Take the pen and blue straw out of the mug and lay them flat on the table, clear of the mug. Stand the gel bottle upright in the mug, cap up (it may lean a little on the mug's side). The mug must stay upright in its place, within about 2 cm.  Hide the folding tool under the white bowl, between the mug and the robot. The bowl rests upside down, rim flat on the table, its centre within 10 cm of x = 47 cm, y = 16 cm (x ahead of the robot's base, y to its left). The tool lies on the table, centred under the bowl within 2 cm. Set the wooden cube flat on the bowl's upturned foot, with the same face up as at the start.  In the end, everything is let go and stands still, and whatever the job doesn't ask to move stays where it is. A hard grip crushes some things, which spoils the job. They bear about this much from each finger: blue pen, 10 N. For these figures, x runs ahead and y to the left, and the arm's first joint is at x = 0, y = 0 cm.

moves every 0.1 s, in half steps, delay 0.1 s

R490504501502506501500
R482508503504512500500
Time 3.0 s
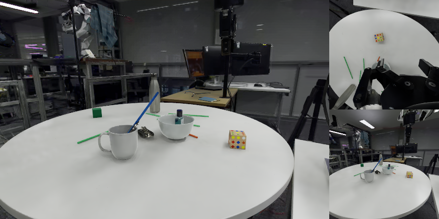C514 R540492384511599510460513409088e642405330

R466516506508526502500
R454520510512536503500
R447522515515546502500
R442522519518550501500
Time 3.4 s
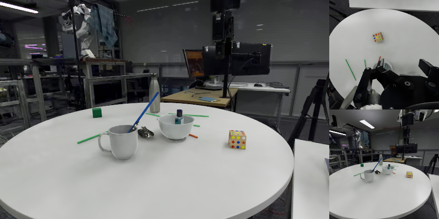C514 R537495384511599511449515415088e639404331

R439522525520554502500
R438522526520554502500
R438522526520554502500
R436522525520554502500
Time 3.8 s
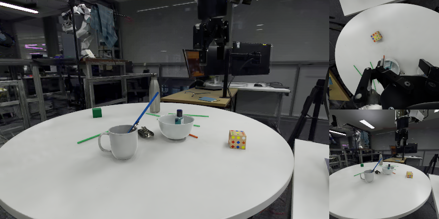C514 R528499385513598517427521435088e629402333

R435522524520554502500
R436522523519554504500
R436522523519554504500
R435522524517554503500
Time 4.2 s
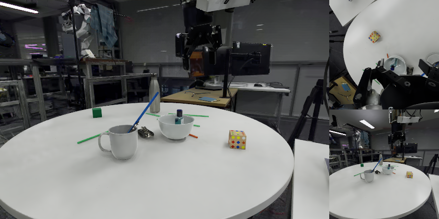C514 R521502387517596522412525458088e619402338

R433524523517554503500
R434524522517556503500
R437524521518556501500
R439522520516556500500
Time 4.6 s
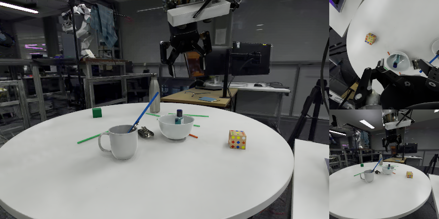C514 R512506389520595525404524485088e609403345

R440522518516556500500
R440522518516556500500
R439522517516556500500
R437522516516554500500
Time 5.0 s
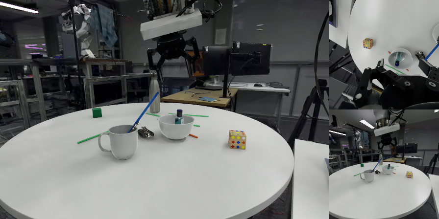C514 R506510391524593527403522510088e600405352

R436524514516554500500
R436524514518554501500
R438524515518556501500
R438524515519556499500
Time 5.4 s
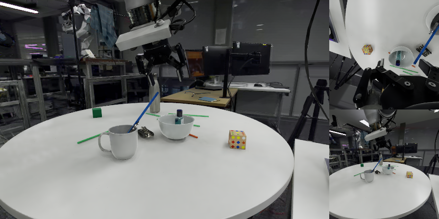C514 R498513392529592527409519536088e589410359

R439524517517556498500
R437524516517556498500
R436526518518556501500
R436526518518556501500
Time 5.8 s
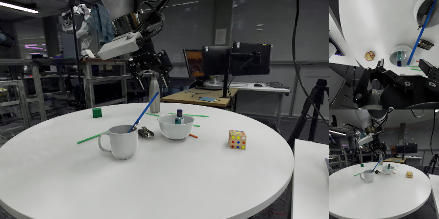C514 R489517394536590525424513564088e577418364

R440524516518552501500
R445520514516546500500
R453516512514540499500
R466510510511528497500
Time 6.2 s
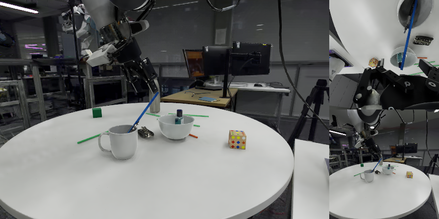C514 R481521395539589522441506580088e569426366

R472506509508522498500
R477504507508520498500
R479504508508520498500
R480504507508520498500
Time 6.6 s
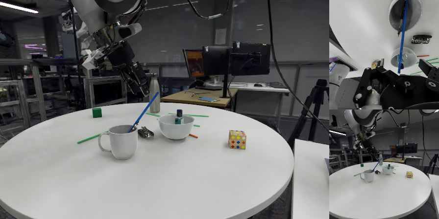C514 R478522396541589521448504585088e564431366

R484504504506518497500
R484506504505516499500
R484506504505516499500
R489504503504514498500e478526487
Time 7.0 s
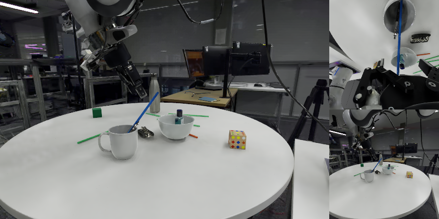C514 R476523396542588521454501589088e561434366

R493500500502510497500e482520487
R496500495499508497500
R499498490499506497500
R501498491497506498500
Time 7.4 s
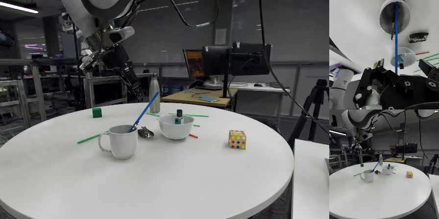C514 R475524398543588522457499590088e559436365

R502498492497506498500
R501500494
hold
hold
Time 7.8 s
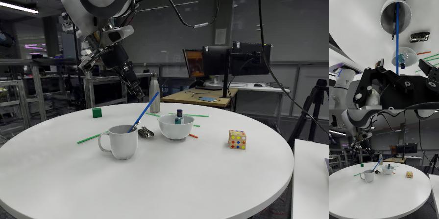C514 R475524397544587520458500591088e559437365

hold
hold
hold
hold
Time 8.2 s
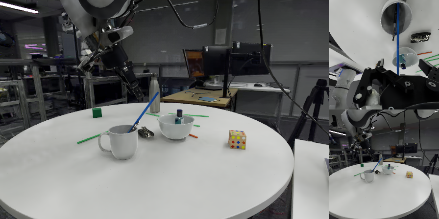C514 R475524397544587520459500591088e558437365

hold
R507512504
R514528508
R522546510
R530560513
R530562513
R530558513e515476497
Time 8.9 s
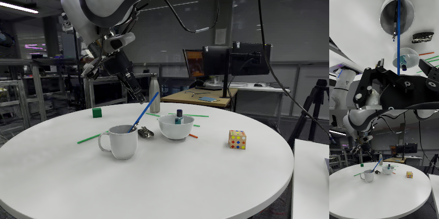C514 R477530398546587519460501591088e558438366

R525544512e516476493
R523532509
R517516503500496504460
R513504498500494504460
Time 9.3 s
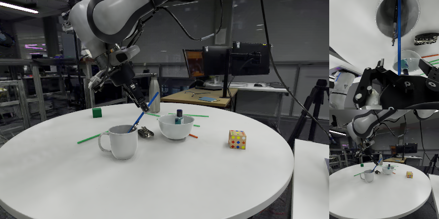C514 R479537400546587519461501592087e558438366

R511498497500494504460
R511496497500496504460
R510496499500496504460
R510496499500496504460
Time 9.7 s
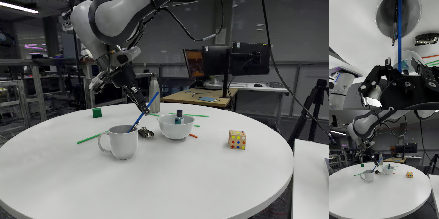C514 R480537400545587519461500592051e559437365

R511498497499496502463
R512500495498496499473
R511504497498498499483
R505506499498498499493
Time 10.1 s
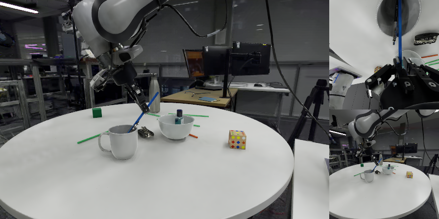C514 R480536399544588520460500592012e560435365

R502506501
R499504502
R501486503
R502470504
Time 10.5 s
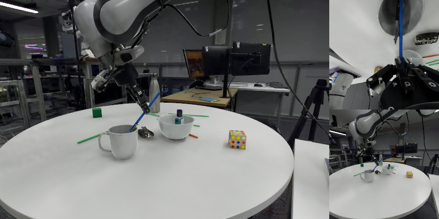C514 R481536399544588520459500591009e561434365

R508446507
R512424507e520470482
R521400508e529460478
R528384507
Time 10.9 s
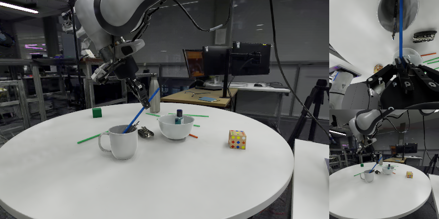C514 R482529401543588519459500591009e563431364

R528384503
R528392500
R523418500
R519440499
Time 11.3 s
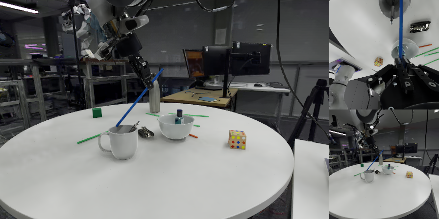C514 R485512402542589519459500591009e568425362

R513468498
R509484496
R508494495
R506494497
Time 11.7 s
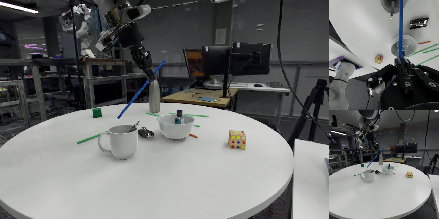C514 R486509402542589520459500591009e570423361

R506494497
R505492496
R502494497
R498494499
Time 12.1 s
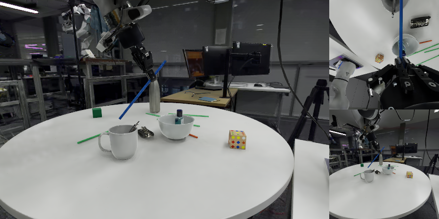C514 R487509402543588519459500591009e570423361

R497494501
R496496502
R495498504
R496500502
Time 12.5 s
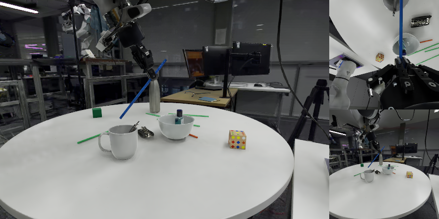C514 R487508402544588519459500591009e570423361

R496502502
R497504501
R497504501
R497504501
R497504501
hold
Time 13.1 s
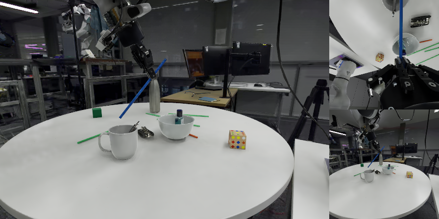C514 R487508402544588519459500591009e569424361

hold
hold
hold
hold
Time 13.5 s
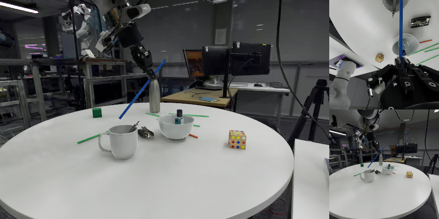C514 R486508402544588519459500591009e569424361

hold
R486502504497498505500
R471506506493496512500
R442514512486492524500
R418524517480490534500
R433522516481492528500
R428524516479492532500
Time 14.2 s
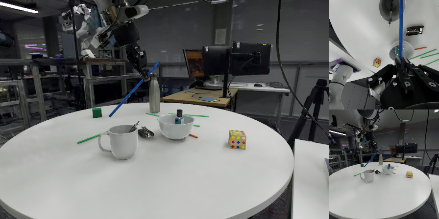C514 R478510404533593516455501589009e569425363

R417528514477490535500
R423524508479490532500
R422534510479490532500
R419544511478490533500
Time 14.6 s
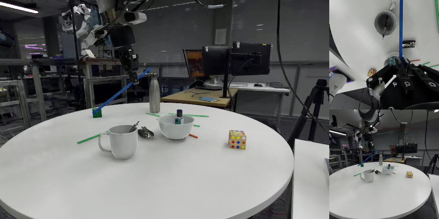C514 R468513406519598509450502587009e568427366

R423548508478492533500
R428560509477492531500
R432568509479492532500
R430576508479492532500
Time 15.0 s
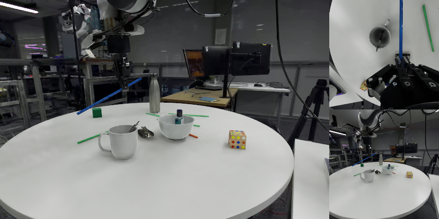C514 R459520408506600501446503584009e567430370

R447560504483494525500
R454564503485496521500
R455568501485496521500
R453576500484496523500
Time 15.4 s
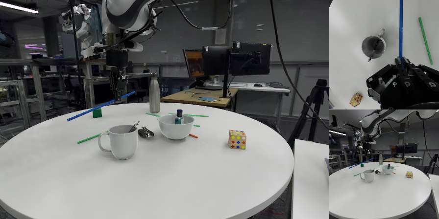C514 R452532409495600493443502582009e564435375

R461564500486496520500
R461568503486496520500
R459570503487496522500
R454578503486496524500
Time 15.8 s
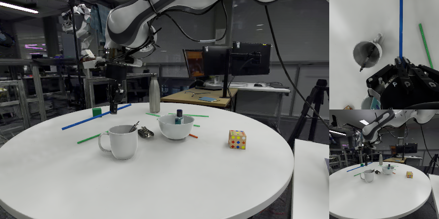C514 R447543410487598488440502580009e562441379

R461564503488498521500
R461568503486498520500
R459564503486498520500
R457564502488498521500e484560523
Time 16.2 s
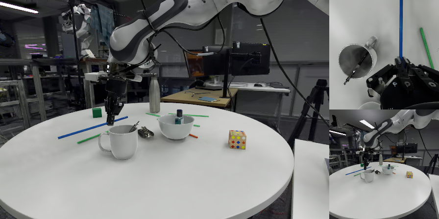C514 R443555411480597483438502578009e559449383

R461552503490498517500e486552520
R467546501491500516500
R471536502493500512500
R476530502493502512500
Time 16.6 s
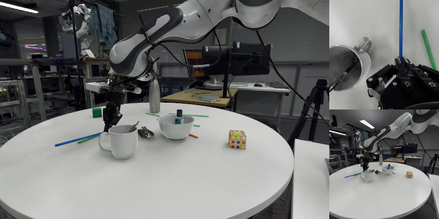C514 R440563411476595479436501577009e557456385

R478524501494502510500
R483518502494502510500
R486514501495502509500
R487512499496502507500
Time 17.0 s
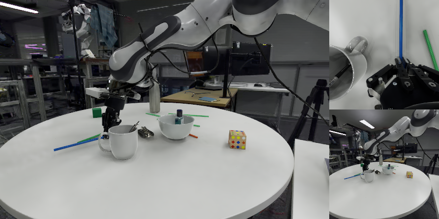C514 R438567411474594478436501577009e556459386

R488512500496504507500
R489514498496504507500
R489510498496504507500
R489506498496502507500
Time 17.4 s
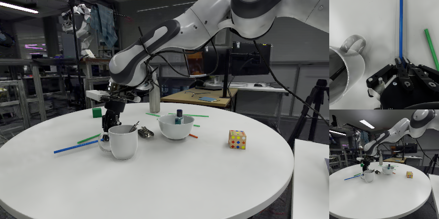C514 R438570412474594478436501577009e556461386

R489500498496502507500
R489496498496502507529
R491496499497504505529
R492496498497504505526
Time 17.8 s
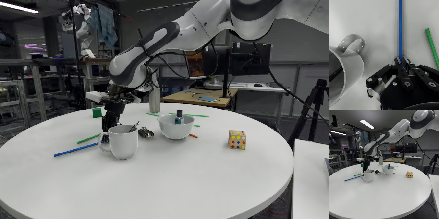C514 R437571412473594477436500577021e556462386

R494496499497502505517
R498498499498502503507
hold
R504502498
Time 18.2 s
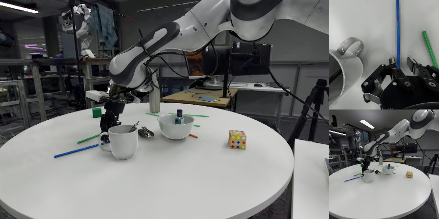C514 R436570412471593476437500577037e556462387

R505502496
R505500496
R504500498
R504498498
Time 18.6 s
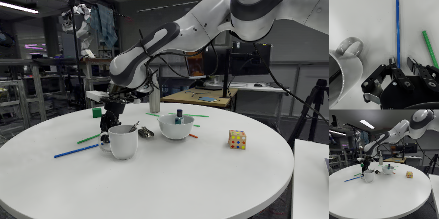C514 R436570411471593476437500578037e556463387

R503498499
R503498499
R503496499
R503496499
R503496499
R503496499
R503498499
R502498501
hold
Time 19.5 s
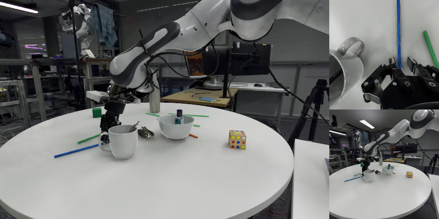C514 R437570411471593476437500577037e556462387

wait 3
R504482505
R506462506501502498500
R508426507504506489512
R511398504509512480512
R520378498514520469510
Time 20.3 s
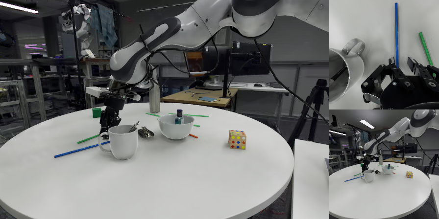C514 R437563412472593478438500578049e557457385

R522372490519524460500
R539388477524528456500
R553408469526530455500
R568438463525528457500
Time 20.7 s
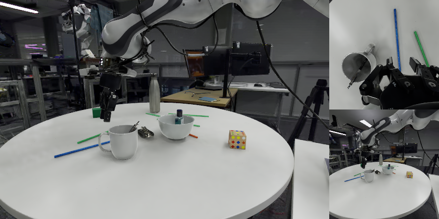C514 R440546410485598486445504584049e557449378

R579458461523526460500
R577474464522524467500
R582480463521522468500
R586482460521522468500
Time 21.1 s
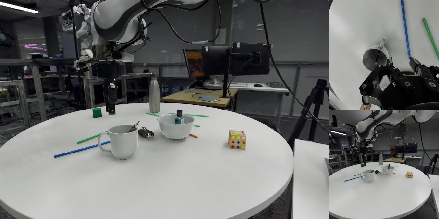C514 R449539403502600495456505590049e558441370

R583482461520520470500
R564484470518514478500
R554484476516512481500
R548486482515512483500
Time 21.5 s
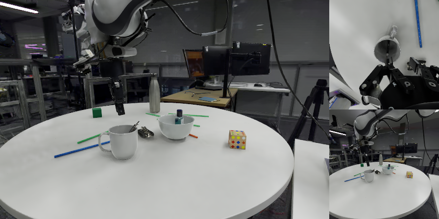C514 R460537396515599500464505593049e560435365

R544486484515510483500e504482465
R537488485515510486500e502486464
R528488484514508488500
R520490482511508490500
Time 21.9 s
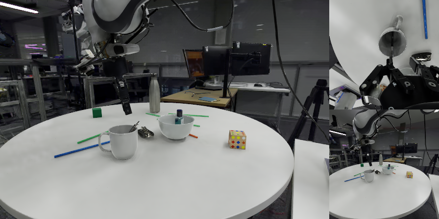C514 R466536394521598504467503594049e561433362

R516490484510506492500
R516490489509506493500
R516490489509506493500
R516490489509506493500e499496474
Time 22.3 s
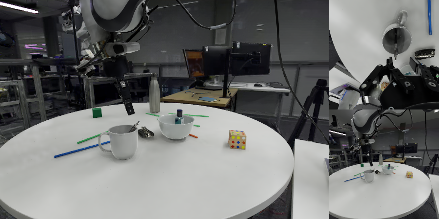C514 R469535392524597505470503595049e561431359

R511490493509506493500e496498475
R505492491508504495500
R500494488504504498500
R497496489
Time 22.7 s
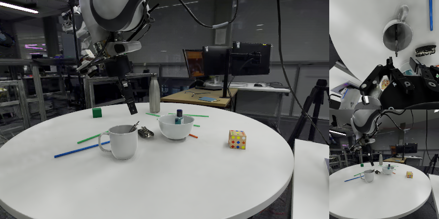C514 R470534392526596507470501596049e562431357

R496496491
R496496491
R496496491
R495496492
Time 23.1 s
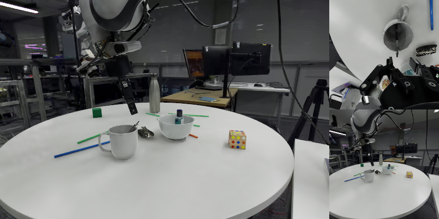C514 R471534391527596507472501596049e562431357

R495496497
R495498501
R495498504
R495500504
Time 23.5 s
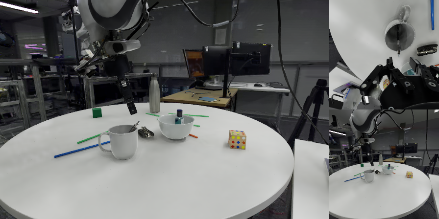C514 R471534390527596507472500596049e562430356

R495502504
R496502502
R496504502
R496504502
R497506501
R497506501
R499504502
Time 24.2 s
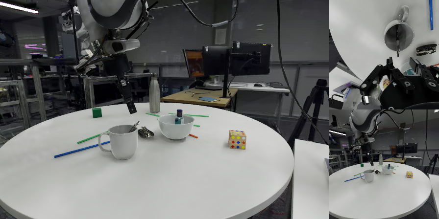C514 R470533390527596508472500596049e562431356

hold
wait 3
R503514502
R509528505
R513542505
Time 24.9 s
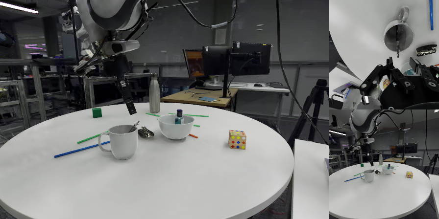C514 R470534390527596508472500596049e561431356

R515552506
R514554504
R514552504e496502486
R512540503e498500483
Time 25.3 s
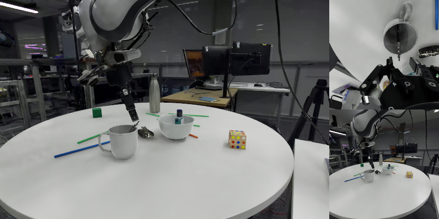C514 R472541391529596507473501596049e560433357

R512532500
R508520495
R505512496498496503500
R503506495498496503500
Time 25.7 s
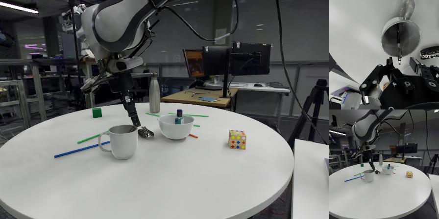C514 R473545392529595508474500597049e559434355

R502504497498496503500
R502504497498496503460
R502504497498496503460
R503504495498496503460
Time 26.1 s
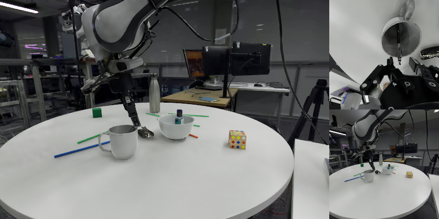C514 R473546392528596508473500596036e559434355

R505502496499496502464
R505498496499498502474
R504494498499500502484
R504494498500500500491
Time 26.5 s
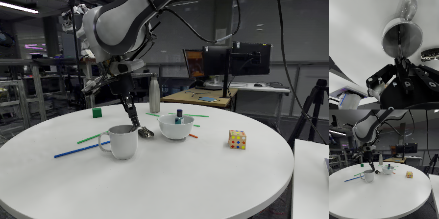C514 R473547392528596508472500596010e559434355

R503494499500500500491
R504480500500500500491
R506464501
R511442504
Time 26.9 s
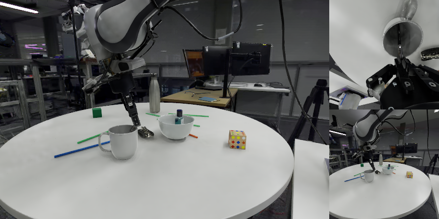C514 R473545392527596508472500596010e560432354

R517424503e526468483
R526402504e534458481
R531388502
R532388500
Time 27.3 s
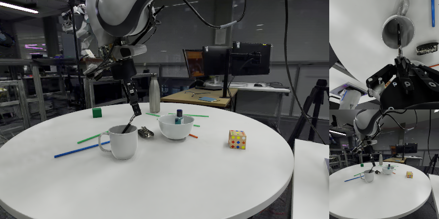C514 R475532393526596508472499596010e564427353

R532396500
R527420502
R522444502
R515470502
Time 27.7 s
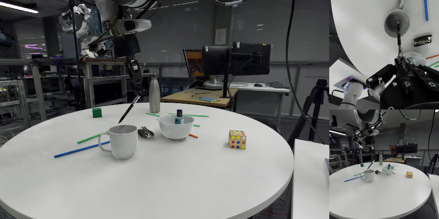C514 R477519393525597507472500596010e569422352

R511488502503500495491
R508498502503500495491
R508500502503500495491
R507498504503500495491
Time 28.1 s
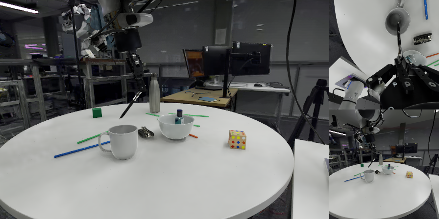C514 R478517393525597507472501596010e571421352

R504496505503500495491
R504496505
R501496505
R499496506
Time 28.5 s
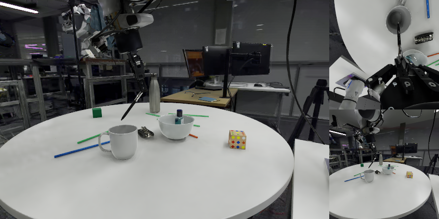C514 R480517392527596506472501596010e571421352

R496496507
R495498504
R495500504
R496502502
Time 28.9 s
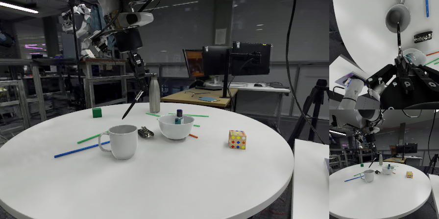C514 R480516393527596508471501596010e571421352

R496504502
R497504501
R497504501
R497504501
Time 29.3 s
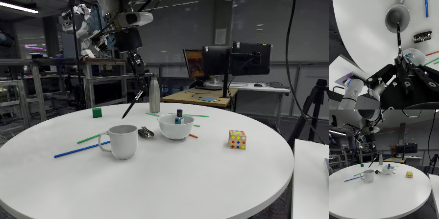C514 R479516393527596508471500596010e571421352

hold
hold
hold
hold
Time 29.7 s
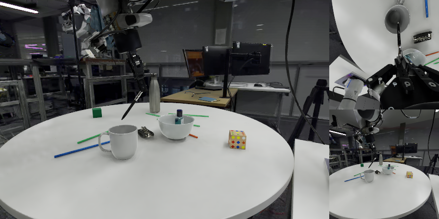C514 R479517393527596508472500596010e570421352

hold
R515496514496496502491
R529494526492490505491
R549492543488482509491
R568490554483474513491
R572490552481472517491
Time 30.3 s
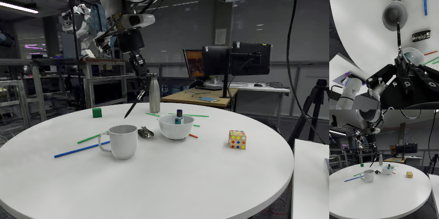C514 R482516399526596507468502595010e573419354

R578488548478470517491
R581490543477470519491
R582492539476468521491
R582494539473468522491
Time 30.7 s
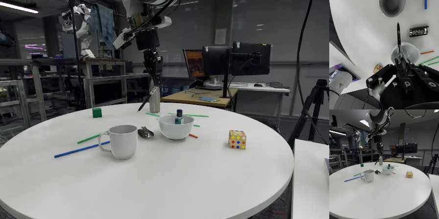C514 R492514409522597503457507590010e580415357

R582494539472468523491
R581494540474468524491
R578496541474468524491
R578496541475468523491
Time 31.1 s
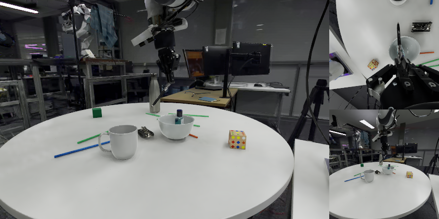C514 R505513420515599494443514581010e589410360

R574496539477468524491
R573502541477468524491
R571508542476468525491
R567512540477470524491
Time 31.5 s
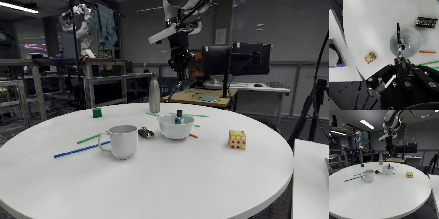C514 R516513429510598486431517570010e594409363

R564528538477470524491
R560540533477468524491
R553548529478470522491
R548560528478470522491
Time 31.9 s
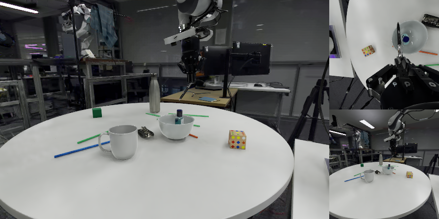C514 R525516437505597478422517560010e595409366

R546570529477470519491
R541574529477470519491
R540576531477470519491
R537576536479470520491
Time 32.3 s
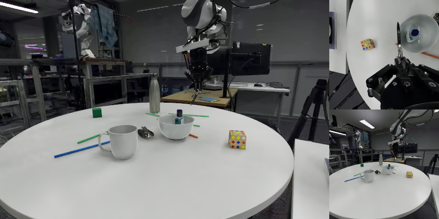C514 R534527442502595467412517545010e592413372

R535576539479470520491
R532576540479470520491
R531578542479470520491
R528578542479472520491
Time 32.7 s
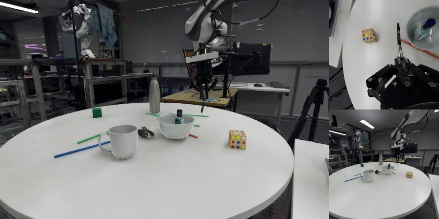C514 R541537447501592460407515532010e588418380

R528578542479472520491
R527578544478472522491
R527578544478472522491
R527578544480472523491
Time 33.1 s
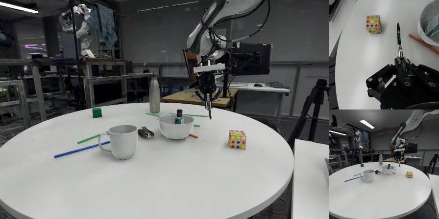C514 R548548453502587451402512517010e585427390

R524574542481474521491
R519566539483478520491
R508548530488484516491
R500540523489488515491
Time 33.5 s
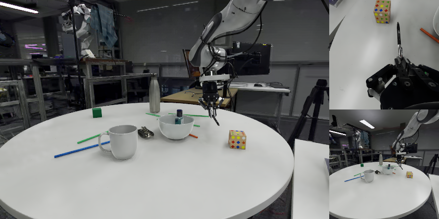C514 R554559458503583444400507504010e583437400

R494532518493490512491
R494528515493492512491
R496526511496494511491
R495522509497496510491
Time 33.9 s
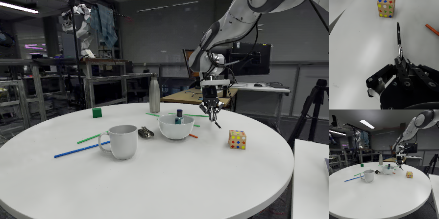C514 R555565461504581441400504499010e583443404

R494520506497498510491
R492518505497500510491
R492518505498500508491
R494518503498500508491
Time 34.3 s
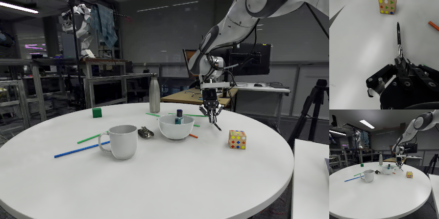C514 R556567461504580440400504498010e583446406

R492514502498500508491
R492508502499500509491
R492504502499500509528
R491502504499500509528
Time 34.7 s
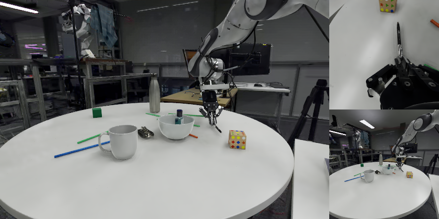C514 R556569461505580440400504497010e582447406

R491502504499500509527
R492502502499502509517
R495504501499502509508
R496504502499502506500
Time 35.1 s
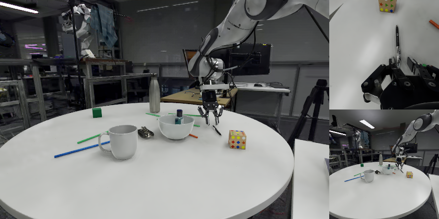C514 R555569461503580440400502497037e583447407

R497504501
hold
hold
hold
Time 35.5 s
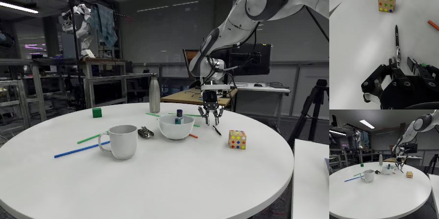C514 R555569461501579439400500498037e583447407

hold
hold
hold
R499480506503498499523
R497460510503498499523
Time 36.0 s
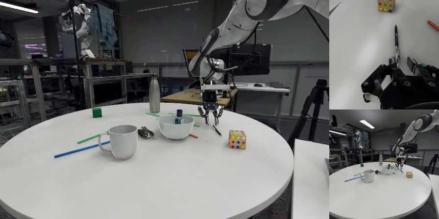C514 R554569461501579439400499498038e583447407

R478428494512490503521
R462402473520480505511
R447382448531472507500
R441376426538464506500
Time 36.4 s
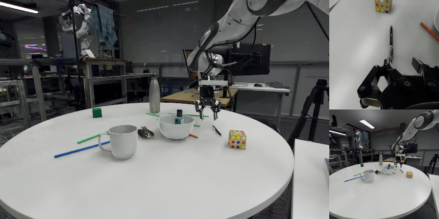C514 R547560463500584446400496492061e583440401

R439382406542462508500
R442394397542460508500
R453416398537464508500
R463436404534468506500
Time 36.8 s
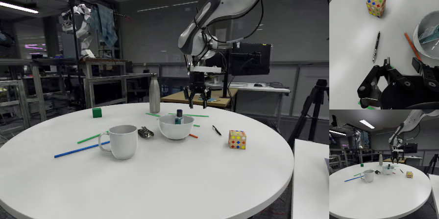C514 R534546455504593463403494476061e583426388

R471450416529472506500
R471462423529476506500
R467466425529478506500
R465470429527478505500
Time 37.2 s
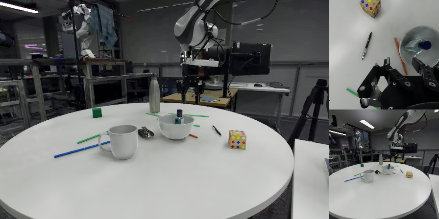C514 R524539445503597478408494460061e586417376

R479476441522484502500
R484478449520488502500
R490482457518490501500
R495482462516490500500
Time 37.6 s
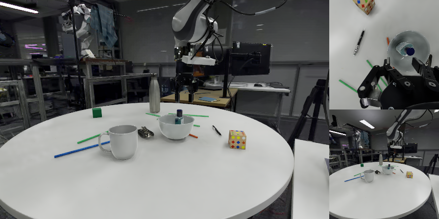C514 R515536437501599489413495451061e589413369

R495484465514492499500
R498484468512492500500
R502486473512494500500
R504488477510496499500
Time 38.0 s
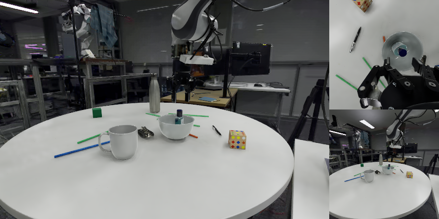C514 R512535433500600493415497447061e590412367

R506488478510496499500
R504488477510496499500
R504488477510496499500
R508490479508498498500
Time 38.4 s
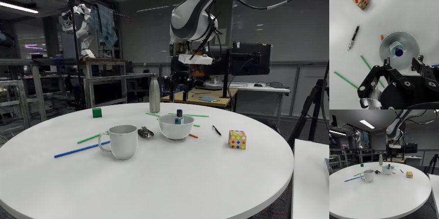C514 R509534431499600497417498444061e590411366

R513492482505498499500
R517492487
R519492491
R519492491
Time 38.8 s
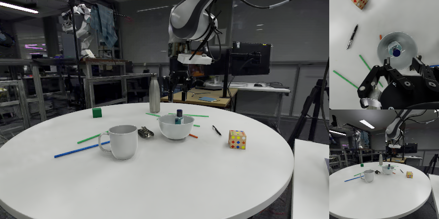C514 R509534430499600498417498444061e590411365

R519492491
R517494491
R511494493
R506496494
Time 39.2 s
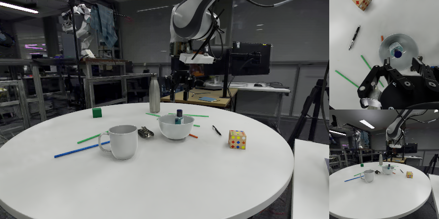C514 R511533430500600499417499444061e592410364

hold
hold
R496504502
R496504502
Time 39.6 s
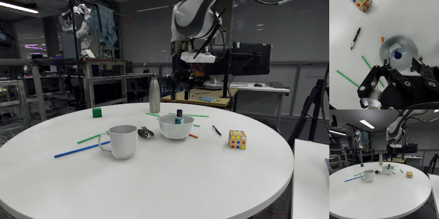C514 R511533429500600499417500444061e593409364

R496504502
R496504502
R496504502
R496504502
R496504502
R496502502
R496502502
R496500502
R496500502
R496498502
hold
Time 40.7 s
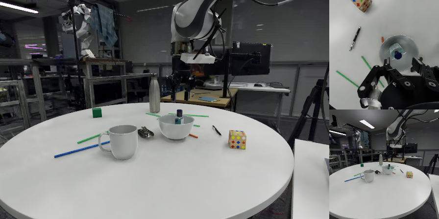C514 R511533429500600499417500444061e593410364

hold
hold
hold
hold
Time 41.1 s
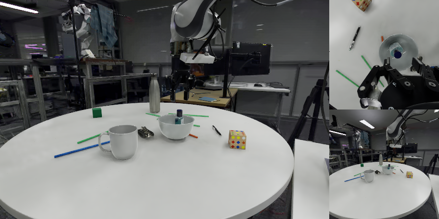C514 R511533429500600500417500444061e592410364

hold
R500516500
R500530500
R499548502
R497560501
R497560501
R497558498
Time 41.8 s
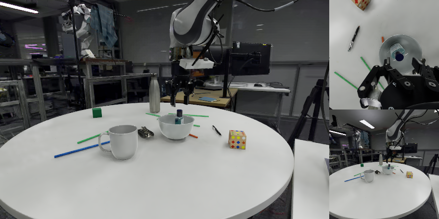C514 R511539430501600500418501443061e589411365

R497544498
R499534497
R499518497
R499508497
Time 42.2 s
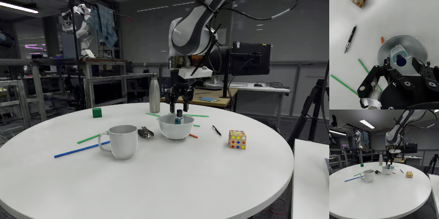C514 R511546430502600500417502444061e585414367

R499502497500500504460
R499500497499500506460
R499500497500500504460
R503502495498500503460
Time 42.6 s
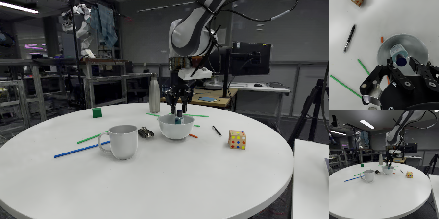C514 R510546430501600501417501444038e585414367

R505502496498500503462
R505500496499498502473
R505484496499498502477
R505468496500498500477
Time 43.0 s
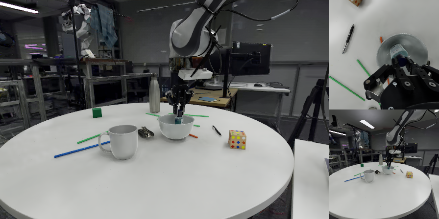C514 R510547430500600500417500444024e586414367

R504438498500498500477
R504408498
R502380492
R501364491
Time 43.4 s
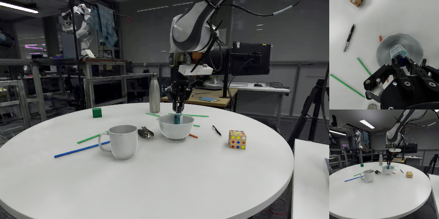C514 R509539429498600500417498444024e589411365

R495370488
R491384488501500494490
R491416488502502492490
R492440490502504492490
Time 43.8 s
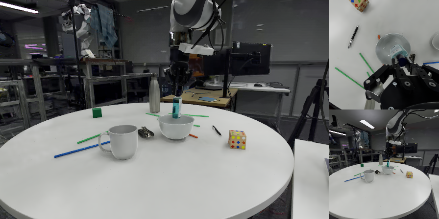C514 R507524427496600498418496443024e596408362

R496464495503504490490
R502478501503504490490
R504486505505504491490
R505486508505504491490
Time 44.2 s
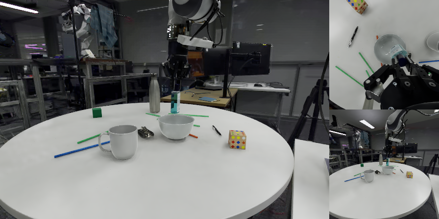C514 R506520425496600498418496442024e597407361

R505486508505504491490
R505486508505504491490
R503488506504504493490
R501490505
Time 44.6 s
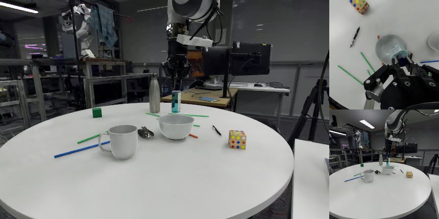C514 R506518426499600500418499443024e597407361

R502496504
hold
hold
hold
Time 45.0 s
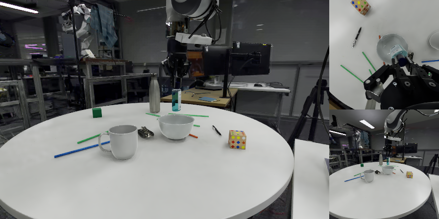C514 R507518426500600500417500444024e597407360

hold
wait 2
R483500485
R465498473
R445496456
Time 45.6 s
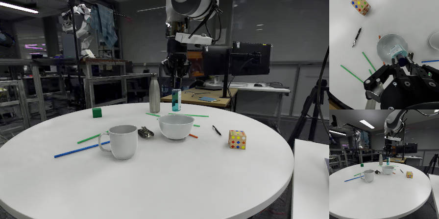C514 R506518425500600500417500444024e597407360

R429496444
R422498440
R419500441
R418500442
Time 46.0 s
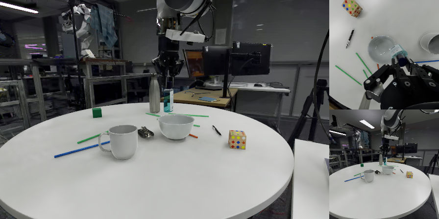C514 R496516415500600501417500444024e594408359

R417500444
R434500459
R434500459
R430500457
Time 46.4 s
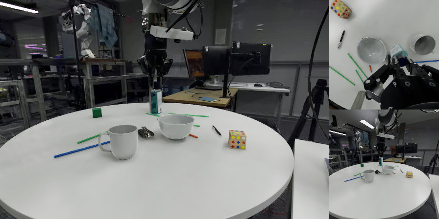C514 R487516408500600501417500443024e589410358

R423500450
R433500456
R430502454
R428502453
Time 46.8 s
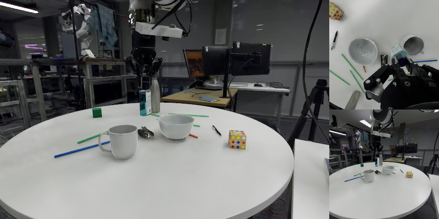C514 R477515399500600501417500444024e584413357

R421500449
R434502459
R437524461
R441548466
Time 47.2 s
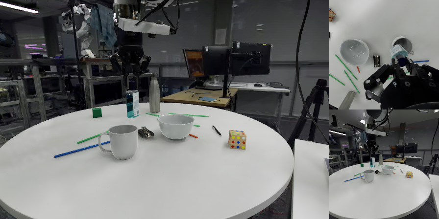C514 R468515393500600501417500444024e579415356

R452548474
R464568486
R474580496
R480572502
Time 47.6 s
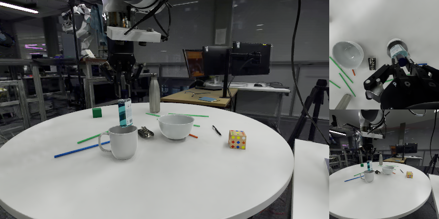C514 R464522388502600500417502444024e573419356

R484576504
R487572502
R490568501
R492554498
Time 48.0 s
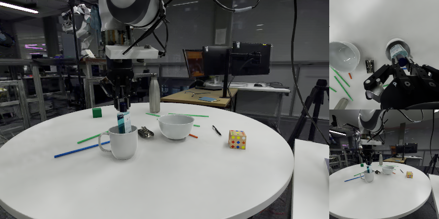C514 R463532389502600501417503444024e569423357

R495548497
R495540497497500505490
R495536497497500505490
R495534497497500505490
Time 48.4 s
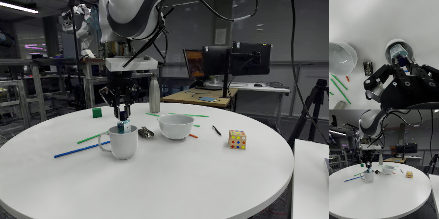C514 R462539389503600501417503444024e567425357

R496528495497500505490
R498526496497502505490
R498526496497502505490
R498526496497502505490
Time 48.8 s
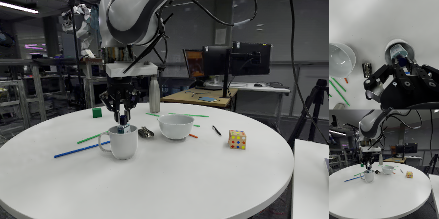C514 R462542389503600502418503444024e565427357

R498526496497502505490
R498520496497502505490
R498516496497502505490
R496510495497500505490
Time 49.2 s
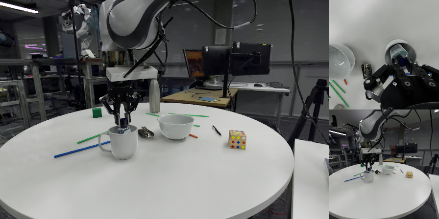C514 R462544389503600502417503444024e565427358

R496508495497500505490
R498508496497500505490
R498508496497502505490
R499508497495502504490
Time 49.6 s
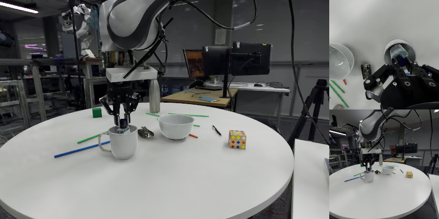C514 R462545389502600502418502443024e565427358

R501506498
hold
hold
R499498495
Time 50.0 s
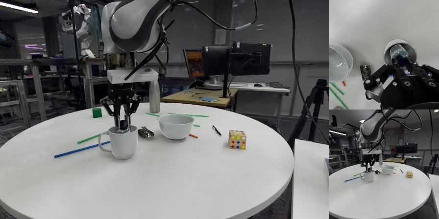C514 R462546389501600501417501444024e565427359

R499498495
R499498497
hold
hold
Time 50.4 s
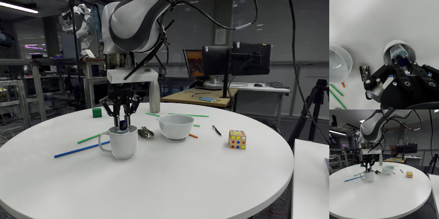C514 R462546389500600500417500445024e565427359

hold
R502498501500498500529
R502498501500498500529
R502498501500498500529
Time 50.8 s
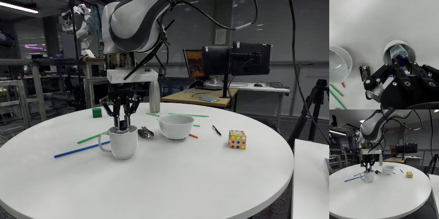C514 R462546388500600499417500445033e565427359

R502498501500498500521
R502478501500498500511
R502460501
R509442528498500496526
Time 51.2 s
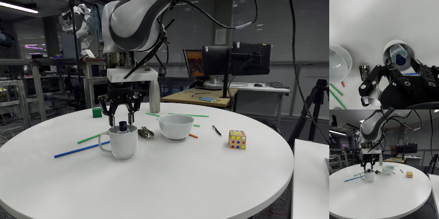C514 R461545389500600500417499444053e565427359

R518432557492500493526
R524450581490500489524
R524472598488500488515
R523494599488500488505
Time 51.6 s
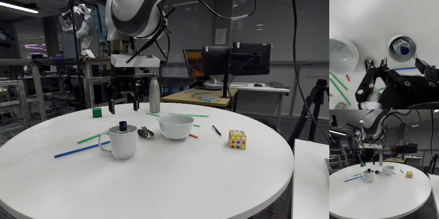C514 R464535398501600496417499444079e568425362

R512506570490500489500
R505524566490500489500
R503534567488500488500
R503542578488498488500
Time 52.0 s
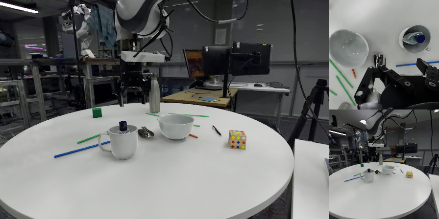C514 R468535409505599491417499444079e568428368

R501536566490500489500
R500546567489500491500
R501552566487500490500
R502558568488500488500
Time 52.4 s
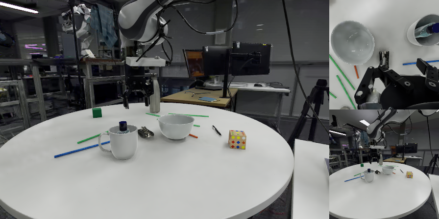C514 R470539418508599487417499444079e565433373

R499552557490500489500
R496552551492500490500
R494548543492500493500
R493544535492500493500
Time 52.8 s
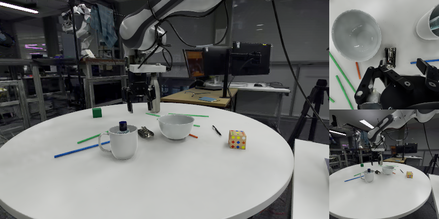C514 R472546427511598482417499444079e562441379

R495538532492500493500
R495534527494500494500
R496528523494500494500
R496526519496500495500
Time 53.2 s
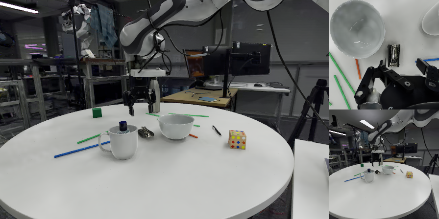C514 R472550431513597480417499444079e560447382

R495524516496500495500
R496524514496500495500
R499524513494500494500
R498522511496500495500
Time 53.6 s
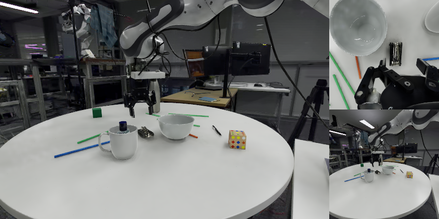C514 R472552434514597479417499444079e559450384

R498520508496502495500
R497516505
R497512501
R497510501
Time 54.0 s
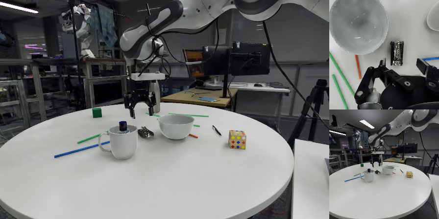C514 R472554435514596478417499444079e559453385

R500510500
R500510500
R499510502
R499508502
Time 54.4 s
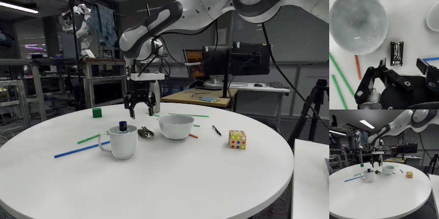C514 R472554435515596477418499443079e558454385

R499504502
hold
hold
hold
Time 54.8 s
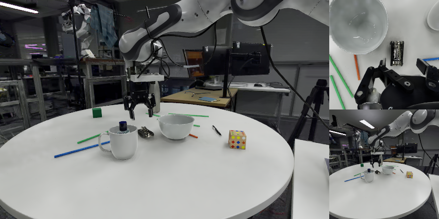C514 R472555435515596476417499444079e558456386

hold
hold
hold
hold
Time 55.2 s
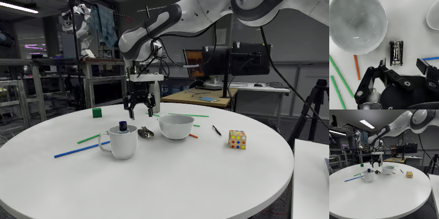C514 R471555435515596476417499444079e558456386

hold
hold
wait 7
R505508496505498503500
R506516494510498506500
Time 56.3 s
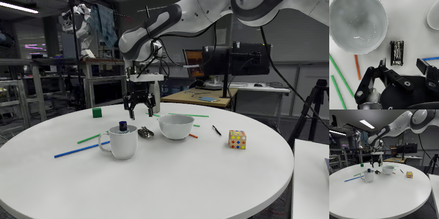C514 R472555435516596477417500444079e558456386

R509530493516500512500
R513540489521500515500
R517548487519500511500
R521552487514500508500
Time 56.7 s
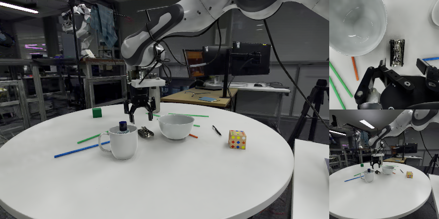C514 R471560434511598483417499444079e559451384

R521548492509500505500
R516546500507500504500
R510536506505500503500
R505528508
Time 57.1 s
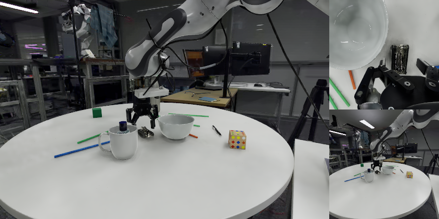C514 R475569431509599486417500444079e559449382

R499516509
R496510511
R493506512505500503460
R493506512505500503460
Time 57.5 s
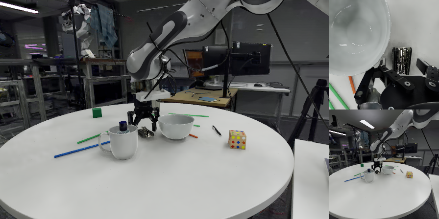C514 R475570431509599486417500444077e559449382

R493506512505500503460
R495506513505500503460
R496506511503500502460
R498504508502500501460
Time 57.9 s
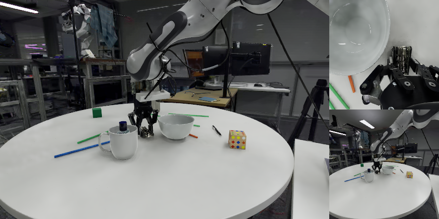C514 R475570432508599488417500444043e559449382

R498488508502500501460
R497472510502500501460
R494448510500500500460
R491424511
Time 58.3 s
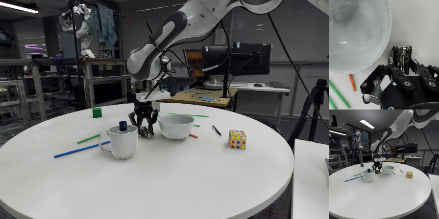C514 R475569433508599489417500444043e559448381

R490420508
R494426506
R499446502
R500466500
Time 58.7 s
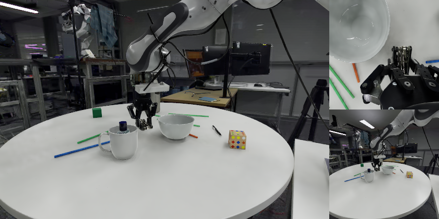C514 R473562434507599489417500444043e560445381

R501480498
R501484498
R501484498
R501484498
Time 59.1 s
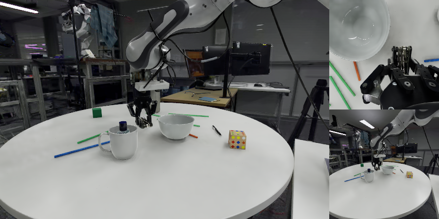C514 R473560434507599489417500444043e561445381

R500484500
R499488502
R499492502
hold
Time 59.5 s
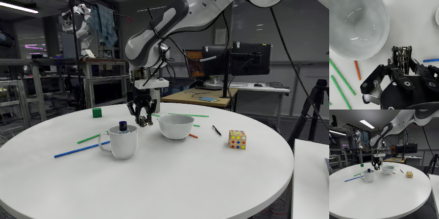C514 R473558434508599488417500444043e561445381

hold
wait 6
R499482497
R499462497
R513436478
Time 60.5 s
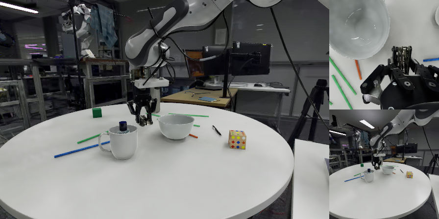C514 R473558434508599488417500444043e561444381

R526418460500502500490
R543430435
R560450417
R570472404500502500490
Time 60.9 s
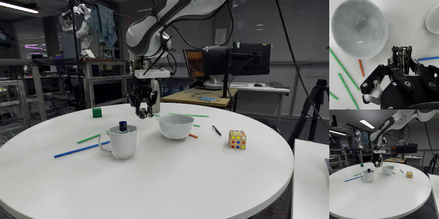C514 R476547429508599487417500445043e565436377

R557488427
R556496429
R559498428
R563498421504504505490
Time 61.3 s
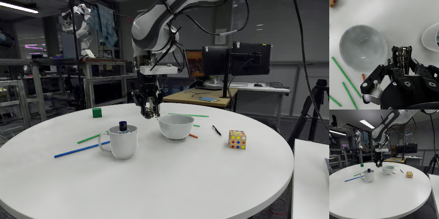C514 R482546419510599487417501445043e570428373

R550496439504504505490
R550494434504504505490
R552492431504502505490
R559494423504504505490
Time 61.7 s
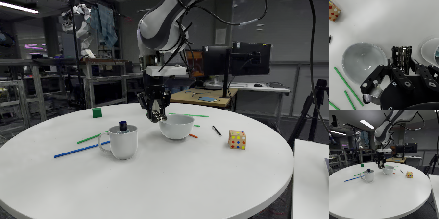C514 R489546409510599487416501446043e575421368

R547494440504502505490
R548492438504502505490
R550492434503504506490
R557492427503504506490
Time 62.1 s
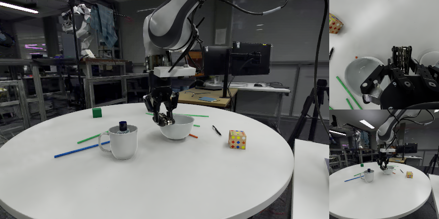C514 R496546400510599487416501446043e580416364

R545492443503504506490
R545494439501504505490
R547498435501504505490
R553504426501504505490
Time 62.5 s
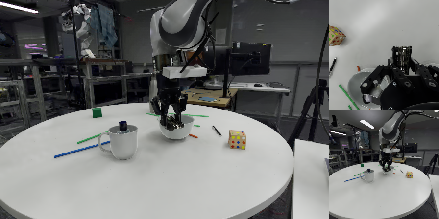C514 R503546390510599487415502447043e585412360

R541502443503504506490
R537518445502506508490
R535534449502506508490
R535548449500506507490
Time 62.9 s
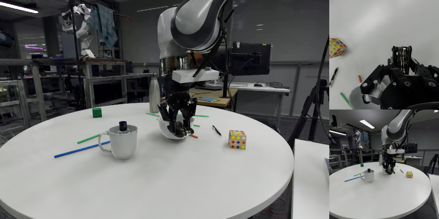C514 R510550381510599488415503447043e589410357

R523562460499506506490
R510564476499506506490
R497564489499506506490
R490550497499506506490
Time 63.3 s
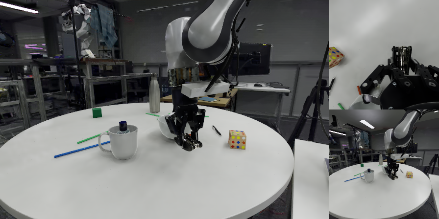C514 R514558376510599489415503447043e587411356

R488546500499506506490
R487540499499506506490
R487534499499504506490
R485532498499504506490
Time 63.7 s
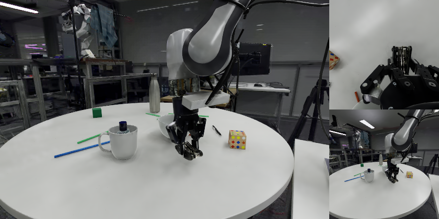C514 R515563376510599489414503448043e583413358

R484522500499504506490
R484520500499504506490
R483520502499504506490
R483522502499504506490
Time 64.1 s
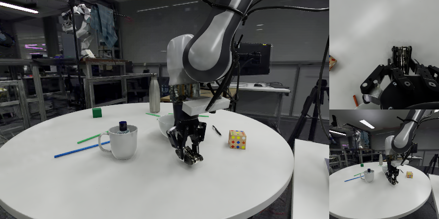C514 R515567376510599489414503449043e581414358

R483524502499502506490
R483520502499502506490
R483514502499502506490
R482508503499502506490
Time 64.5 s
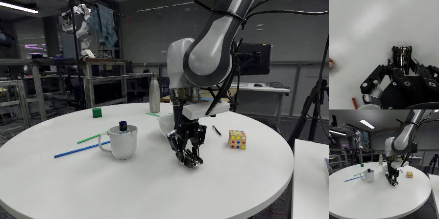C514 R515569375510599489414503449043e580415359

R482504503498502508490
R482504503498502508528
R482504503499502506528
R486504504500500504528
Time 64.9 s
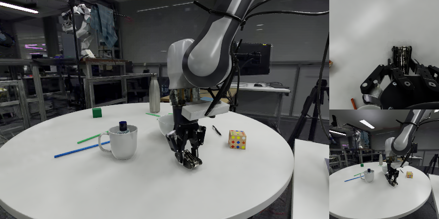C514 R514569375509599488414502450047e579415359

R492506502498500503521
R497508501499500502511
R502508501
R504506500
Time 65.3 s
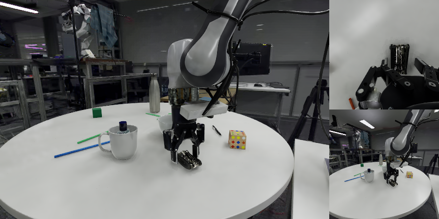C514 R512570376507599488413500450071e579416359

R502502501
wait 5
R502478501
R501458503
R498424515501494505478
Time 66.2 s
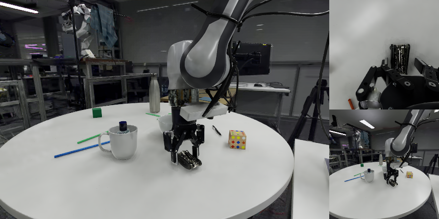C514 R512569376506599488413499450071e580415359

R499396525502486513478
R503388541504476521481
R511390553504470528491
R519398558504468533500
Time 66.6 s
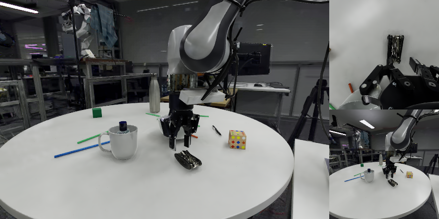C514 R508558381499599490418493444049e586412358

R518406560505466535500
R515410557505464538500
R510414554507464539500
R508414553509464540500
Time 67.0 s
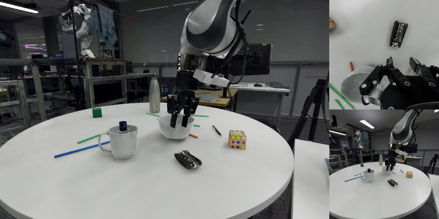C514 R507544392480597489433478429049e598406356

R507414555509464540500
R506418557509462540500
R506420561510462538500
R505432563508462537500
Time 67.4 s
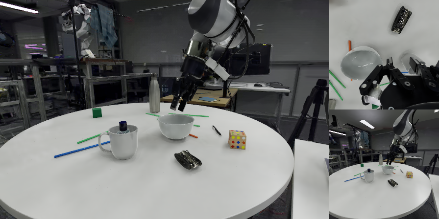C514 R506532402462592489452470417049e605404355

R498438566505462538500
R492458577504462540500
R487474585504462540500
R484500590506462541500
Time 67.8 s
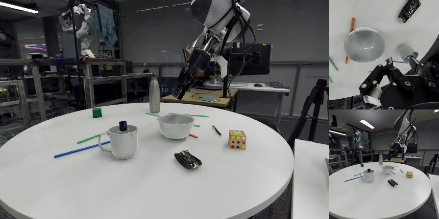C514 R506525411448584484472466410049e607404356

R480522593505462538500
R476540592505460538500
R474552591505460538500
R478544568504472528500
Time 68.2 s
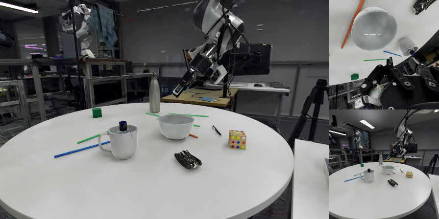C514 R504527425435571474500466406049e601407366

R478548568504474528500
R477548567503470530500
R479536552502476524500
R483540560502476524500
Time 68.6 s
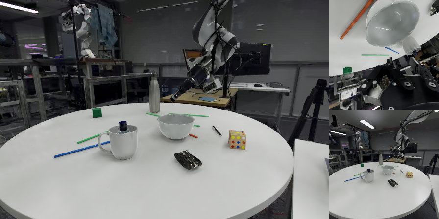C514 R502532433430564468515469406049e594413376

R485540556502476524500
R485538554502476524500
R490530541499484518500
R490528536498486515500
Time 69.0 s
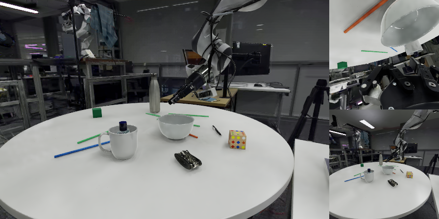C514 R501538441426555461529474408049e589422386

R490522529499486513500
R489518526499486513500
R493516524499488513500
R495516520498490511500
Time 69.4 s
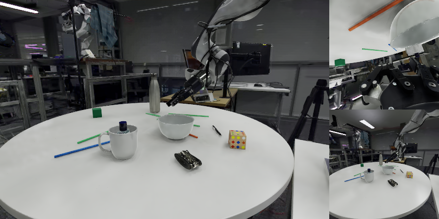C514 R499540445425551457536477409049e586427392

R498514515498492508500
R497512512498492508500
R497512512497492510500
R497512512497490510500
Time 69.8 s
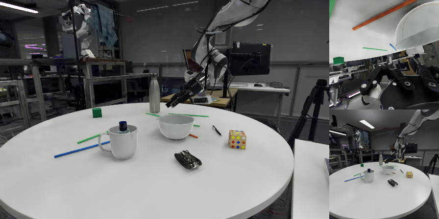C514 R499542448425549456540480410049e585431396

R499510509496492507500
R500508504495494504500
R500506500
R500502496
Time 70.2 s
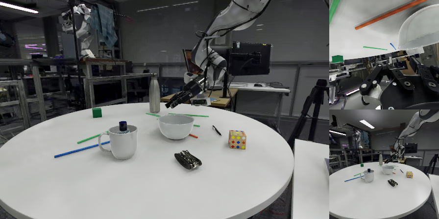C514 R498543450425547454542481411049e585433398

R503502495
R503502495
R505502496
R506504497
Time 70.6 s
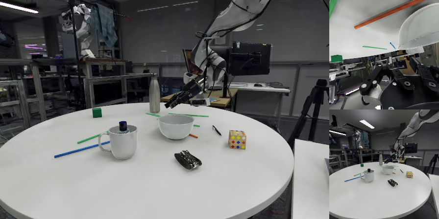C514 R498543449424545453543480412049e585434398

R505502499
R504502498
hold
hold
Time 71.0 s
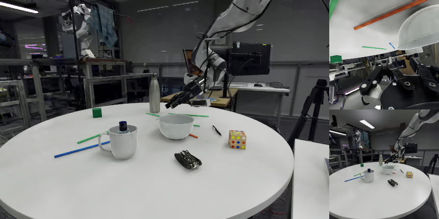C514 R499543449425545452544480412049e585434399

hold
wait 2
R497512498
R492524493
R490536489
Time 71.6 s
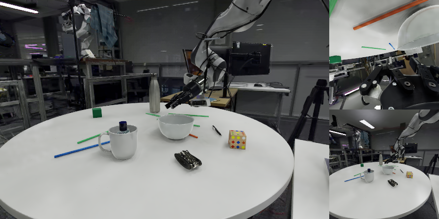C514 R499544449425545452544480413049e585435399

R488546488
R487548490
R487546495
R487540499506504501500
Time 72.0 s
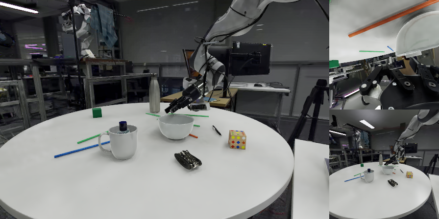C514 R498549446426545450544477414049e584437400

R486532501506504501500
R488522505508504502500
R487514506508506502500
R488510509507506504500
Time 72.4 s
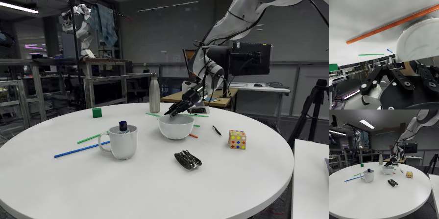C514 R498553445427546449545476414049e583439401

R488508509507506504500
R489508507507506504460
R490508508507504504460
R492508505505504503460
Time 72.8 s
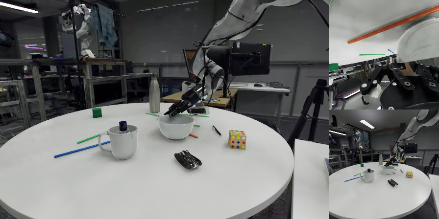C514 R497553445426546451544477413042e583439401

R496506502503502502464
R499502502503502499474
R502500501501500498484
R504500500501500498491
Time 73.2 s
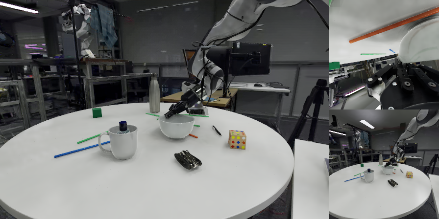C514 R496554446425545452543479412010e582440401

R504500500501500498491
R504488500501500498491
R504476500
R504460500
R505444499
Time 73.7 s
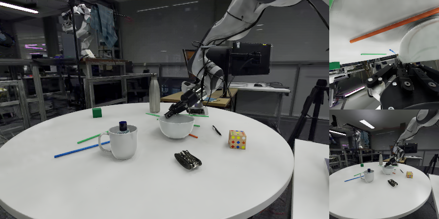C514 R496554446425547453543480412010e582439401

R503438495
R503438490
R505448487
R506458485494500499491
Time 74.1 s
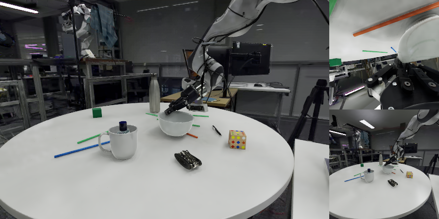C514 R496550448425547454543482411010e583437400

R507466483492500498491
R505470484492500498491
R504470486492498498491
R503468488494498499491
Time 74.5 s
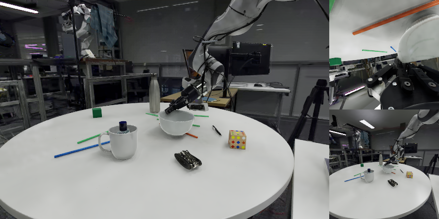C514 R496549447424547454543482411010e583436399

R503470488494498499491
R503476488494498499491
R504484489
R502494492
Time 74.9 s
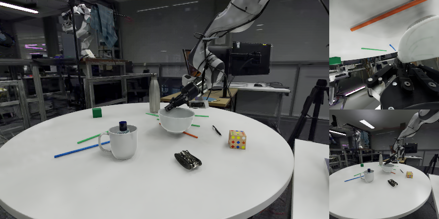C514 R496545446425547454542480412010e584434398

R502500497
R500504500
R501504503
R500502504
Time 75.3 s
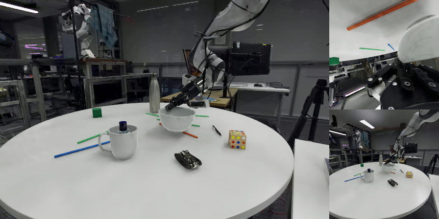C514 R497545445425547452543479412010e584433397

R500502504
R498498499505500496491
R498496492509500489491
R497488482518500478491
R496478472524500468491
R496470460531502460491
R498462452535502456491
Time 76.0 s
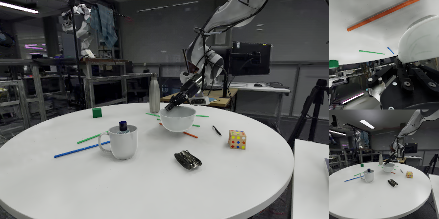C514 R496544443431556454542480412010e584430393

R503462451538502455491
R508464451538500455491
R511468453539500458491
R513472459539500458491
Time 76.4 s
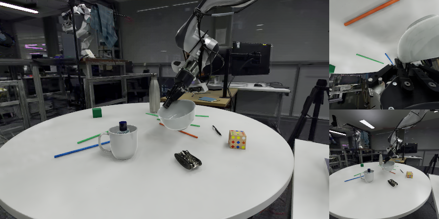C514 R495539435450579466540486409010e584420379

R512474460539498461491
R509476461541496462491
R506476462543494463491
R503478463544494465491
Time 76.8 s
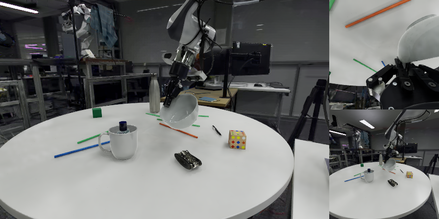C514 R496537428471594480541493409010e586414369

R501478463544492468491
R499478462543490470491
R496480463544488473491
R494480464546486474491
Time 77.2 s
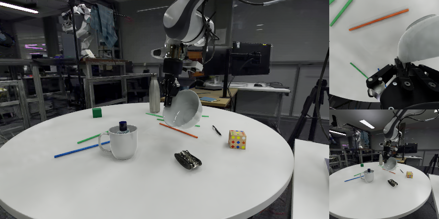C514 R497536422489599496545502411010e586412362

R490482462546486476491
R489484459546484476491
R489486456545484478491
R491486455545482478491
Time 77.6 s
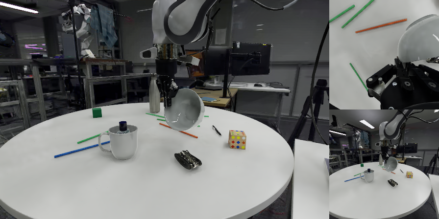C514 R497535416504598519552514416010e586411356

R491488455545482478491
R490488457547482479491
R488492458548482482491
R485498459550482483491
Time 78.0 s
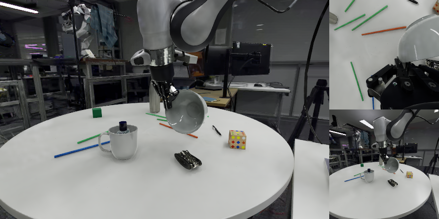C514 R498534407514588545561527426010e584412349

R483504458550484483491
R483506458551484484491
R480508458553484485491
R478508459555484486491
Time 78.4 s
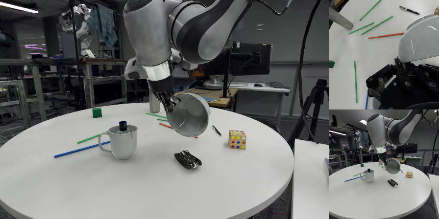C514 R498536401518576563568537436010e581413343

R473508459555486486491
R470508459556486487491
R467512457557488485491
R465516456559488486491
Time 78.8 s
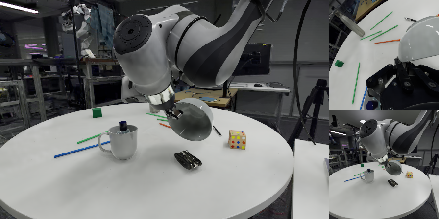C514 R499538395519555581573548451009e574419334

R466522455558490488491
R466526452560492489491
R467528453560492489491
R467528453560494489491e436632416
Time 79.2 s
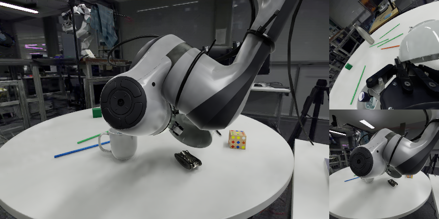C514 R499541389519531593576555466009e566430323

R466528459552494491491e445626428
R467530465543494490491
R469530477530496492491
R472528484520496493491
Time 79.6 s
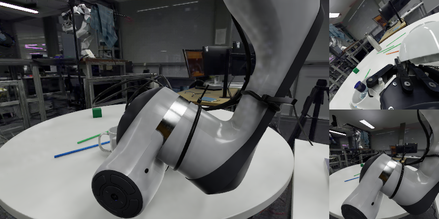C514 R498546383518508598578559481009e559444313

R477524489512498495491
R481518489508498495491
R484518488505498496491
R487524487
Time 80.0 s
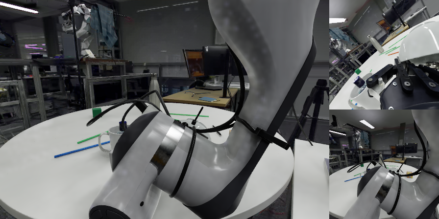C514 R496549383518501598579560485009e556452311

R488530488
R488534488
R488532488
R490532489
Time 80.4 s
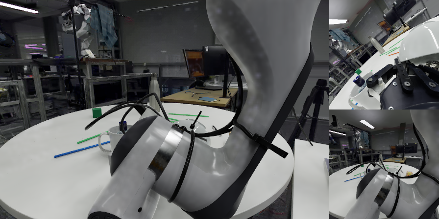C514 R496549383518500598579560486009e556453311

R492530490
R492528490
R494526490
R494526490
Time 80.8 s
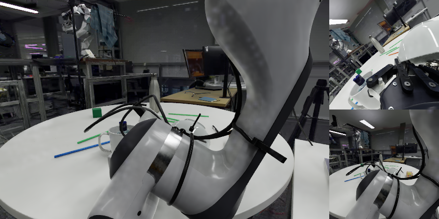C514 R495550383518499598579560486009e555454310

R493524491
R497520494
R498516496
R501510498
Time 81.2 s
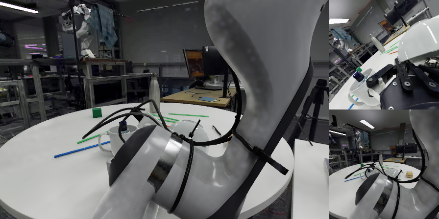C514 R494552381516498599580559488009e555456310

R502506501
R502504501
R503504499
R503504499
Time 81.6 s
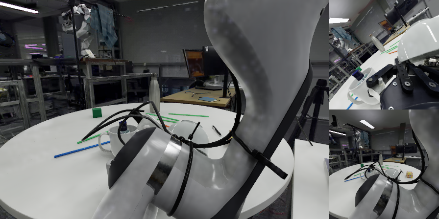C514 R494552382517499599580558487009e555457310

R503504499
R503504499
R504504498
R504504498
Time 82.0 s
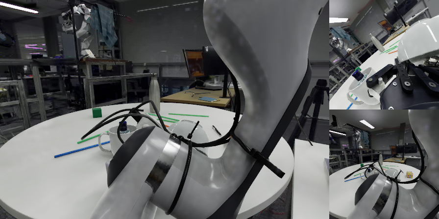C514 R494552382517499599580558487009e555457310

R504504498497500501531
R504506498497500501531
R504504498497500501531
R503488502504500500520
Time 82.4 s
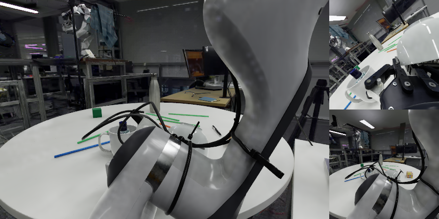C514 R494555381517502598580558484024e555457310

R502482504505500499511
R502482504
R501486503501502494500
R500492500497502489500
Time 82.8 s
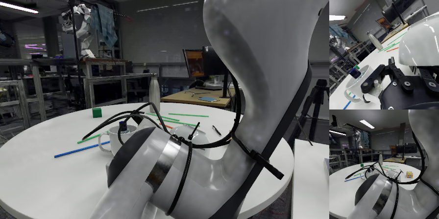C514 R494555381518502598580558484040e555457310

R496502495487506479500
R493512491481510470500
R493520489472514465500
R489524487468518460500
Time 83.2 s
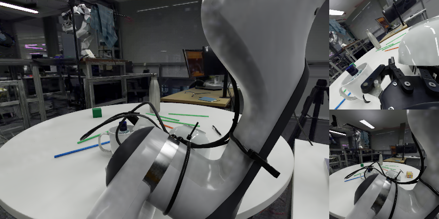C514 R495556381520505598585549481040e554457311

R488526486464522463500
R487528483463524464500
R488530481462530470500
R487534479462534478500
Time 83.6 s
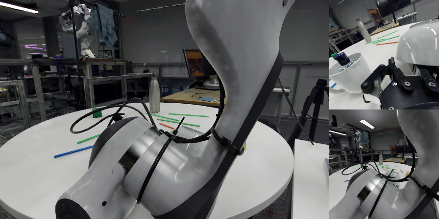C514 R494560379531517594589529465040e552457316

R487536479465536484500
R487538479468536488500
R478532473476530490500
R473528468479524492500
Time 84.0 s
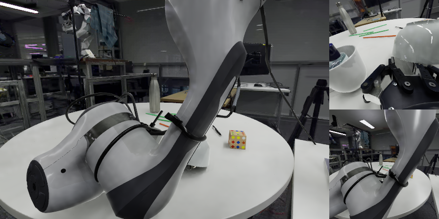C514 R494564377548530583583516446040e548461322

R454508452487514495500
R440492439493508496500
R449488449498504496500
R463450464487498499535
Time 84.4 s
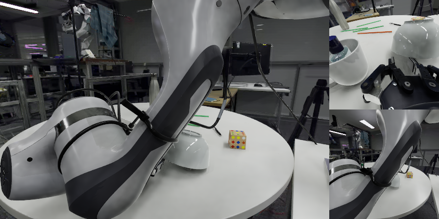C514 R488563370555535576578511439040e546465325

R478414482476492505535
R499388497463490511533
R518370506453486517523
R553390520450486517514
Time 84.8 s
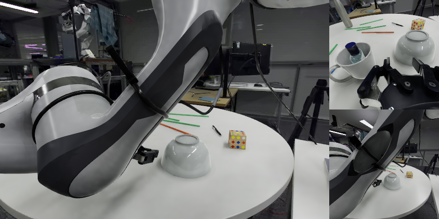C514 R483553369551542575580508441066e549459326

R585420529450484517500
R593454527458486512500
R606482530461486512500
R607496531463486511500
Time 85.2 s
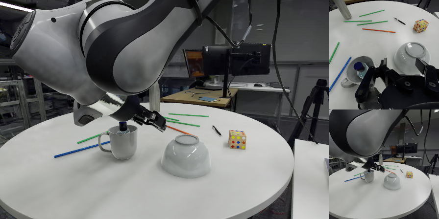C514 R491539375542562566583503444075e562431334

R608502533462484513500
R583500521472486509500
R581496524473486510500
R580496526472486512500
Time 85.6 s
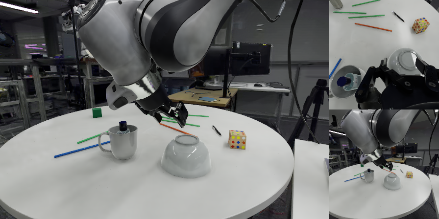C514 R502540379538572558585499447075e573419340

R585498536469484514500
R570496532475486511500
R572492535474486513500
R575492535473486514500
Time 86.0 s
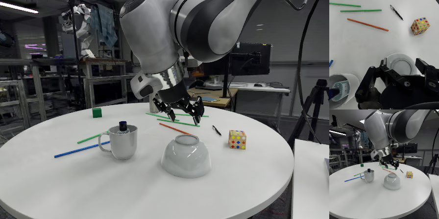C514 R512540384532580550587496450075e584411345

R582494539470484515500
R566494530477486512500
R568492531476486514500
R569492529475486515500
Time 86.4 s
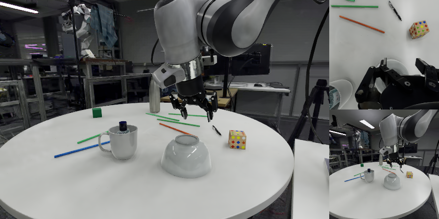C514 R524540391526588540589495455075e597406349

R577494534472484516500
R563494528476488514500
R565492527475488515500
R565492527472488516500
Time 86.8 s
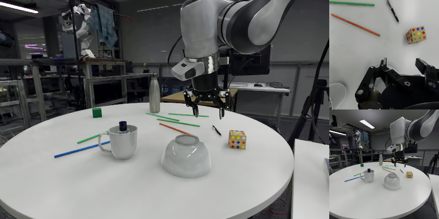C514 R534541397520593532591494459075e608403352

R574492532469486517500
R557492525475488515500
R559492526475488515500e577496499
R560494524472488516500e573498499
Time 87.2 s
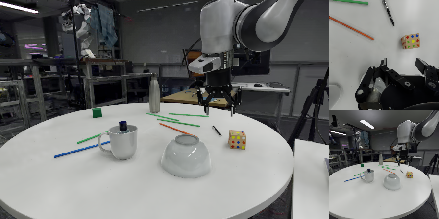C514 R544541402515596522593494463075e617402354

R569496533469486517500
R551494528476488516500
R552502530475488518500
R549510527474486520500
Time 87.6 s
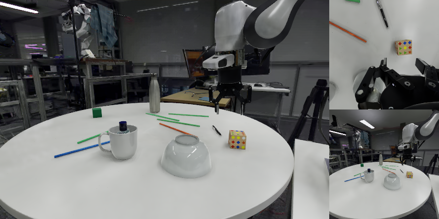C514 R555541407510599507594493468075e625402355

R551516528473486519500
R535512523481490517500
R522516518482490515500
R509522512485490514500
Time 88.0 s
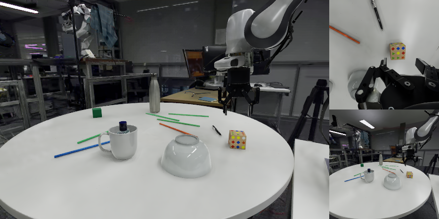C514 R562544410504600496596495472075e628402357

R505528512486490512500
R504530514489492510500
R502528517491492507500
R499520518497494505500
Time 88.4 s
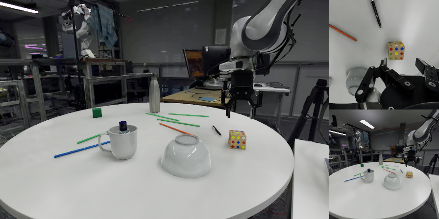C514 R565548410499599486597498475075e626402359

R495516520498494503500
R491514523500494504500
R490516522500494504500
R490518524500494504500
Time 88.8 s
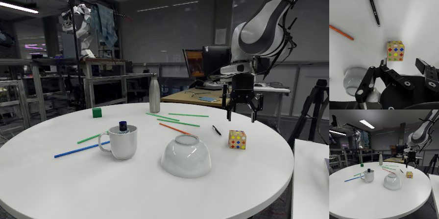C514 R565550409498599483597498476075e622403360

R493514524500494504500
R492510525
R492504525
R490500524
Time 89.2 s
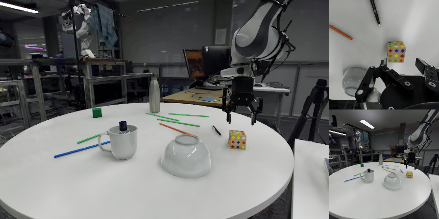C514 R565552409497598481597499477075e619403361

R491498523
R491498523
R493498519
R495498513
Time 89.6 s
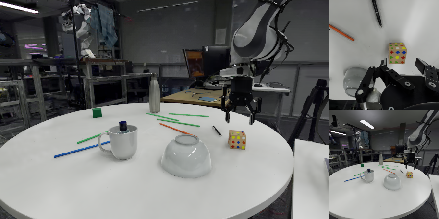C514 R565552411496598482598500478075e618403361

R499500506
hold
hold
hold
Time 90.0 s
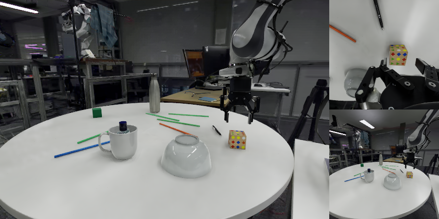C514 R564552413496598483598500479075e616403361

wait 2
R499516495
R497534494
R499552490
R503568490
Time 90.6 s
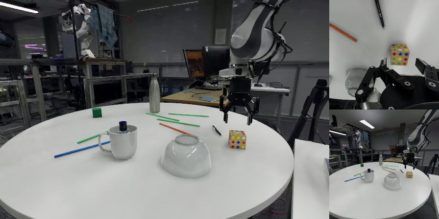C514 R563554412493598482597503478075e612404361

R508570491502498492500
R507568492502498492500
R505556496502498492500
R502544501503498495500
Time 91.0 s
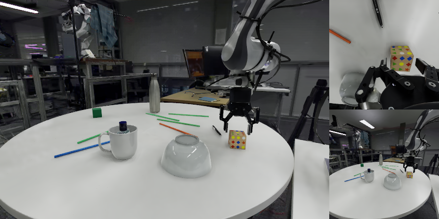C514 R563563409495598482597501478075e599406360

R501526505e467514513
R501514505e489508515
R501504505
R500500504
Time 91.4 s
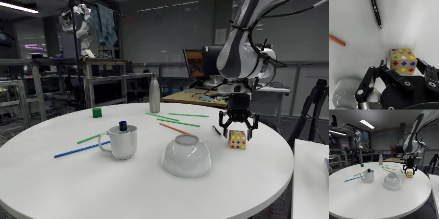C514 R564567410497599484598500478075e593409361

R499498502499500502460
R498498499497498501460
R498498499497498501460
R500498500498498499460
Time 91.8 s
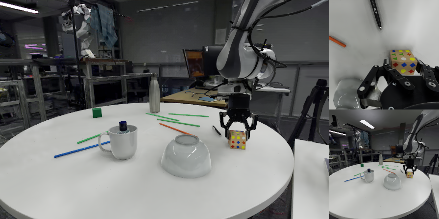C514 R563567410496599484598500478058e593409361

R501498498498500499460
R502498497498500499460
R500482496498500499460
R500468496
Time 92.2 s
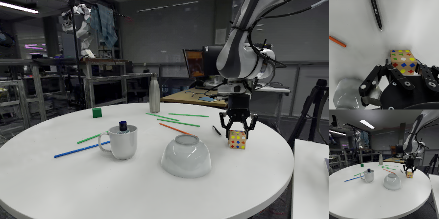C514 R563567411497599484598500479054e594409362

R495438492
R489414487498506503490
R482406475497506505490
R476406462495508509490
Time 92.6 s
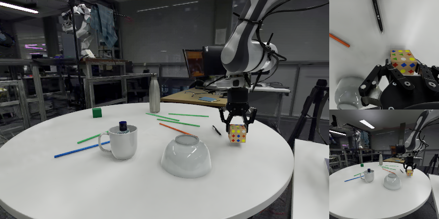C514 R564560413500599485598497481054e602406361

R477424456493508508490
R480444458494508506490
R489466468495506504490
R496484475496506502490
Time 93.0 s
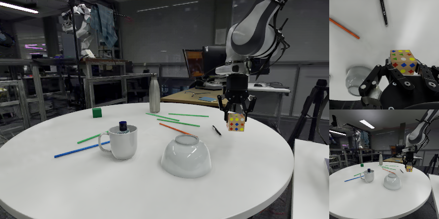C514 R560549411497599485598500481054e618403360

R501496479497504501490
R502500480e506498494
R503502483
R503500483
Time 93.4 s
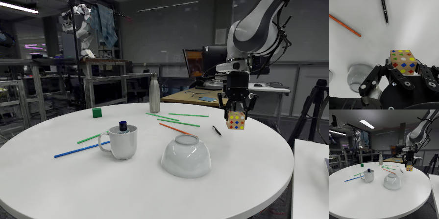C514 R560548410497599485598500480054e621402360

R501500487496506500490
R500500488
R498498492
R496498495
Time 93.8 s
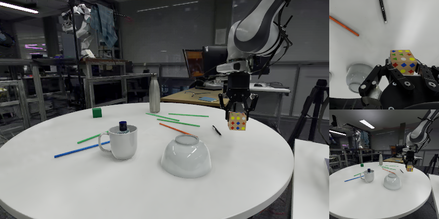C514 R561548408497599484598499479054e622402359

R495498497
hold
hold
hold
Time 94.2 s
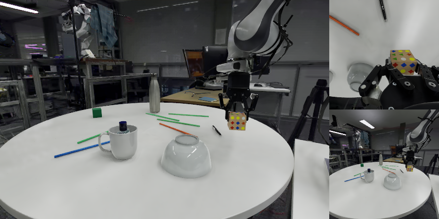C514 R560548408496598483597500478054e622402359

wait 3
R487492495
R472484484
R450472471
R432464462
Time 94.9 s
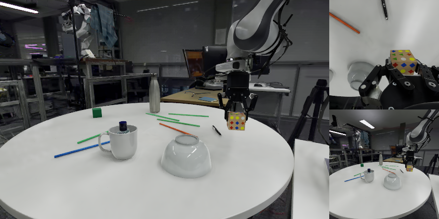C514 R558547406496598482598500478054e622402358

R431464464
R424466460
R421470456
R416472453
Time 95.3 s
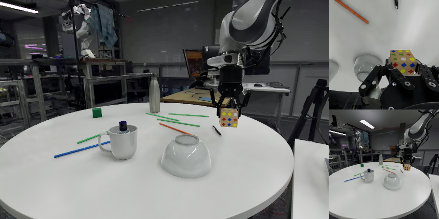C514 R549542400496598483598501479054e623402357

R414478449
R411484450
R413490451
R411500454
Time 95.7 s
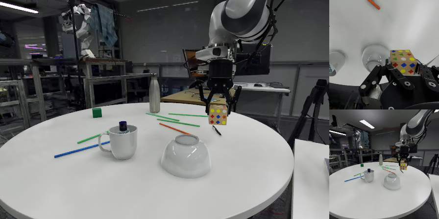C514 R535537391494598482598502479054e620402356

R410506456503500495490
R415510459504500493490
R433514472504502493490
R441514477501502494490
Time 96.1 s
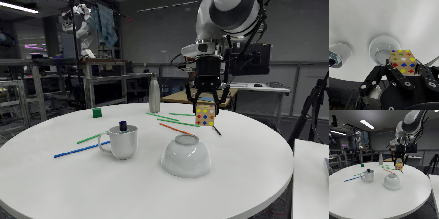C514 R525536385494598482598502479054e615402355

R450514482501502494490
R454512484
R458512485
R461512487
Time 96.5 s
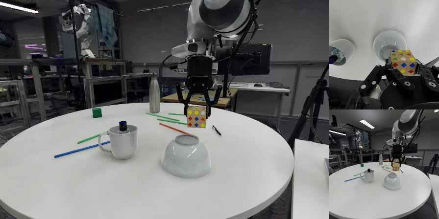C514 R518536381495598482598501479054e609403353

R469512489
R473512491
R473512491
R473512491
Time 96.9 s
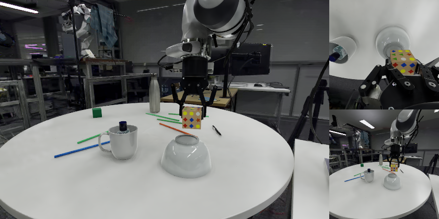C514 R515536379495598482598501479054e606403353

R474512489
R479512492
R484512495
R488512497
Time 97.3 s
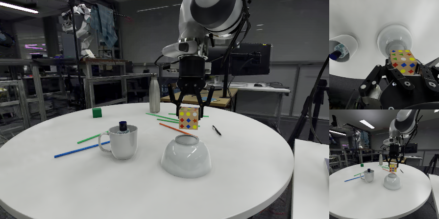C514 R513536378495598482598501479054e604404352

R489512498
R491510499
R495508501
R498504503
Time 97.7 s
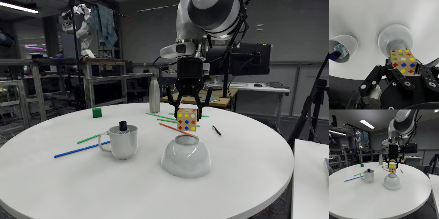C514 R512538377496598483598500479054e603404352

R500502504
R502498504
hold
hold
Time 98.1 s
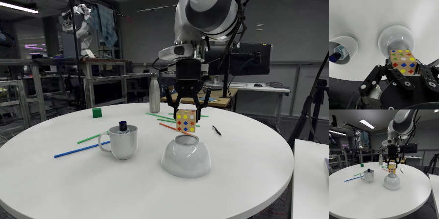C514 R511538378497599483598499478054e601405352

hold
R502498497
R501498498
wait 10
R503510499
R504520500
R504520500
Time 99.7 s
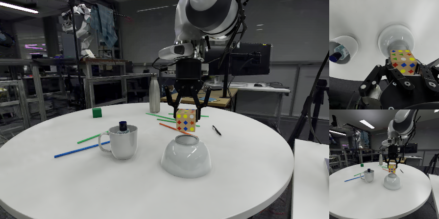C514 R511538378497598483598499478054e602404352

R502526501
R499530506
R496528507
R495530509
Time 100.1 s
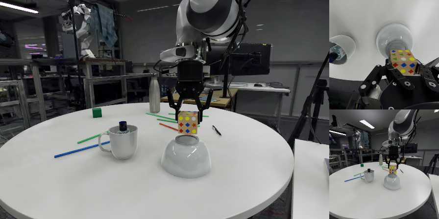C514 R513540377497598481598498478054e601405352

R492532509
R492528509
R492528509505500503490
R493528508505498503490
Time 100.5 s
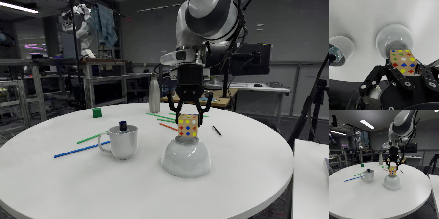C514 R513542377497598481597498478054e599405352

R491524507505498503490
R492522505
R491518507
R492516505
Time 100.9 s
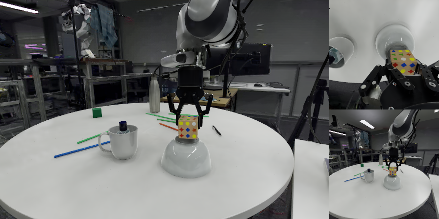C514 R513543377497598481598498478054e598405352

R492516505505498503535
R491516504505498503535
R494514503503500502535
R496510502503500499527
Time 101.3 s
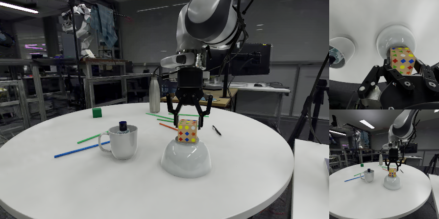C514 R512544378496598483598500478071e597406351

R499506502501500498518
R499502502500500500508
hold
hold
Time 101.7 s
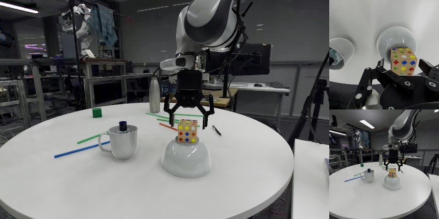C514 R512546378496599483598500478088e596406351

hold
R498478503
R500460504
R502422508
R508390510
R513372513
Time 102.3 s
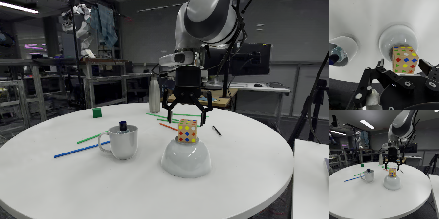C514 R510541378495598483598501479088e599405351

R518368513
R521392512500504496500
R522420510501504494500
R523454509502504492500
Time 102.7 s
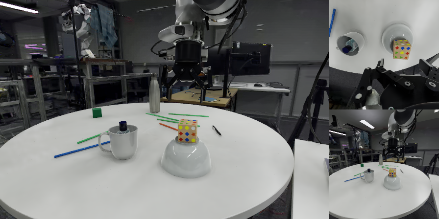C514 R510523379493598482598503480088e610403353

R521476508502504492500
R518490508502504492500
R518494508505504491500
R518494508505504491500
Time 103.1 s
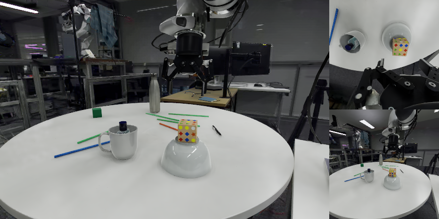C514 R510521379493598481598503480088e613402353

R518494508504504493500
R513492505501504494500
R509492505
R505494503
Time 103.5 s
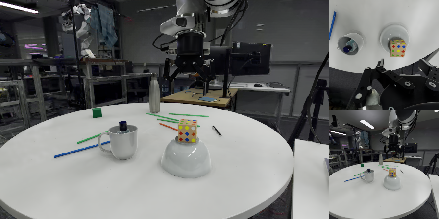C514 R512521380496598483598500479088e614402353

R501496503
hold
hold
hold
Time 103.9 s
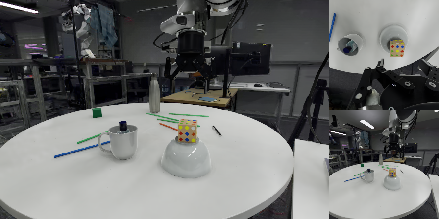C514 R512520380497598483598500478088e614402354

hold
hold
hold
hold
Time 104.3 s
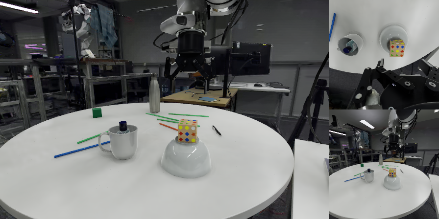C514 R512520380497598483598500478088e614402354

hold
hold
hold
hold
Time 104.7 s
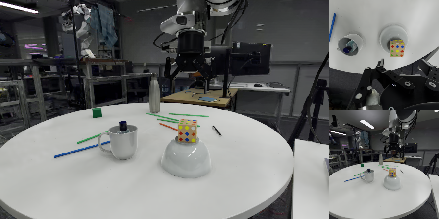C514 R512520380497598483598500478088e614402354

hold
hold
hold
hold
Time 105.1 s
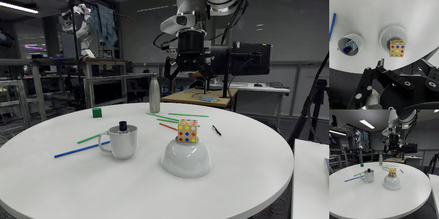C514 R512520380497598483598500478088e614402354

done
